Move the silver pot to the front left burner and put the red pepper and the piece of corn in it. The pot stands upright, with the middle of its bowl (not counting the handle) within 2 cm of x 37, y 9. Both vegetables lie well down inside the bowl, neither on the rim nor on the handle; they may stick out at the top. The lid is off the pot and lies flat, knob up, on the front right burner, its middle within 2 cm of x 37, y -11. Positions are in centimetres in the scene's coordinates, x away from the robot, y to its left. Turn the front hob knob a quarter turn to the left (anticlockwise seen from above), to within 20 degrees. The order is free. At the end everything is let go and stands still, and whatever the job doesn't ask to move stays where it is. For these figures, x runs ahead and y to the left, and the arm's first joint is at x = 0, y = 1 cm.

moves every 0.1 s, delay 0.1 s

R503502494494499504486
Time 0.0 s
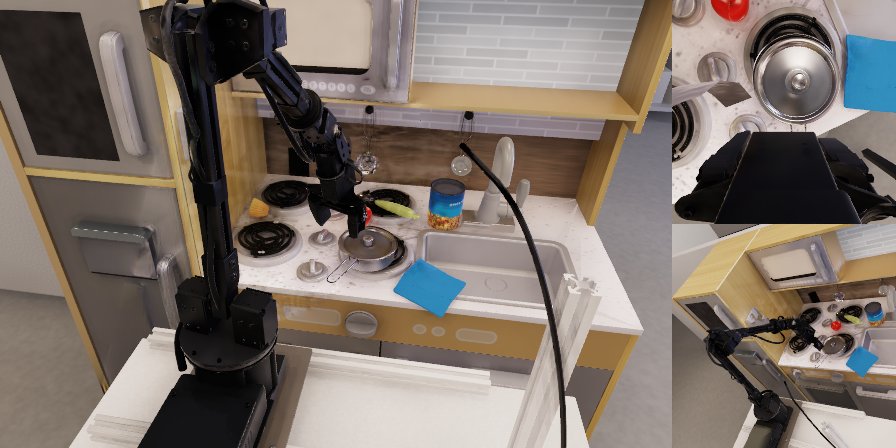C534 R503604403514598517418502558052

R507502490489499509486
R508510491490500509492
R509514495494501506500
R505515495495501505500
R503509498497501504500
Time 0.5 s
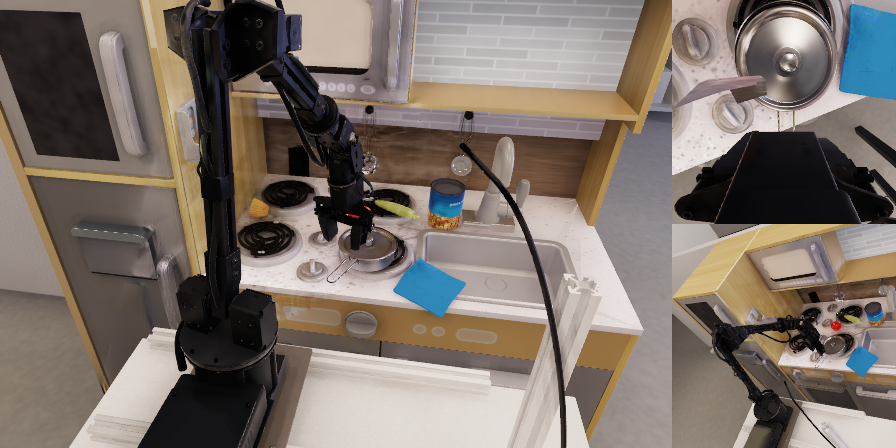C534 R505609398504600502416503554039

R502507500
R502507501
R501507501
R501507500
R501507501
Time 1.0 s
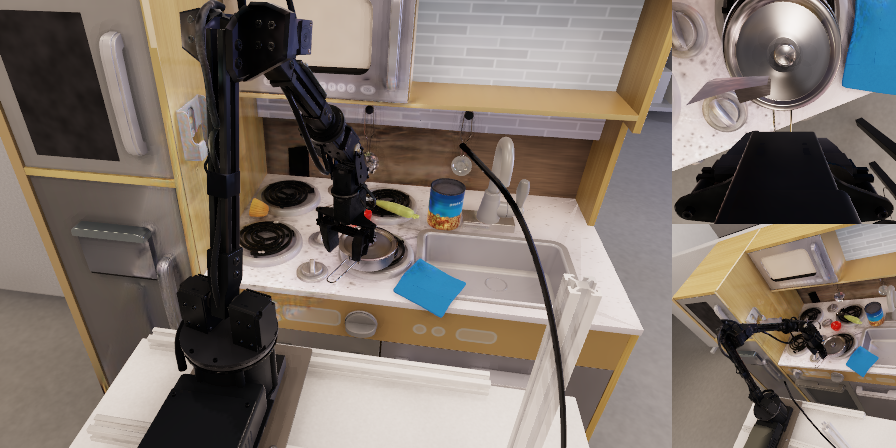C534 R505613398502600499415502553039

R501507500
R500506499
R500504499
R500502499
hold
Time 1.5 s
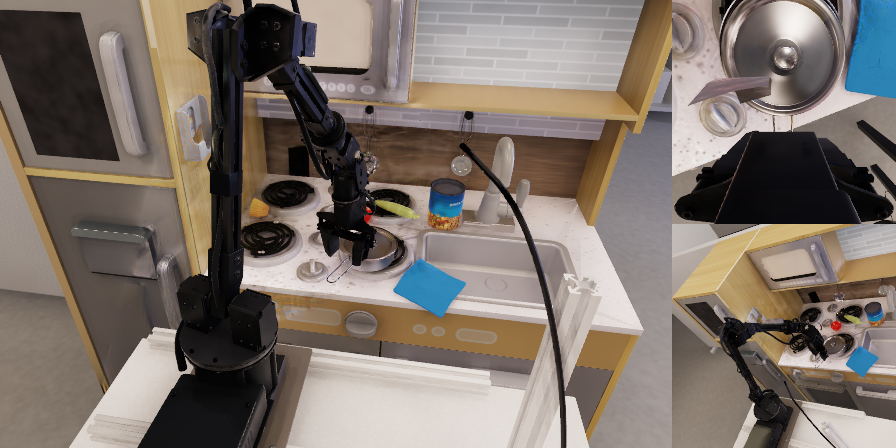C534 R506615398502600499415502553039

hold
R501507500501502501500
R502514500501503502500
R501517498
R501515498
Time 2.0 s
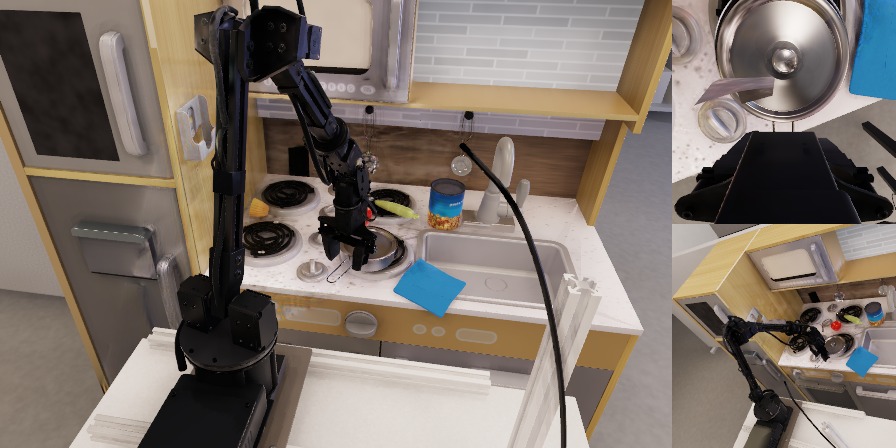C534 R506618398500600501416500555039

R500511498
R501508499
R501504500500501500461
R500501500500501500461
R500500500501501500476
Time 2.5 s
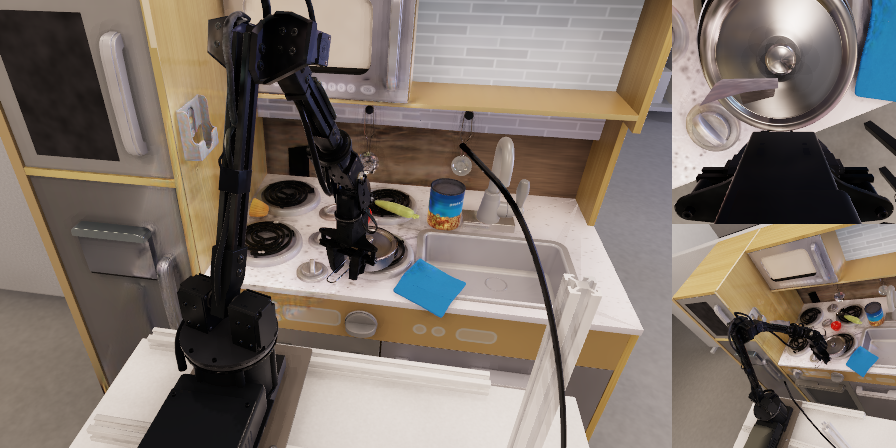C534 R506623398500600500416500555022

R500500500500501500482
R500500500500501500482
R501499501501501500482
R502488502501501499490
R503476504
R503473504
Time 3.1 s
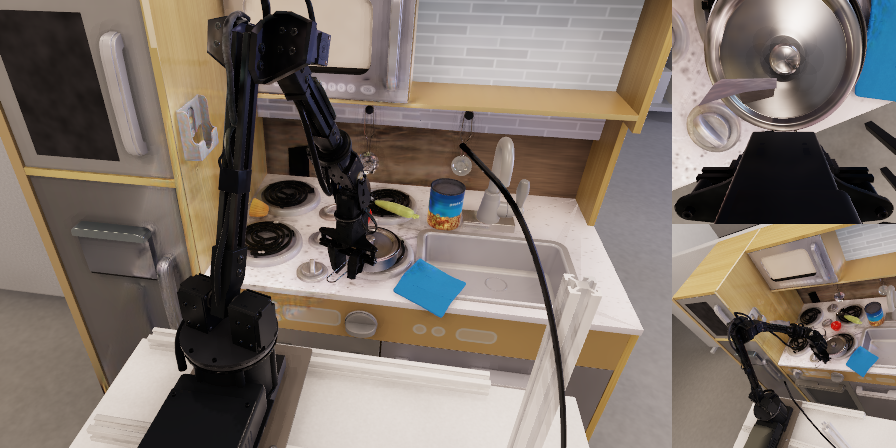C534 R506622397499600500417500556019

R502474504
R503483504502499498490
R503490505502499498490
R503495504
R503495504
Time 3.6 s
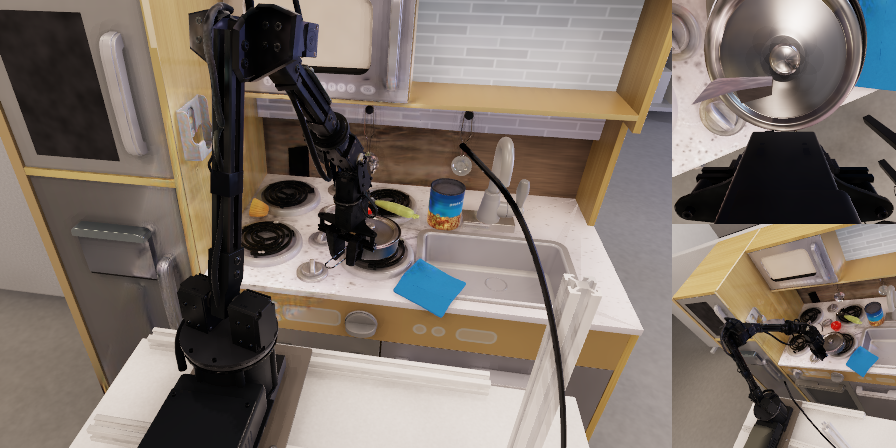C534 R505615397499600499418500557019

R503495505
R502496504
R502496504
R501498501
hold
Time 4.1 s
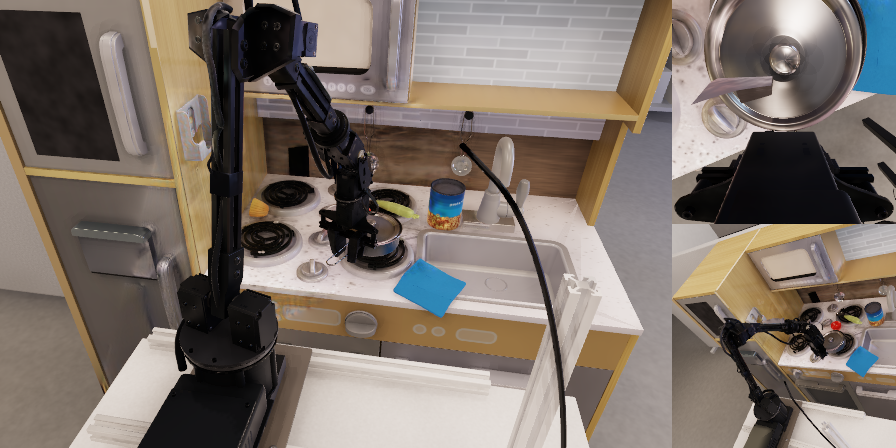C534 R506614398500600500417500556019

hold
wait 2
R488501504501496499490
R475503507501492499490
R465503509500490500490
R459502510499489500490
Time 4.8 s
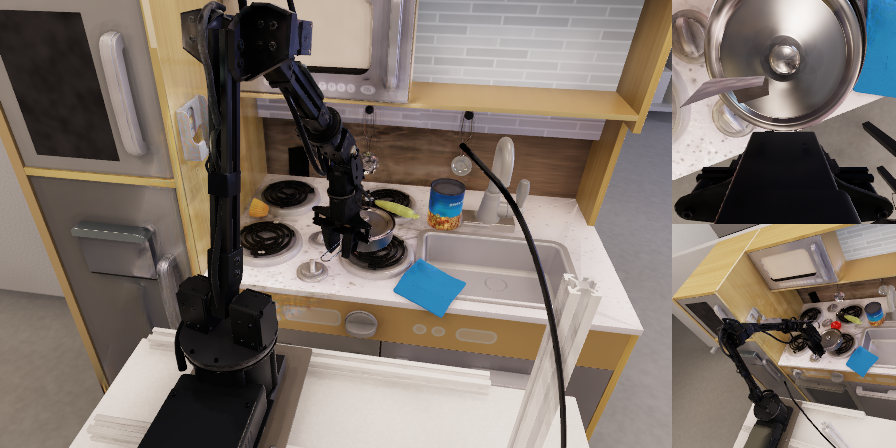C534 R502614400501600501415500553019

R463502508499491500490
R464502509499491501490
R463502510498490501490
R461503511498489501490
R472503509499492500490
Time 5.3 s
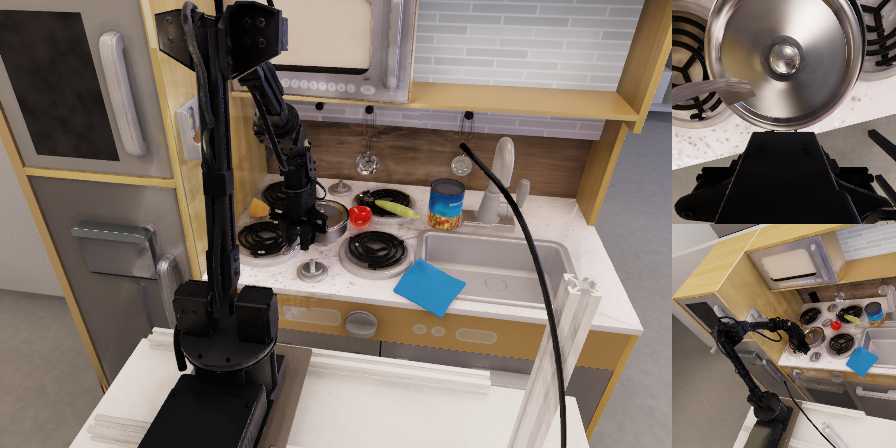C534 R485614405501600502409500541019

R472504508499493500490
R469506508499493500490
R469507509499492500490
R475505506499493501490
R483508504499495500490
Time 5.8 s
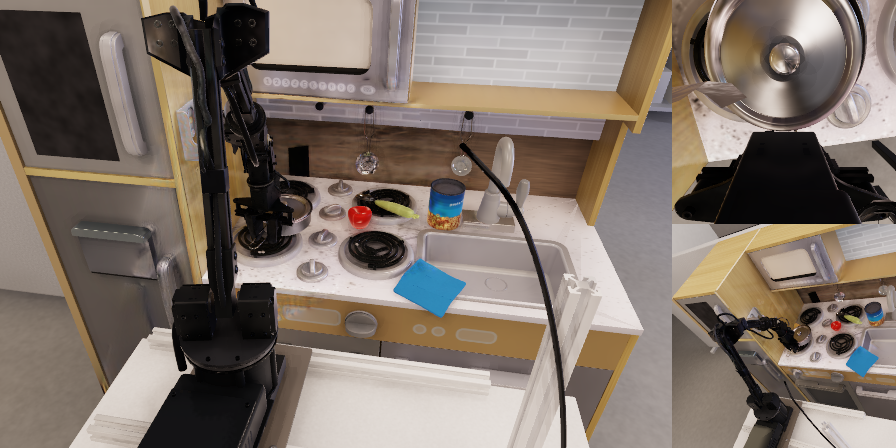C534 R472615410501600502405500530019

R486511504500496500490
R487512504500497500490
R489511503
R491508504501498500490
R494506502
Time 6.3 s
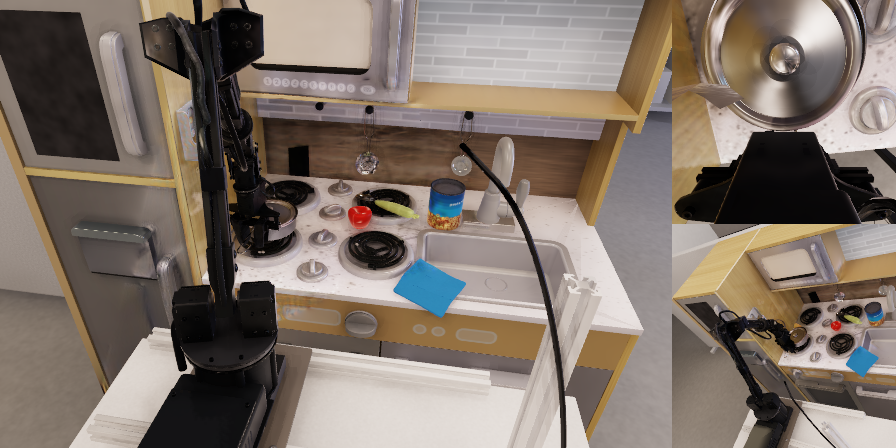C534 R467618411501600500404501527019

R496507501
R498509501
R498510501
R498509500
R498506500500499500514
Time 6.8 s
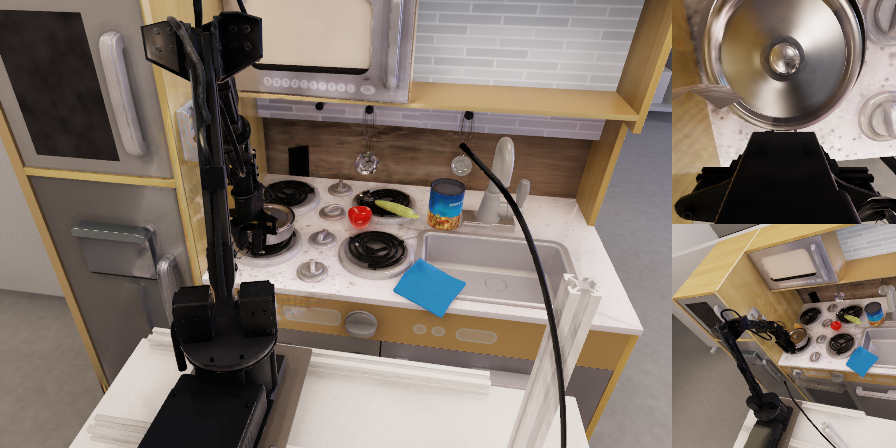C534 R466621412501600501403500526019

R498504500500499500514
R498503500500499500512
R498502499
R498502499
R499503499
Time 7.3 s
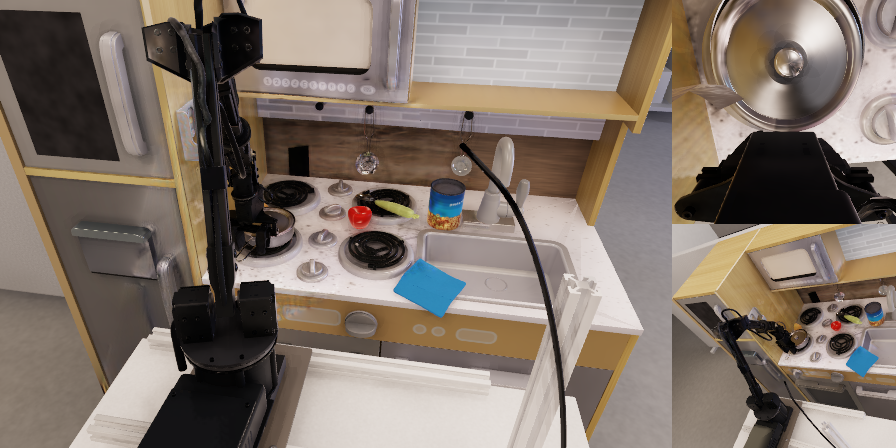C534 R466622412501600501403500526032

hold
R499502499
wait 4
R500488498499501501500
R499476496
R503471507500507501500
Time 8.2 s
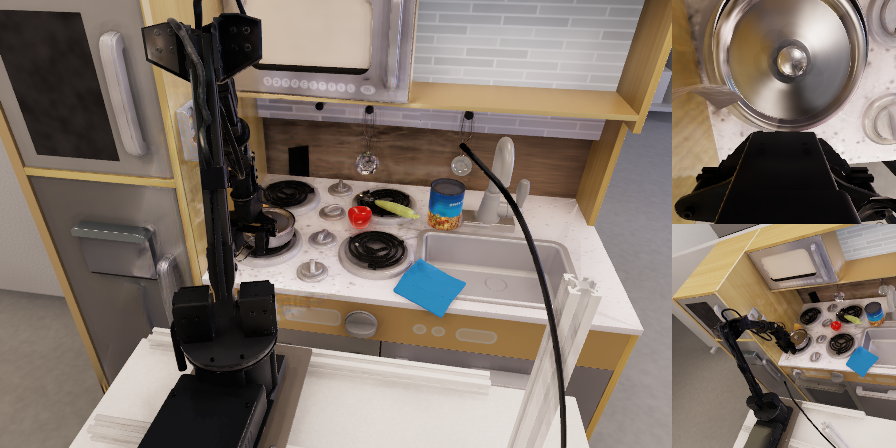C534 R466621412501600501403501525032

R508470518501512501500
R509483522500513501500
R510495520499514501500
R509499518500513500500
R507503515499511500500
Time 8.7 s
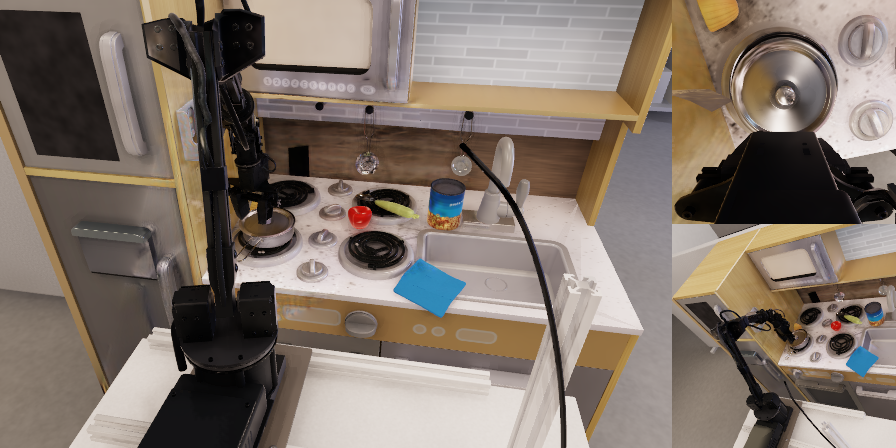C534 R468611420501600502409500540032

R506501513499509501500
R506501508499506501500
R506501506499506500500
R504502506499506500500
R504503506499505500500
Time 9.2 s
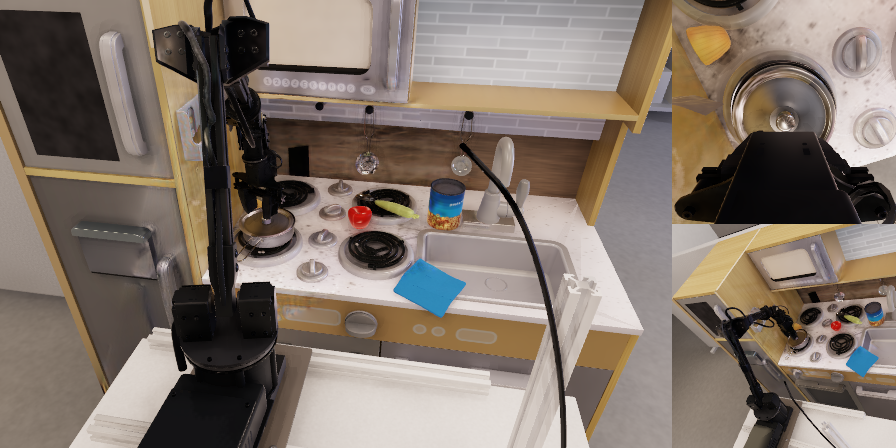C534 R469612426501600502414500550032

R504502506499505500500
R505502506499506501500
R504502505499505501500
R504501502499503500500
R503500500
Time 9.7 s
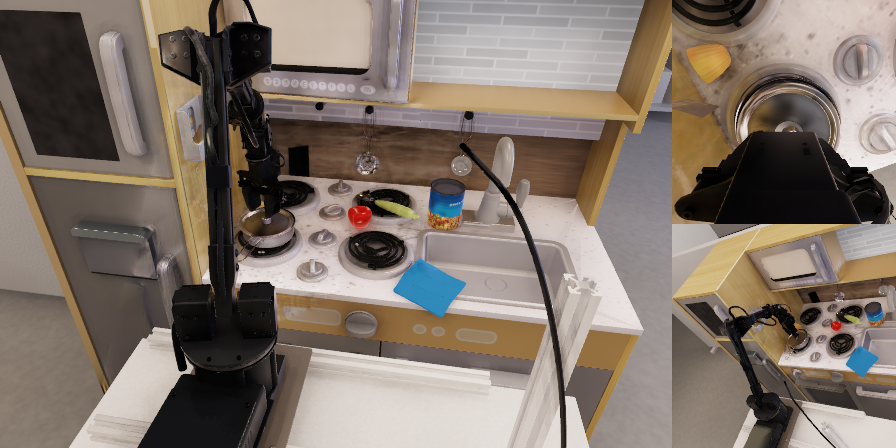C534 R470613429501600502417500555032

R502499499
hold
R502500499
hold
hold
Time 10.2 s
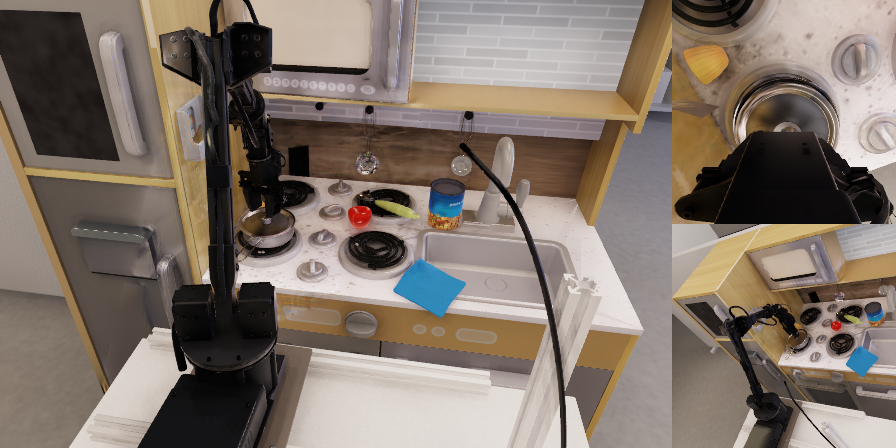C534 R470613428501600501417500556032

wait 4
R501507499
R502515498500499500500
R501516498
R500513498
R500508498500499500468
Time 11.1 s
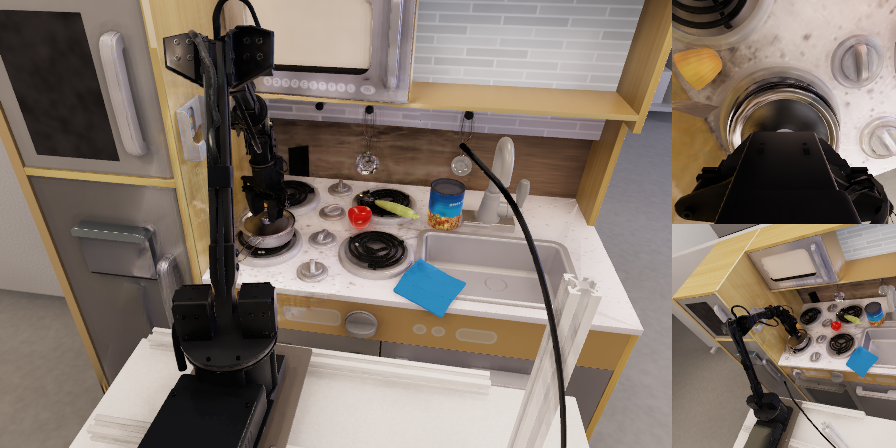C534 R471617429501600501418500557032

R500505497499499500468
R500503497499499500482
R500503498500499500484
R500503498499499500484
R500503497499499500484
R499494499
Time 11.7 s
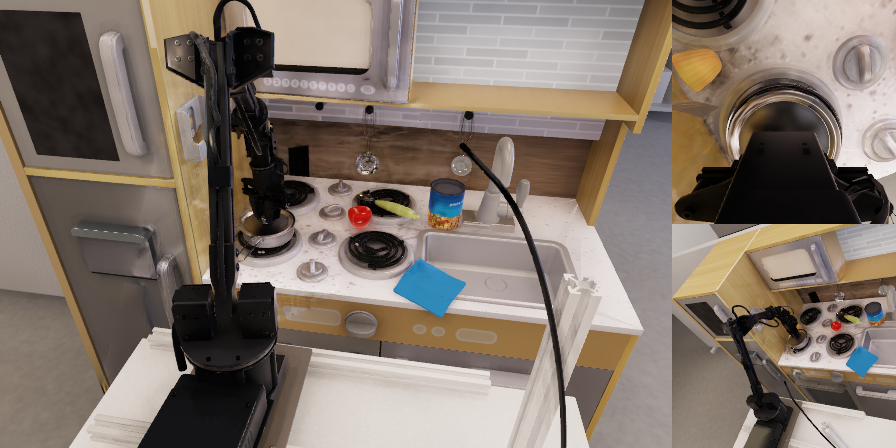C534 R471617429501600501418500557017

R499484501
R500481502501500501490
R500481502
R499486502
R500491502
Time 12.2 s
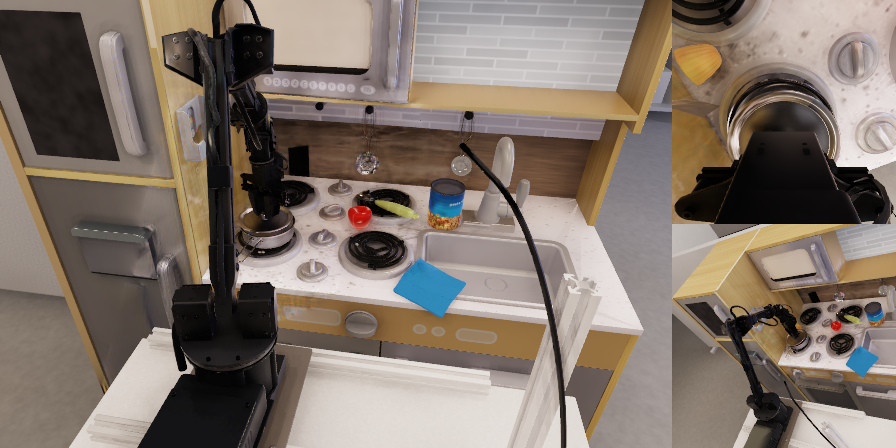C534 R471614428500600500417500556017

R500495502
R500495502
R500494503
R500495502
R499496502
R499497502
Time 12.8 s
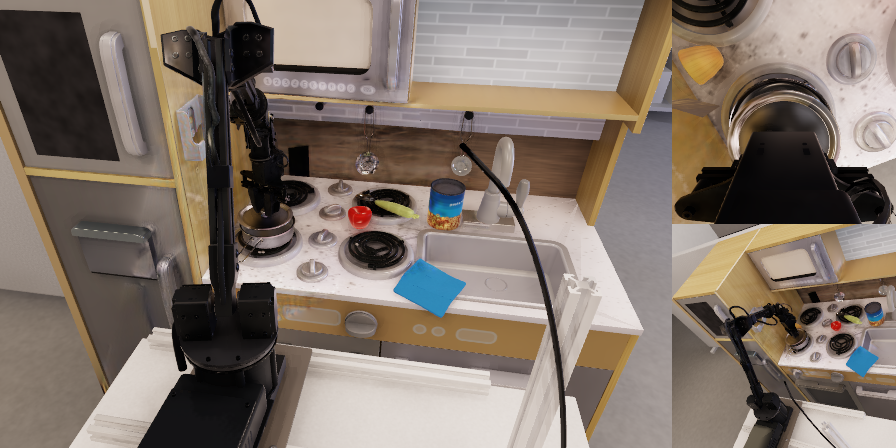C534 R471613428500600500417500556017

R499499501
R500499501
hold
R509500499501504500490
R519502496501508499490
R531503494500513499490
R539503492499516500490
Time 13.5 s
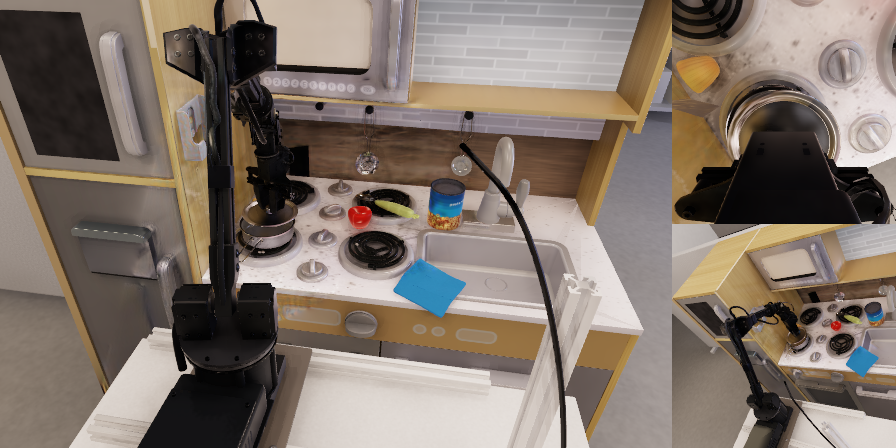C534 R475612428500600501420499561017

R529503493499512500490
R529502493500513500490
R534502493500515500490
R527502494499512500490
R532504492498513500490
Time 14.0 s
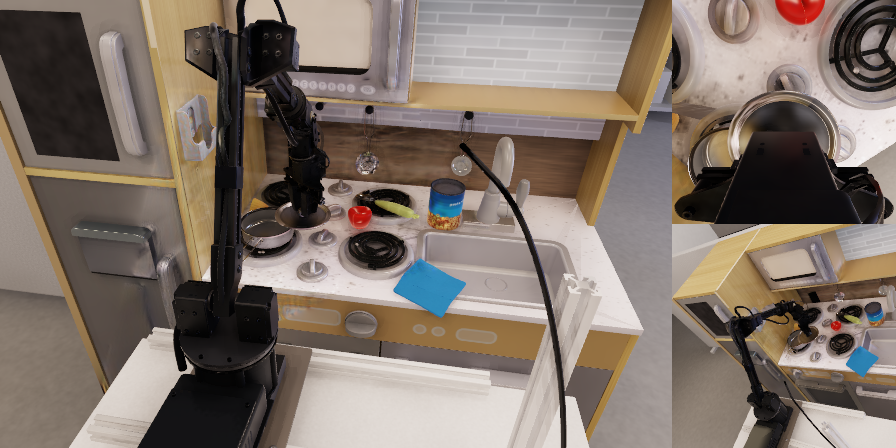C534 R490612426500600501435499576017

R534505491498515501490
R528505492498512501490
R531504493498513500490
R534505494499515500490
R528506494499512500490
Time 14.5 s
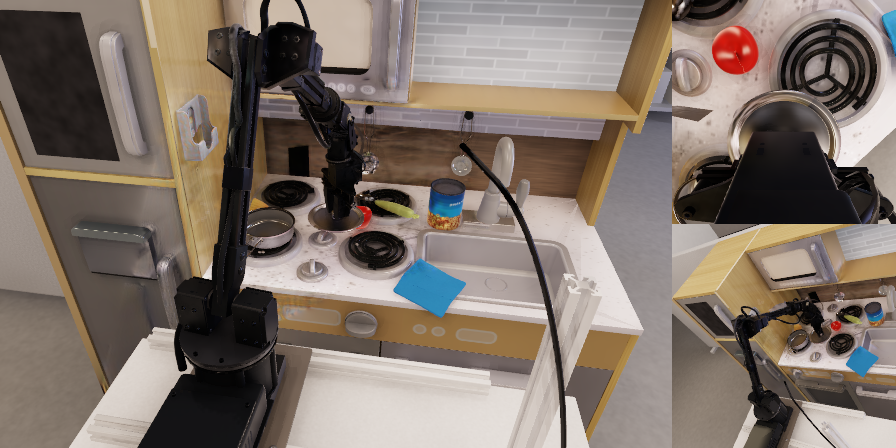C534 R505612424501600501454499589017

R528510495500511500490
R526514496500511500490
R524515497500511500490
R517512497500507500490
R511513498500504500490
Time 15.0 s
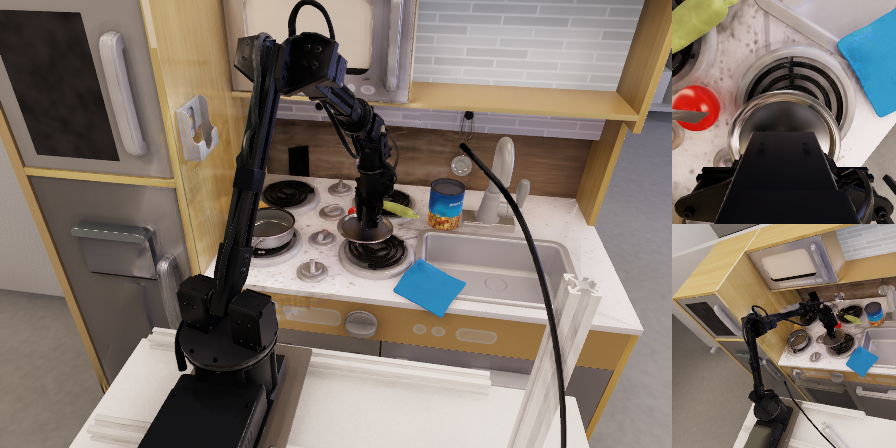C534 R516616421500600500468500595017

R506515499499503500490
R505516499
R504514499
R504511499500502499490
R503508499
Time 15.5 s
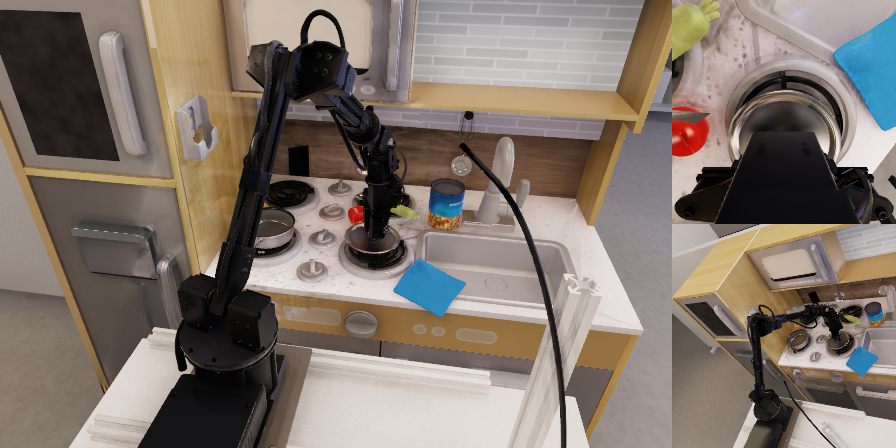C534 R518621421500600500471500596017

R501509499
R501510499
R501511499
R500509499500501500490
R500506499500501500514
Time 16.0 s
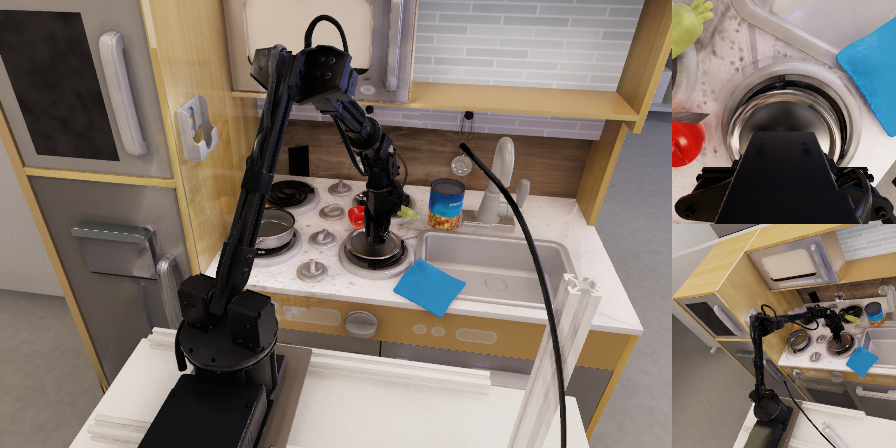C534 R519624421501600501472500596017

R501504499499501500514
R501504498499501500511
R500504498
R500503499
R500503498
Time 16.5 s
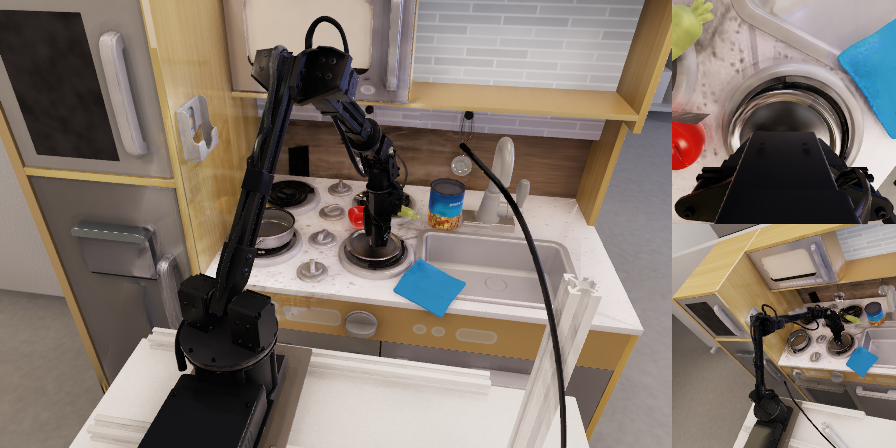C534 R519624422501600501472499596029

R500503498
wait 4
R498490498499499500500
R496478497499498500500
R486474504501501501500
R476472512503505502500
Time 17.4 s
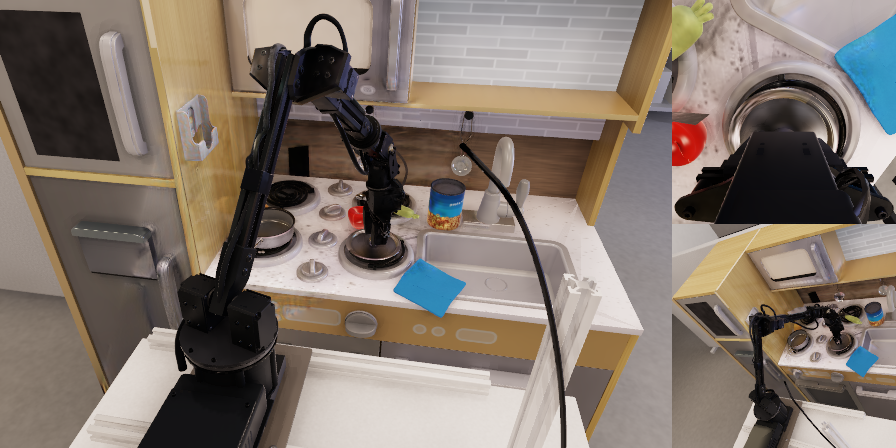C534 R519621422501600501474499597029

R468482516504506502517
R462489520505505502517
R460493520505504502510
R473495513504502501500
R473498512503502501500
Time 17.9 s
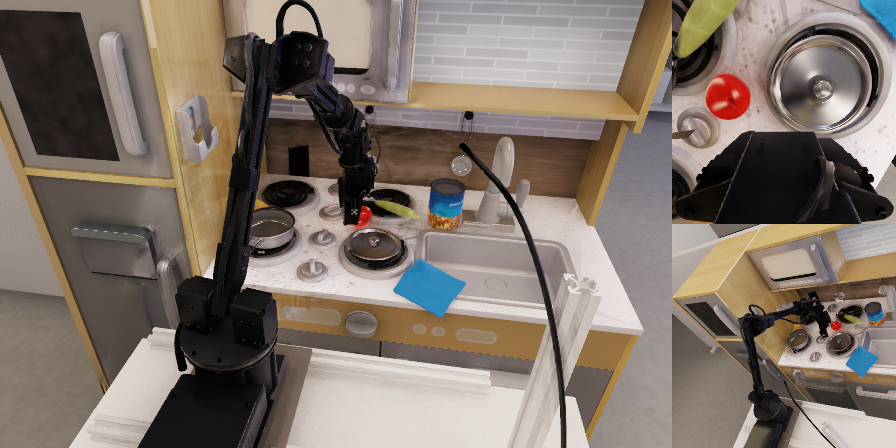C534 R506615428499600507486493599046

R467500515503505503500
R464502516503506503500
R471500513502502502500
R471500512502502502500
R467499517504505502500
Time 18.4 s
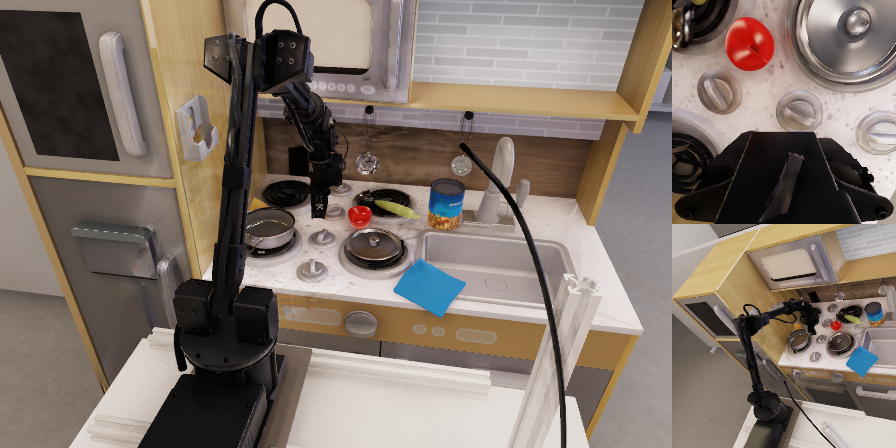C534 R493615434497599511496489599046

R463498519505505503500
R471499513503501502500
R471499513502502502500
R468498516503506503500
R465499517504506504500
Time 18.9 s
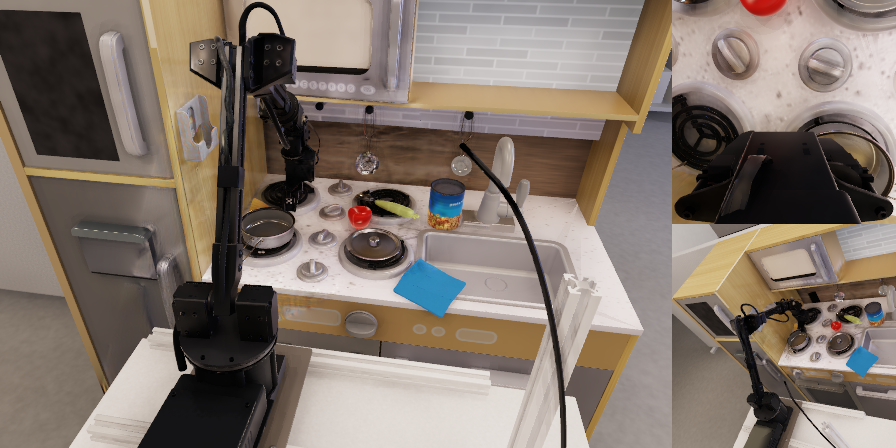C534 R481615440495598517509484598046

R471500512503502503500
R474500511502500501500
R477500511502502501500
R479500511503502501500
R481501509
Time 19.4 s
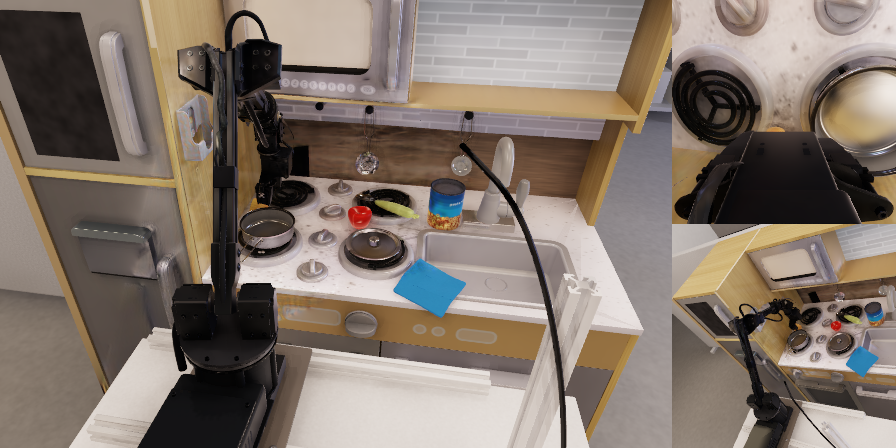C534 R469615446493597522519480596046

R485500507502500500500
R489501506
R490502505501500500500
R491503505
R491503505501499501500
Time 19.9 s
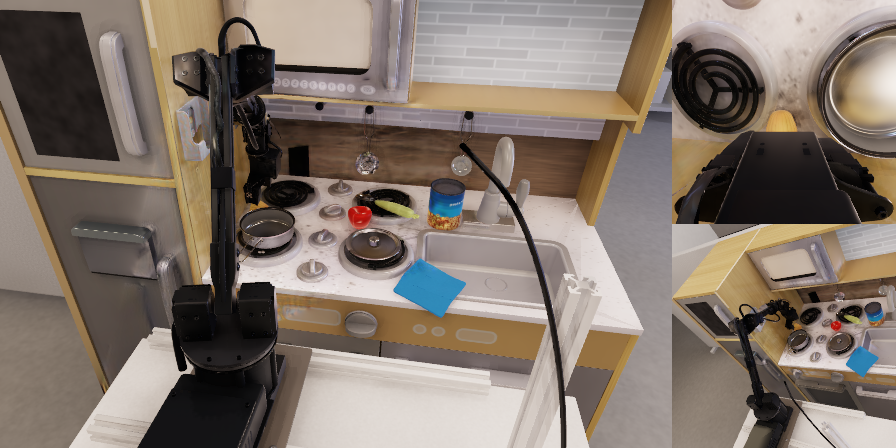C534 R464617449492597523522479595046

R491502505
R491502504501500500500
R493501503
R494499502
R496498502
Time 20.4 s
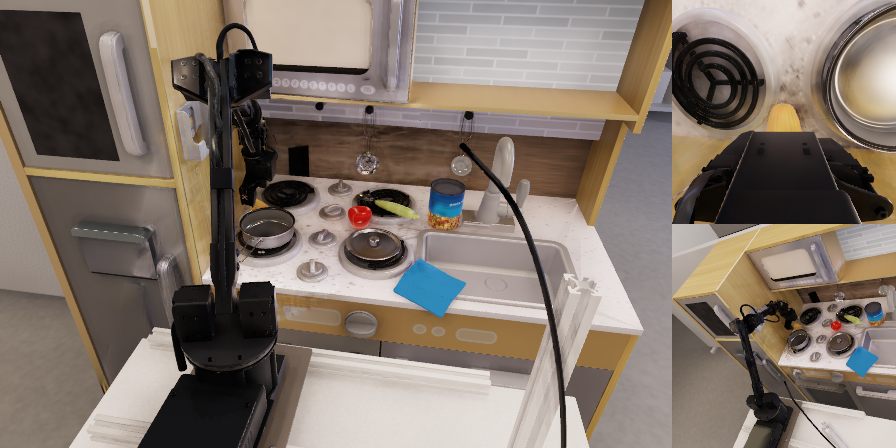C534 R462618450492597524523478595046

R497498502
R497498501
R497498501
R498499501
R498499501
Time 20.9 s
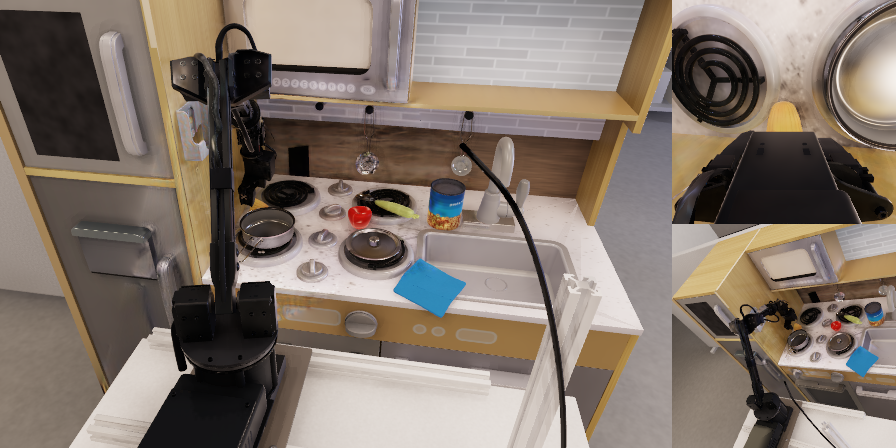C534 R462618450492597524522478595046

hold
hold
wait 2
R499508502500501501500
R498518505
R497523505
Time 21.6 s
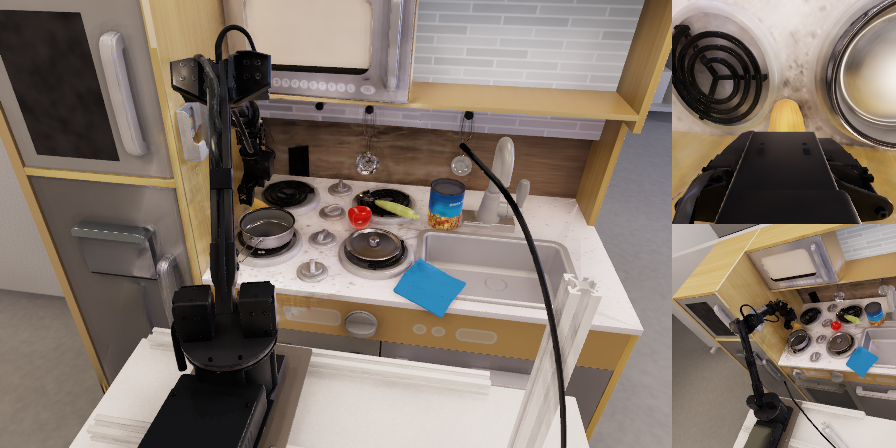C534 R461619451492596525522477595046

R496524505
R497517504
R498511502
R499505501500500501460
R500502501500501501460
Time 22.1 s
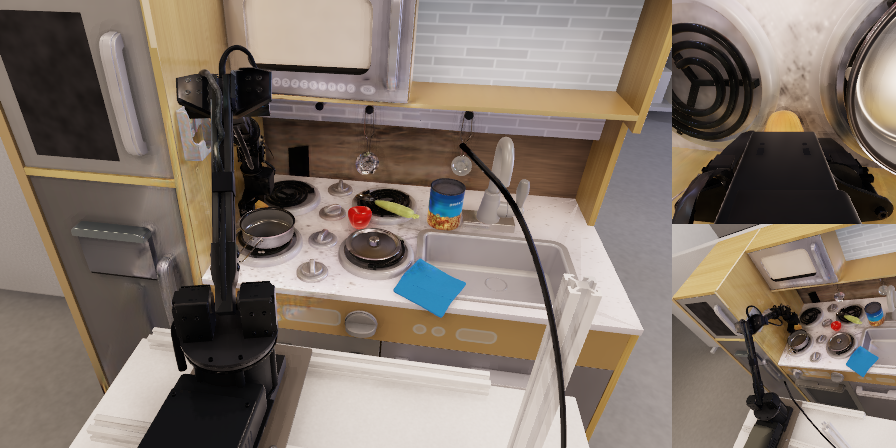C534 R460628453492597524522478595041

R500500501501500501465
R500500501500500501465
R500500500500500500465
R500491497499500501490
R501482496498501501490
R501473494
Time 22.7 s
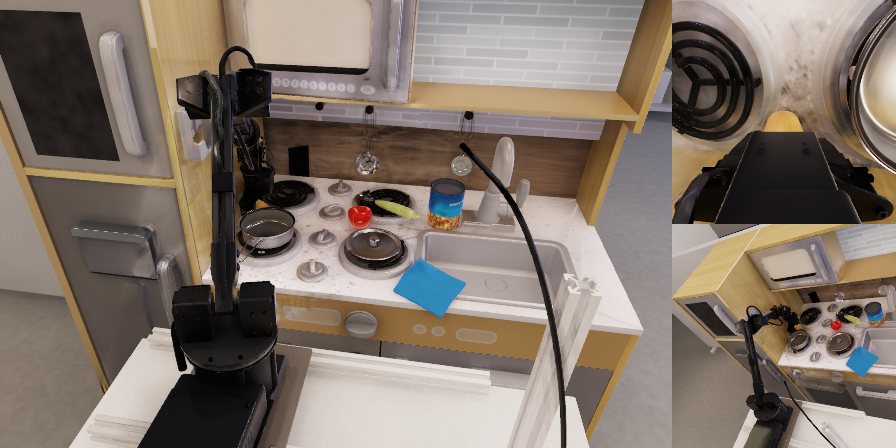C534 R460627453492597525522478595036

R501466494
R505472491
R509479490
R507489492
R504495496
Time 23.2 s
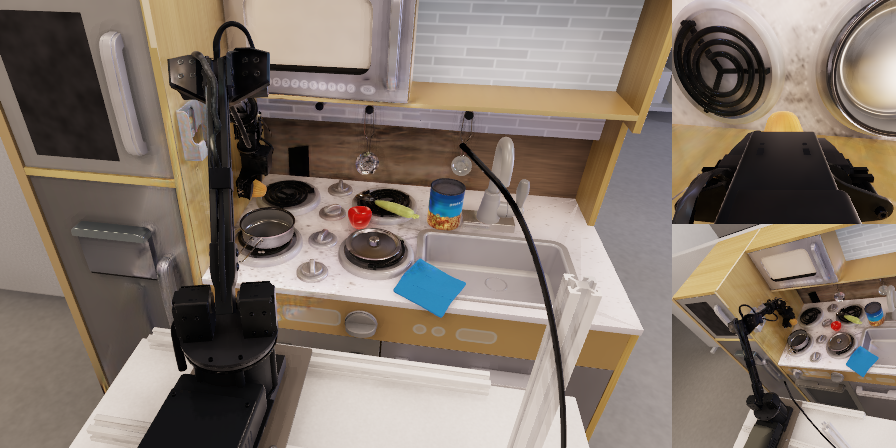C534 R461615451491596526522477595036

R503499497
R502500497
R502500497
R502500497
R502499498
hold
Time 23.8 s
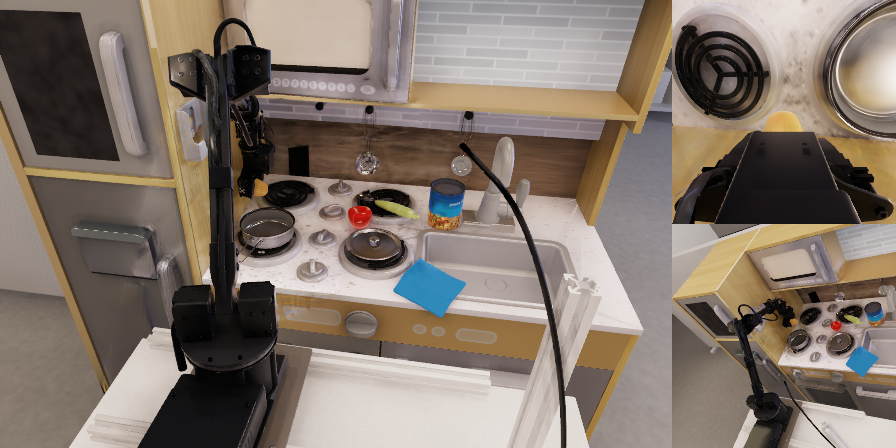C534 R461615450491596525522477595036

hold
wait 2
R501496496499493497490
R503492493499487494490
R505491492499485494490
R506494491499484495490
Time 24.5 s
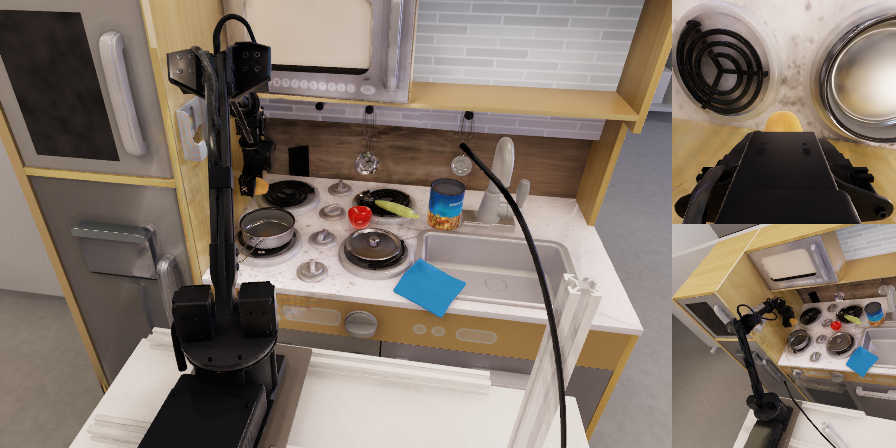C534 R462612448492597522507479597036

R507497491498484495490
R508499491498484495490
R507499491498483495490
R508499490498483495490
R507499491498483496490
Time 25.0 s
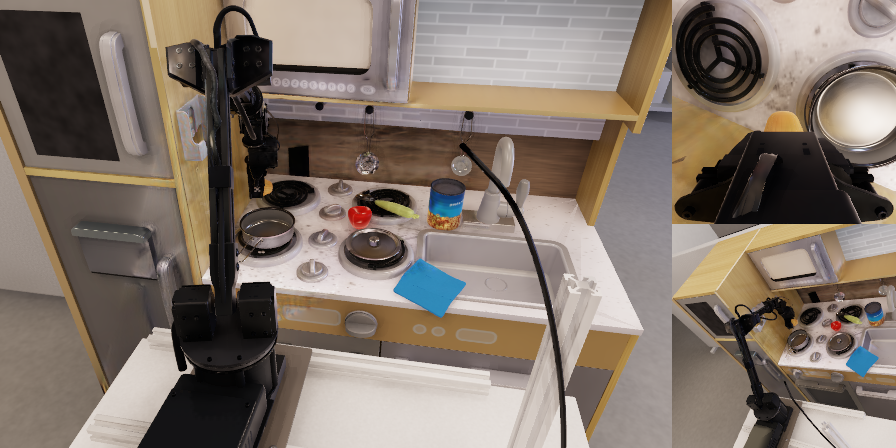C534 R465611443493598517478482596036

R507499490498483496490
R507499491498483496490
R506500490497483496490
R507500490497483496490
R507500490498483497490
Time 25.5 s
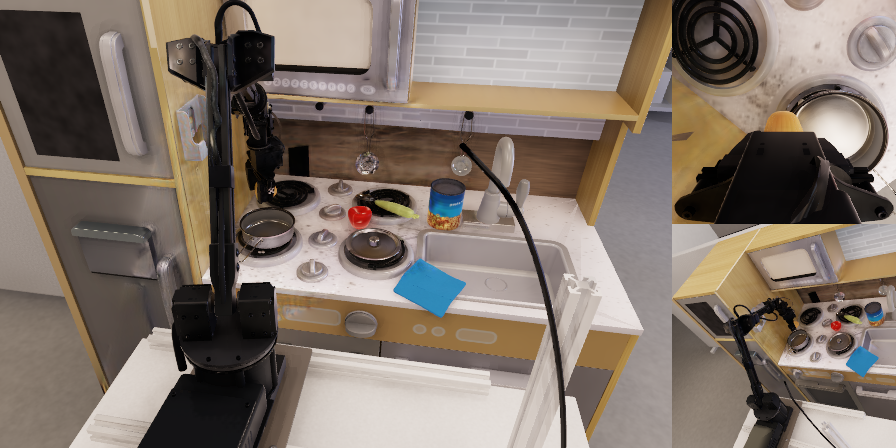C534 R468611439494599510448488585036

R507501490498483497490
R507500491498483497490
R507502490497483497490
R507503490497483497490
R507505492498483498490
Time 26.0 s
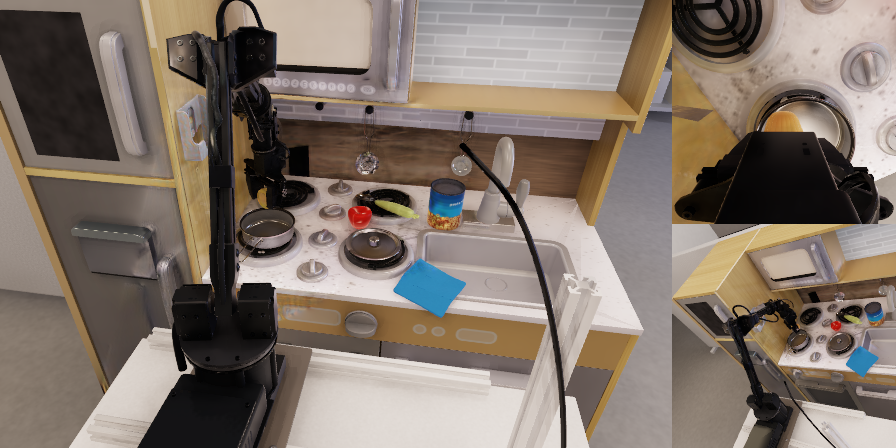C534 R470612434496600505423494564036

R507505494500482498490
R505512496499490498490
R503516497499498498490
R501517499
R500517498498499499490
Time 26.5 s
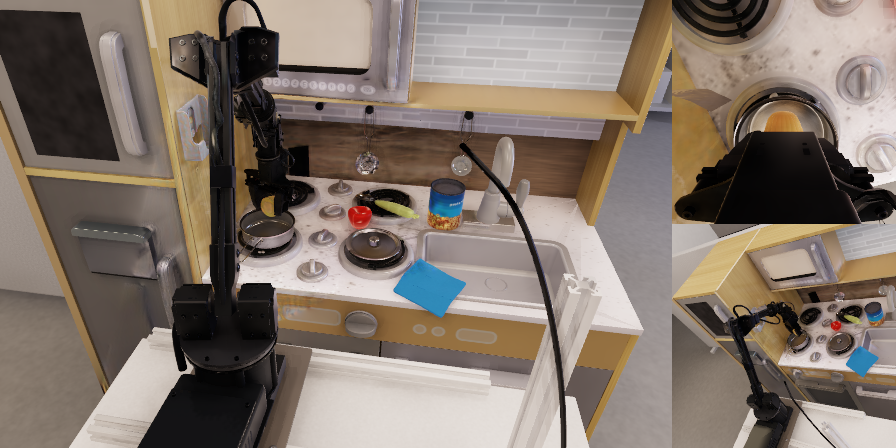C534 R472615431497600502413496549036

R501514498
R501510500
R499508502
R497509501
R497509501501499500490
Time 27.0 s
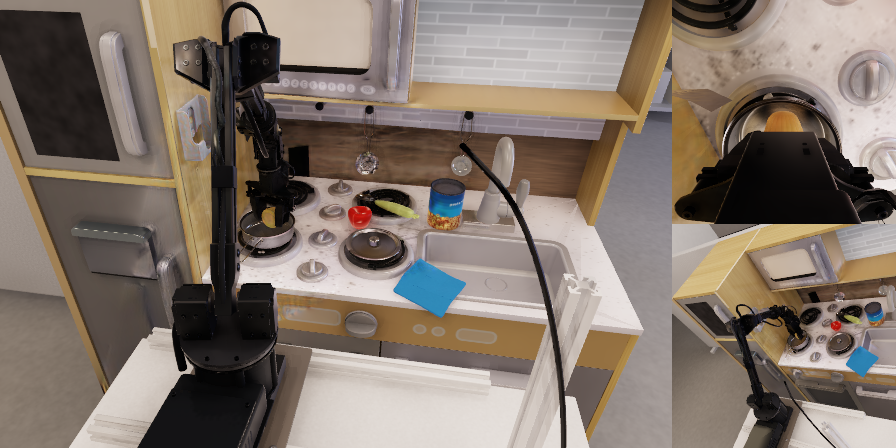C534 R473620430497600500413497549036

R496509500
R497507500
R498505500499499500514
R499503500499499500505
R498502501
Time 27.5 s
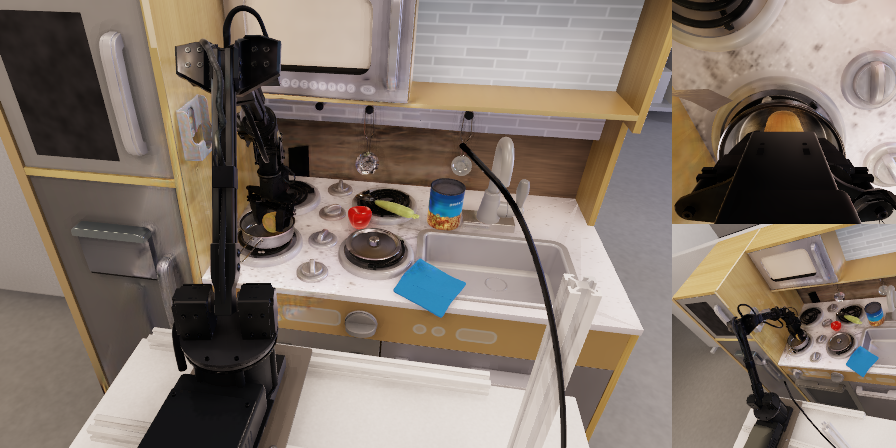C534 R473622430497600501413497549040

R499502501
R499502501
R498502501
hold
hold
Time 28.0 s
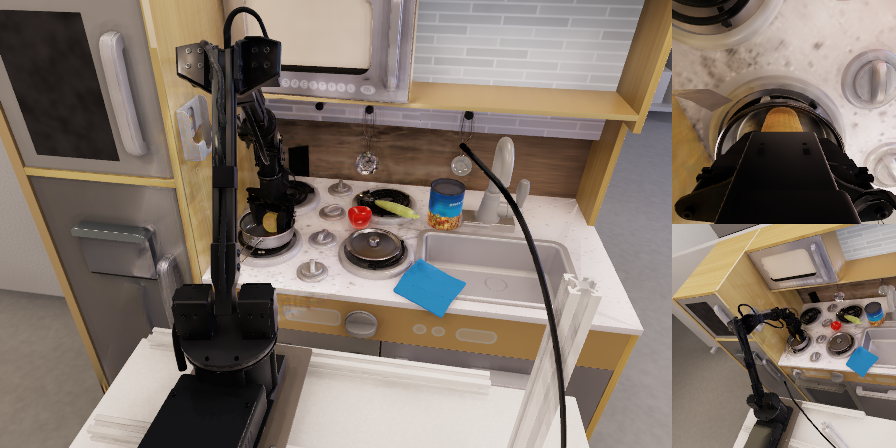C534 R473623430497600500413498549040

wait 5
R500487502501501501500
R501474503502500501500
R507473503502500499500
R513472505504500497500
R524480508506501497512
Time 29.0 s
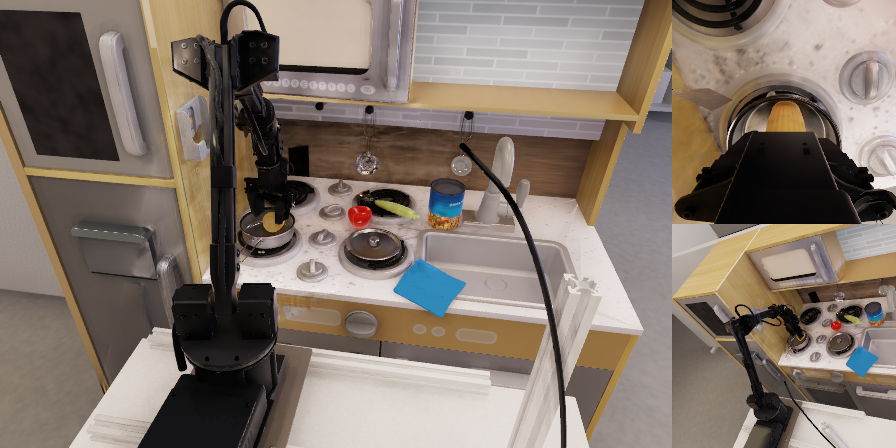C534 R472617431497600501412497548040

R535486511507501497512
R533491510506502497507
R534495508505502497500
R536499508505501497500
R539500509506501497500
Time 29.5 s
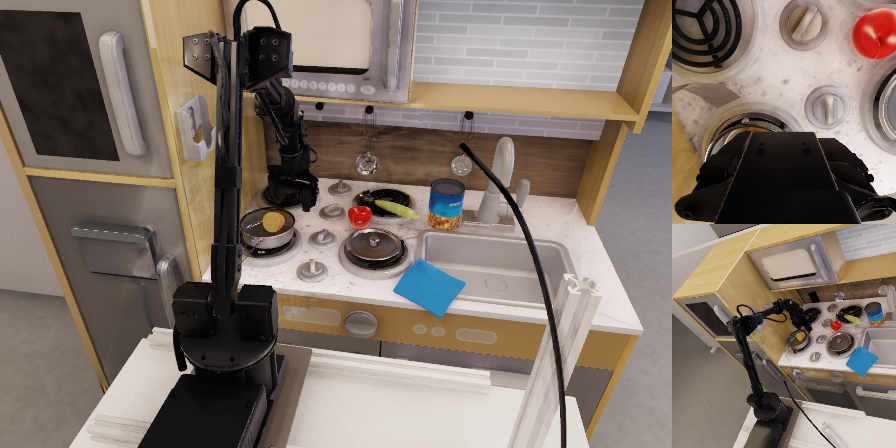C534 R484612434501600508412497547051

R544500509506502497500
R544501509506503497500
R541501509506503498500
R534504507505502498500
R528505506504502498500
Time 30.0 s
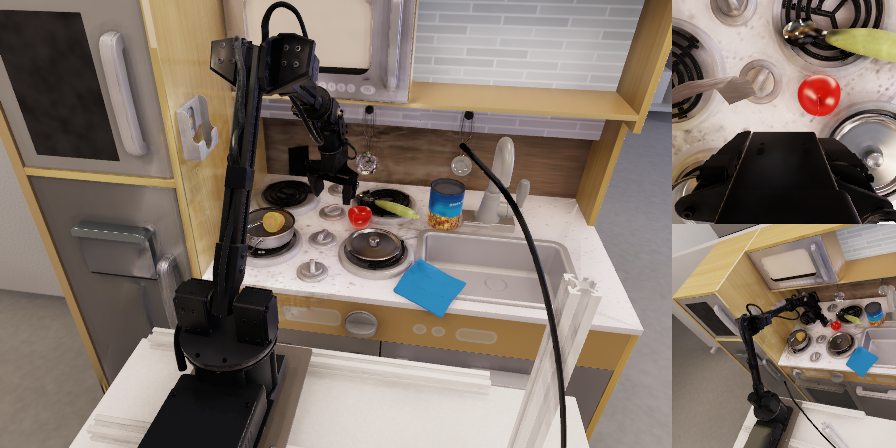C534 R502612439506598518411497546051

R522505505503502499500
R518504504503502499500
R514502503
R511503502
R508505503
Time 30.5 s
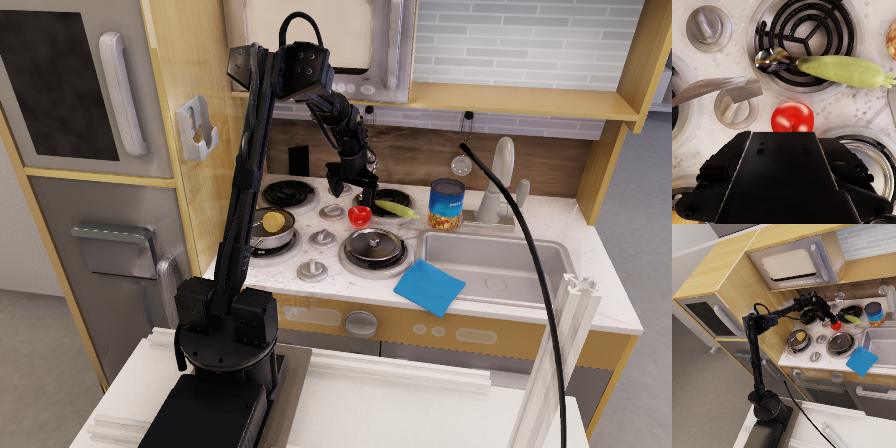C534 R510614441508597522412497547051

R507506502501501500500
R507505502
R508505502
R507505501501500499500
R505503501
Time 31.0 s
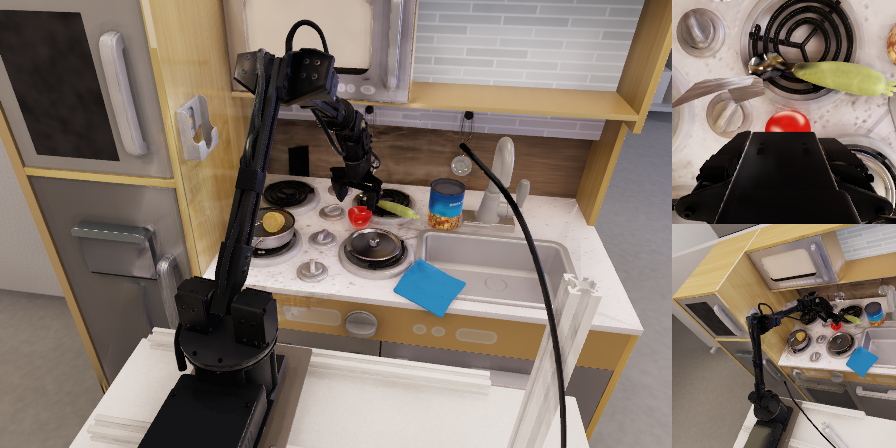C534 R512617443508597523412497547051

R504500500
R504500499
R504500499
R503500499
R504500499
R502499500
hold
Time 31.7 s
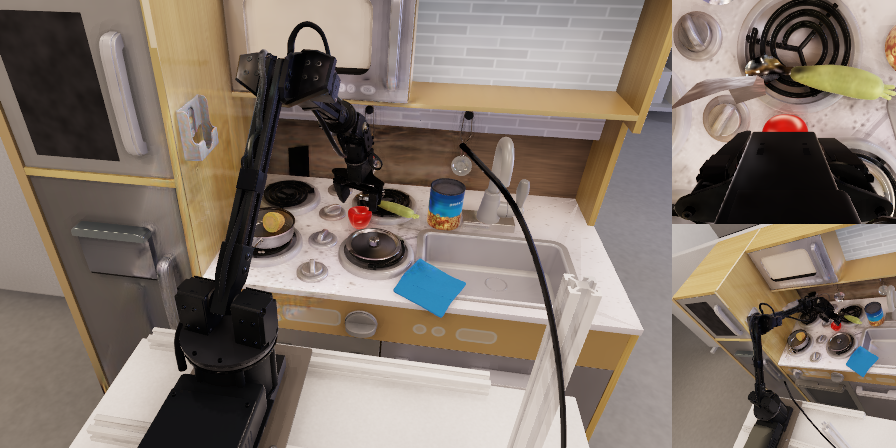C534 R512618443509597524412497547051

hold
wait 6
R501508502500501501500
R501516503
R502520504
R502520504
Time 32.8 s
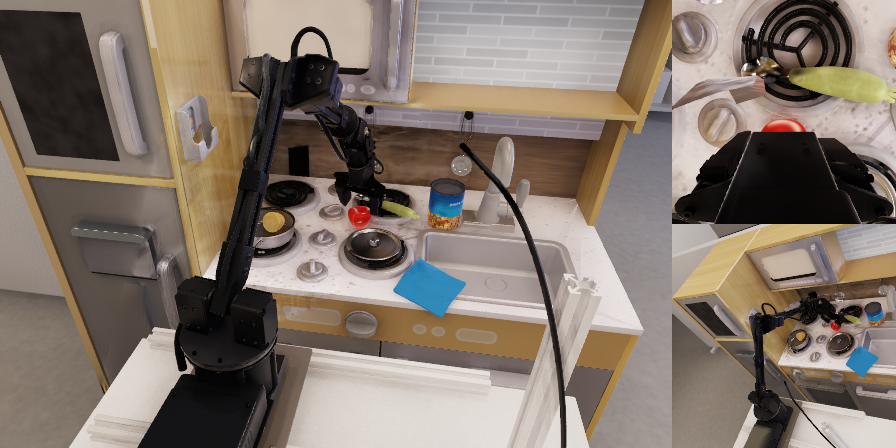C534 R513621444509597524412496548051

R501514503
R500510502
R500505501500501500460
R500502501500501500460
R500499501501500500460
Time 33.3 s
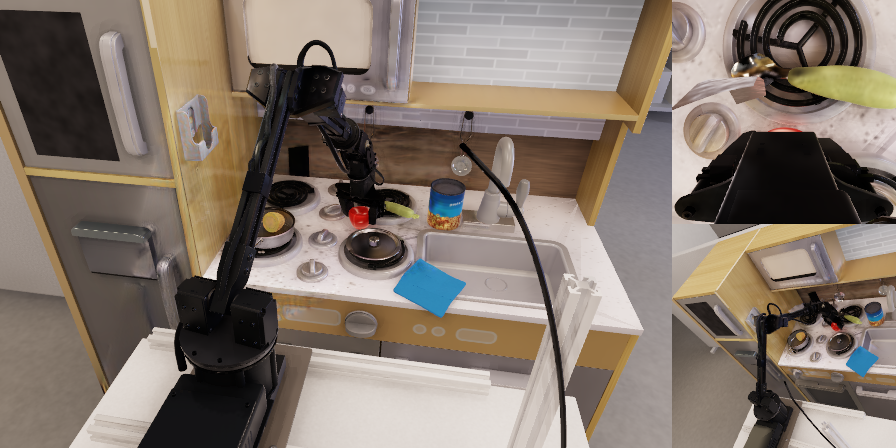C534 R514626444509597523412496548044

R499500501500500500460
R499500501500500500460
R499490500
R499479499
R496472498500499500490
R492468496499499499490
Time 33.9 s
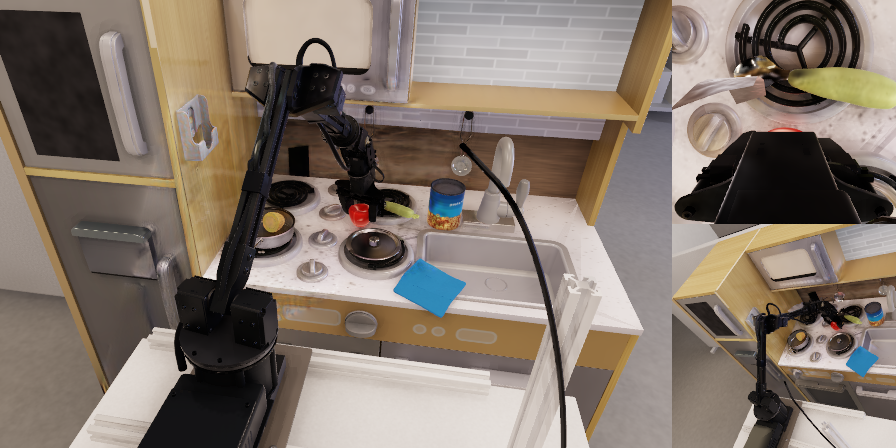C534 R514623445509597524412496548044

R489472497
R487480495
R489490496
R493496498
R496501497
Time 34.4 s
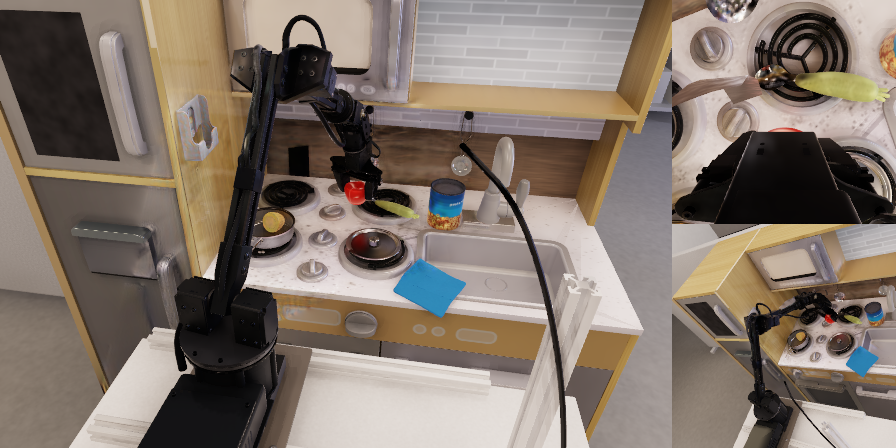C534 R511612444509596525413495549044

R497501497
R497501497
R497501497
R498500499
R498499500
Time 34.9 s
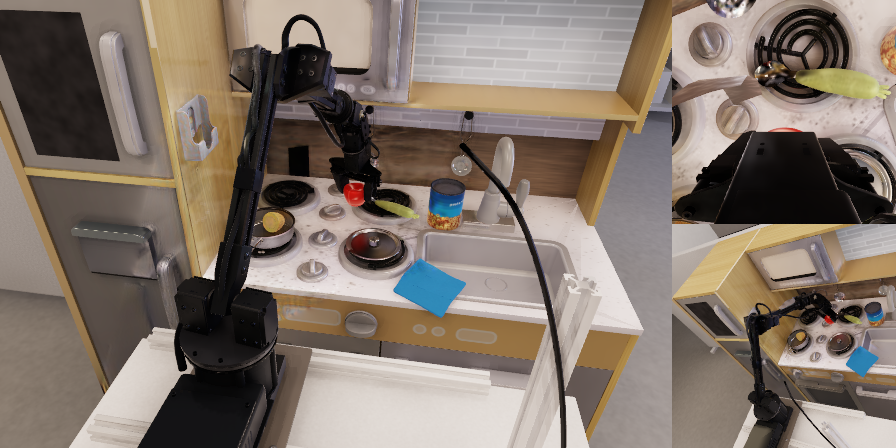C534 R511613444509597524413496549044

hold
hold
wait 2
R494495498
R489488495499500501490
R477487491497499501490
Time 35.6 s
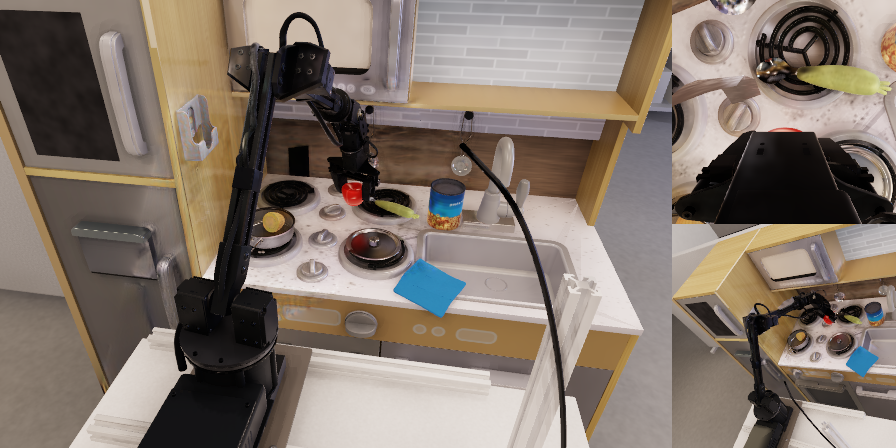C534 R509612443509597523413496549044

R469490488496499502490
R471494490496498502490
R471497490496498501490
R468499487495499501490
R464499485495499502490
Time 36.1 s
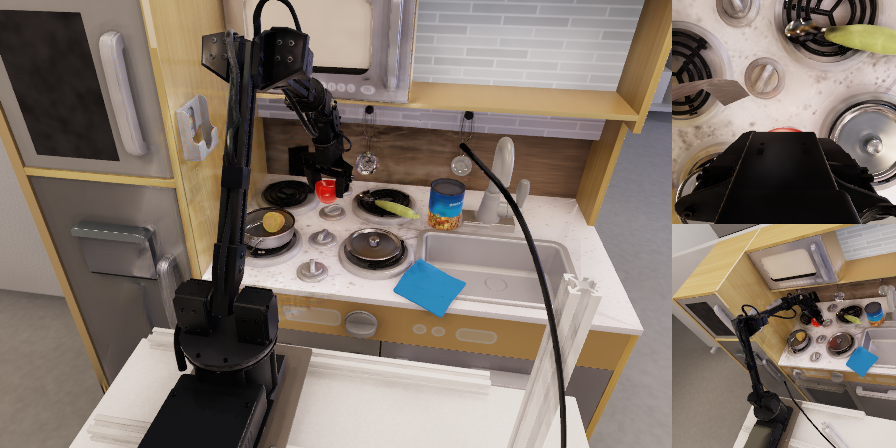C534 R497608437506598516413497549044

R475499492497498501490
R475499491497499501490
R471500488496500502490
R467500485495499502490
R462502487496498502490
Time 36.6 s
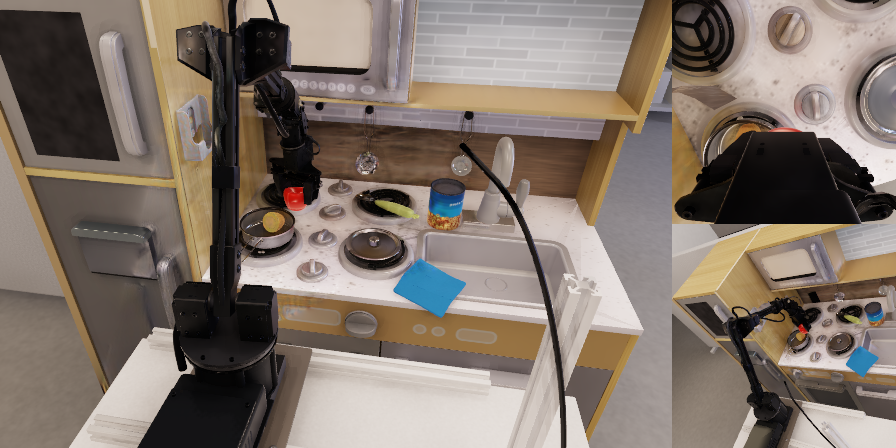C534 R483608431503600509413499550044

R463504487496499503490
R474503490497499502490
R484509494
R489515497499500501490
R493513498
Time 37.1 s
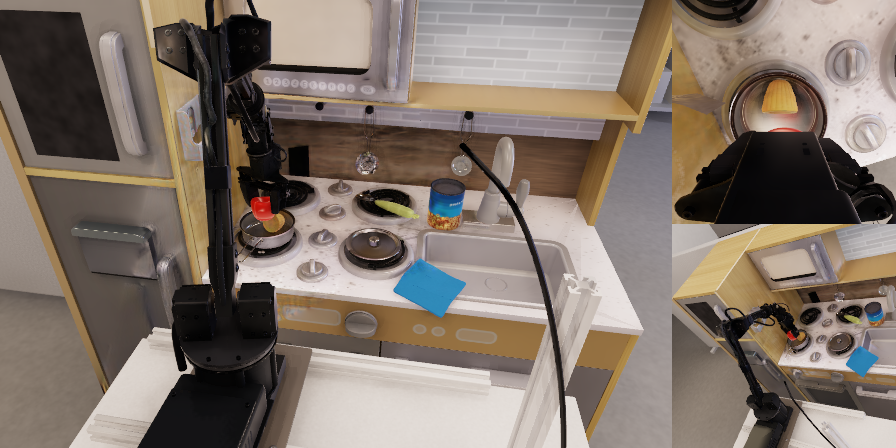C534 R471610426502600504413500549044

R496514500
R499516500
R499516500
R499513500
R499511500
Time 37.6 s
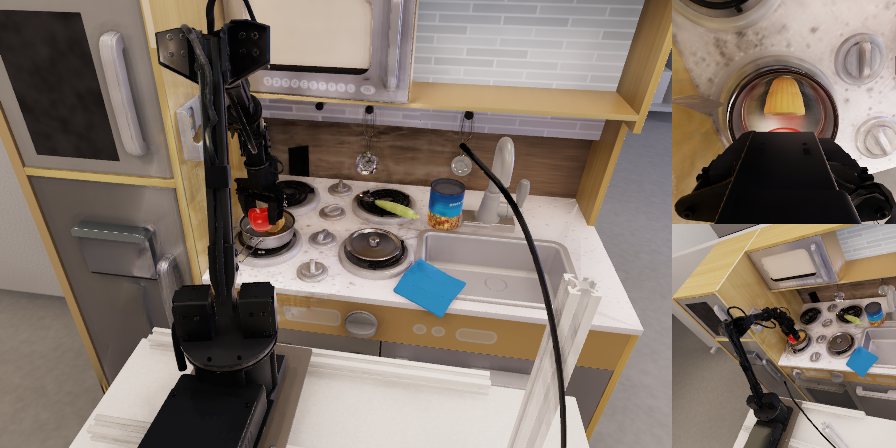C534 R470616426502600503412500548044

R499511500
R499511500
R499511499
R499509500
R500506500500501501514
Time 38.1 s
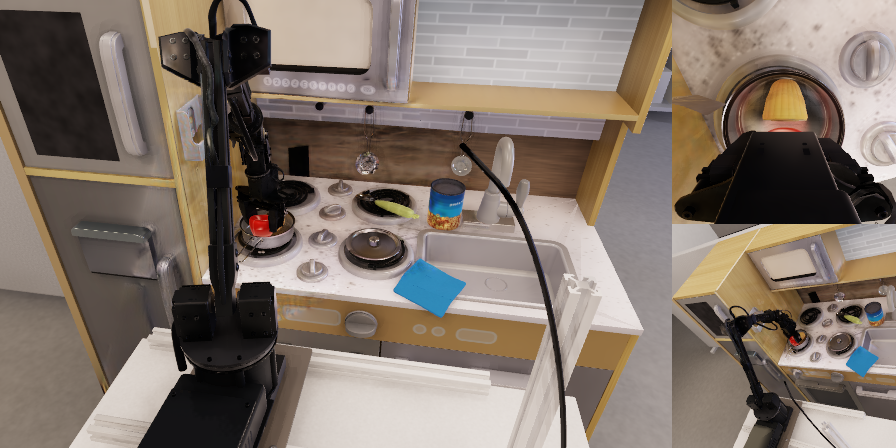C534 R470619426502600503412500548044

R499504500500500501505
R499503500
R500503500
R499503500
R499503500
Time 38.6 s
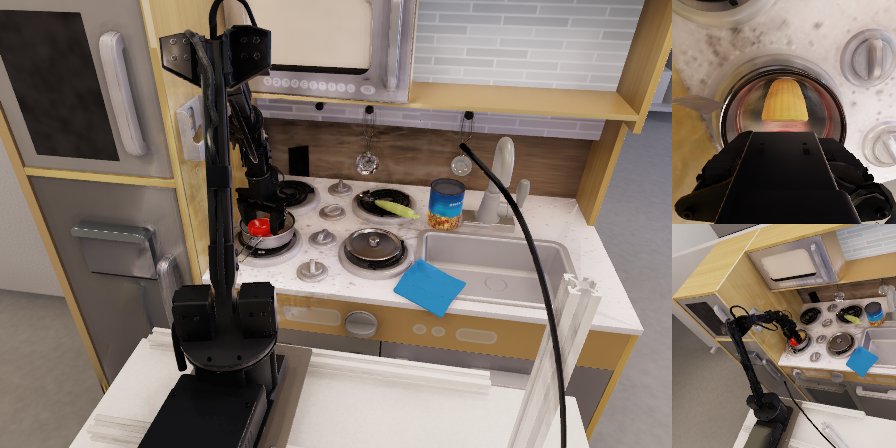C534 R470620426501600503412500548049

hold
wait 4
R500488501
R500475503501499500500
R509476495500494499500
R518479489500489499500
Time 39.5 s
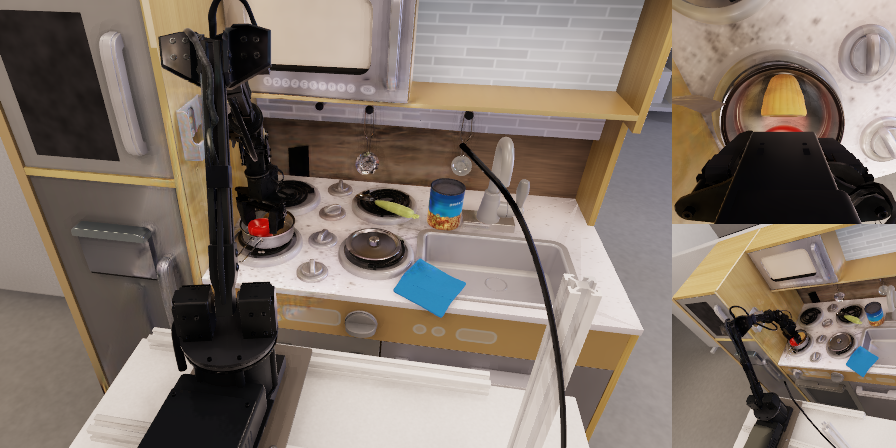C534 R469618425501600502411500546049

R523486485501486499479
R528492484502486500479
R525494486501488500489
R521495488501491499500
R521497487501490499500
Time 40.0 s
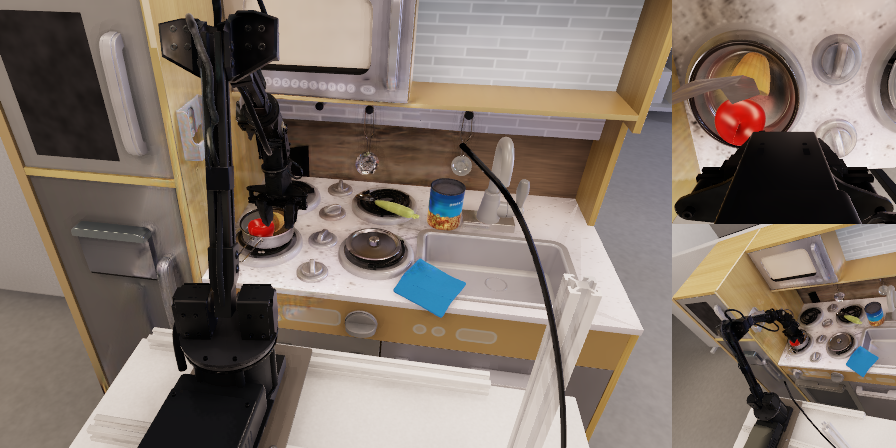C534 R479613418501600501402501521028

R522499485500488499500
R525504484500486500500
R526509482501485500500
R519506488500493499500
R512510492499498499500
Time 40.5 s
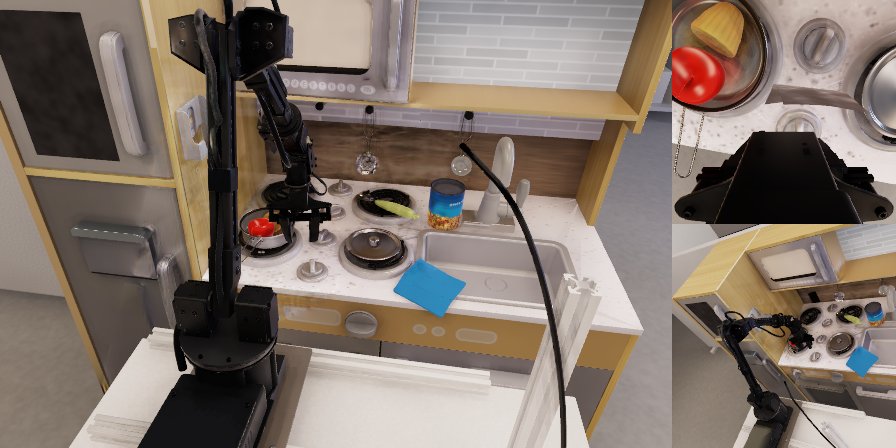C534 R488616411501600501400501496028

R508515496500496500500
R507516495500496500500
R507516493499498500500
R506511496
R504509497
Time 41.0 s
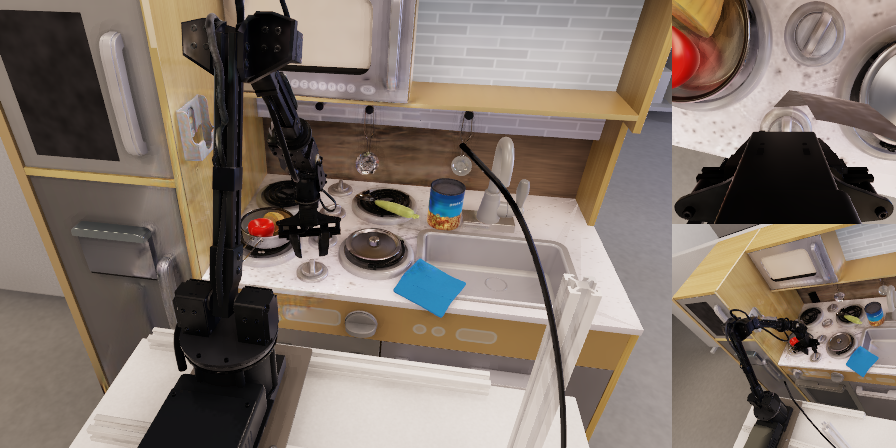C534 R491622409501600502401501489028

R502508499
R502508499
R502508499
R502508499
R501508499
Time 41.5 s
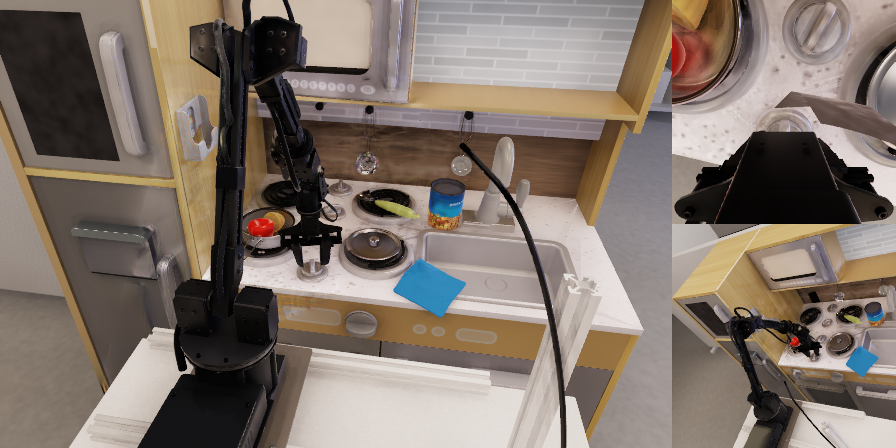C534 R492626408501600502401501489028

R501504500
R502501500
R502500499
hold
hold
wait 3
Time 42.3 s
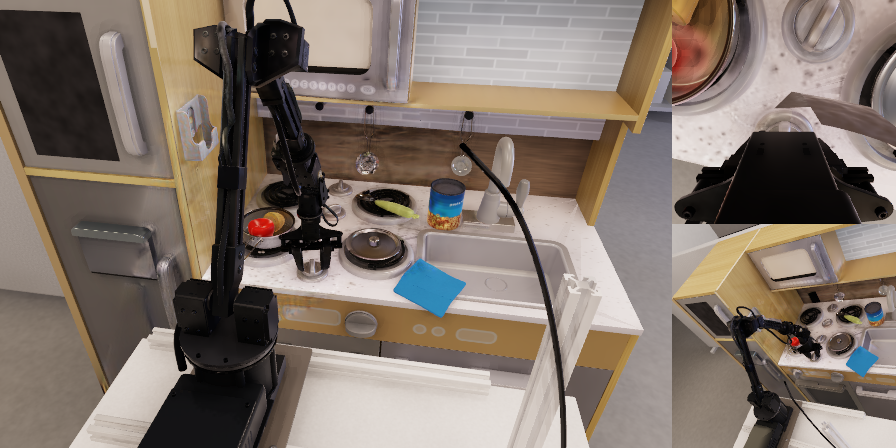C534 R492628408501600502401501489028

hold
hold
R501500500500500500479
R500500501500500500479
R499500500499500500489
hold
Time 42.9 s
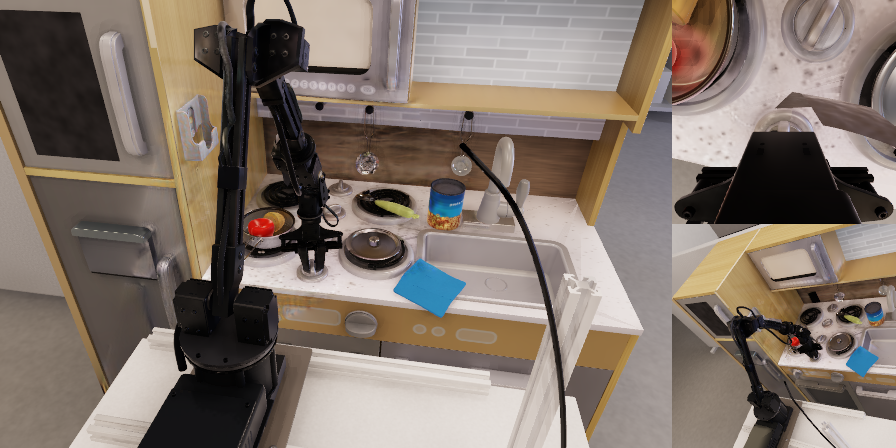C534 R492628408500600502401501490009

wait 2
R500500501500487500500
R500500500500475499500
R500500500500462499500
R500500500500453499500
R500500500500451499500
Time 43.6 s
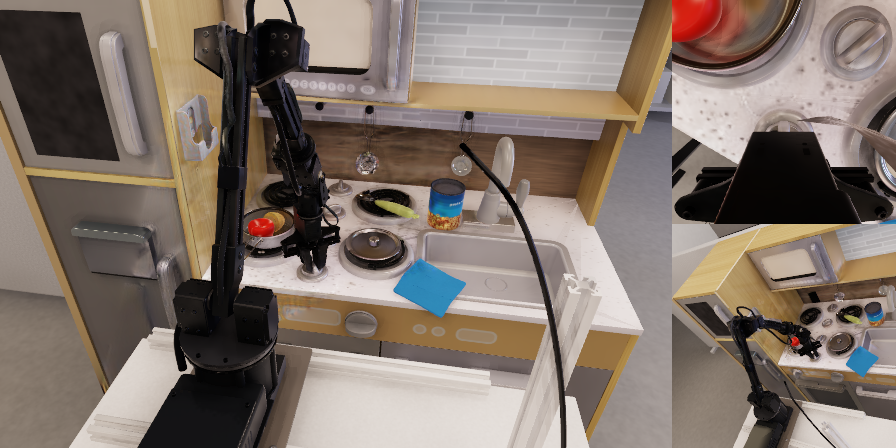C534 R492628408500600502415501448009

R500500500500451499500
R499500500500451499500
R500500500500451499500
R500499500500459499500
R500500500500468499500
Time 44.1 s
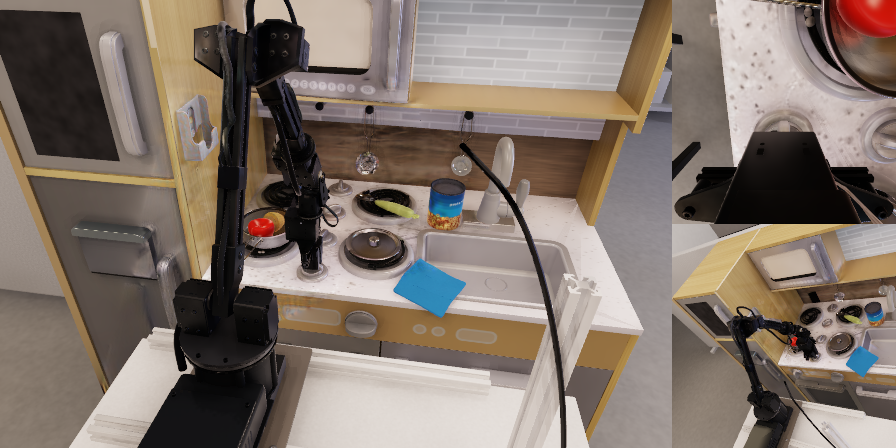C534 R491628408500600502489502401009

R499500500500484500505
R499500500500497500505
hold
hold
hold
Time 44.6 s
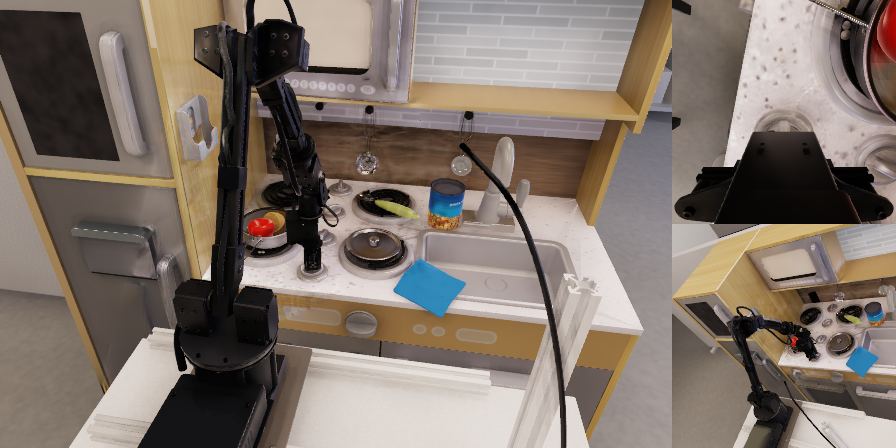C534 R491628408500600502510502400013

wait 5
R500495500
R500490500
R500480499499500500526
R500472499500499500526
R501466501501499500527
R501465502501500500514
R501469502501500499508
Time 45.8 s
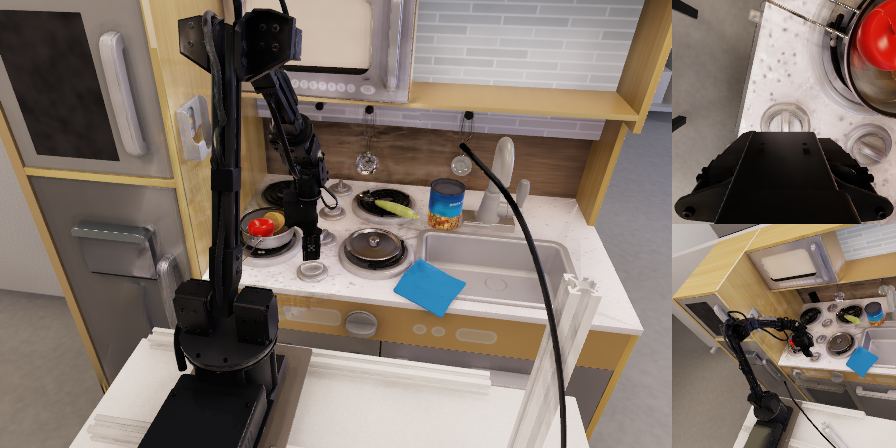C534 R491618408499600500510501400047

R502474503
R502484503
R502492503
R501496502
R502497502
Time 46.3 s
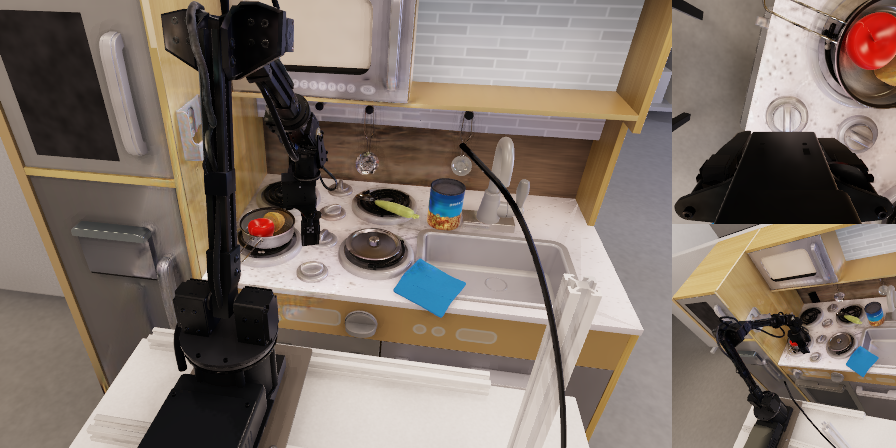C534 R491611407499600501511501401051

R501496503
R501496503
R501498501
R501499500
hold
hold
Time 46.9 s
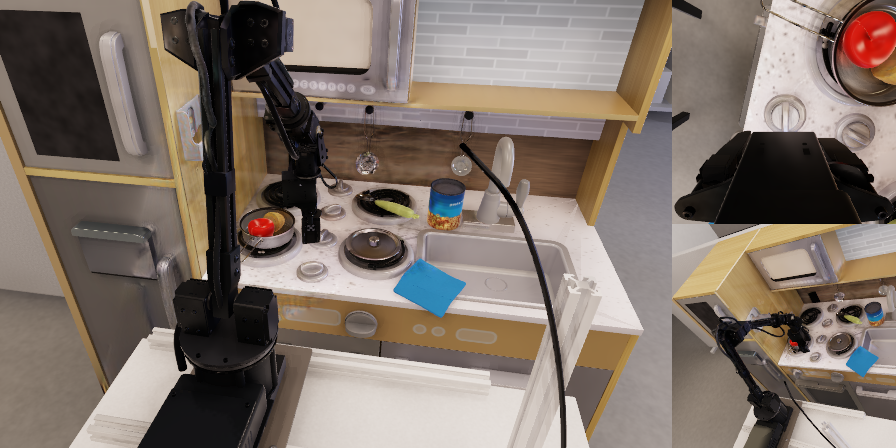C534 R491610408500600501511501401051

hold
hold
hold
hold
hold
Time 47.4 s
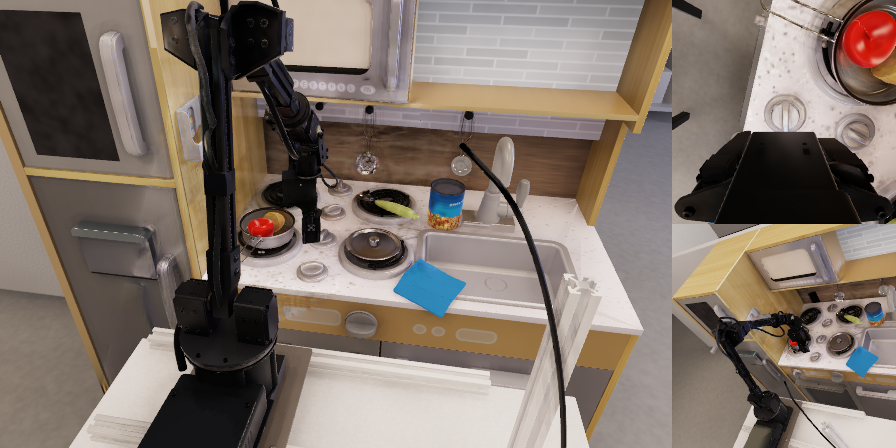C534 R491610408500600501510501401051

hold
hold
hold
hold
hold
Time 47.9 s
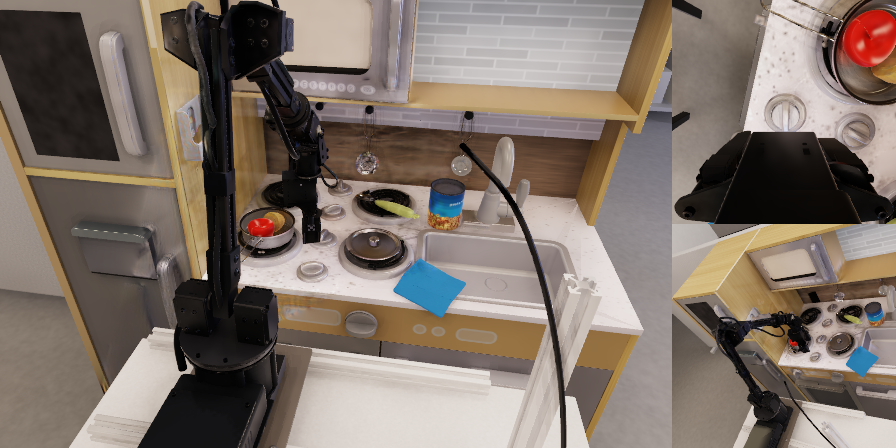C534 R491610408500600501510501401051

done
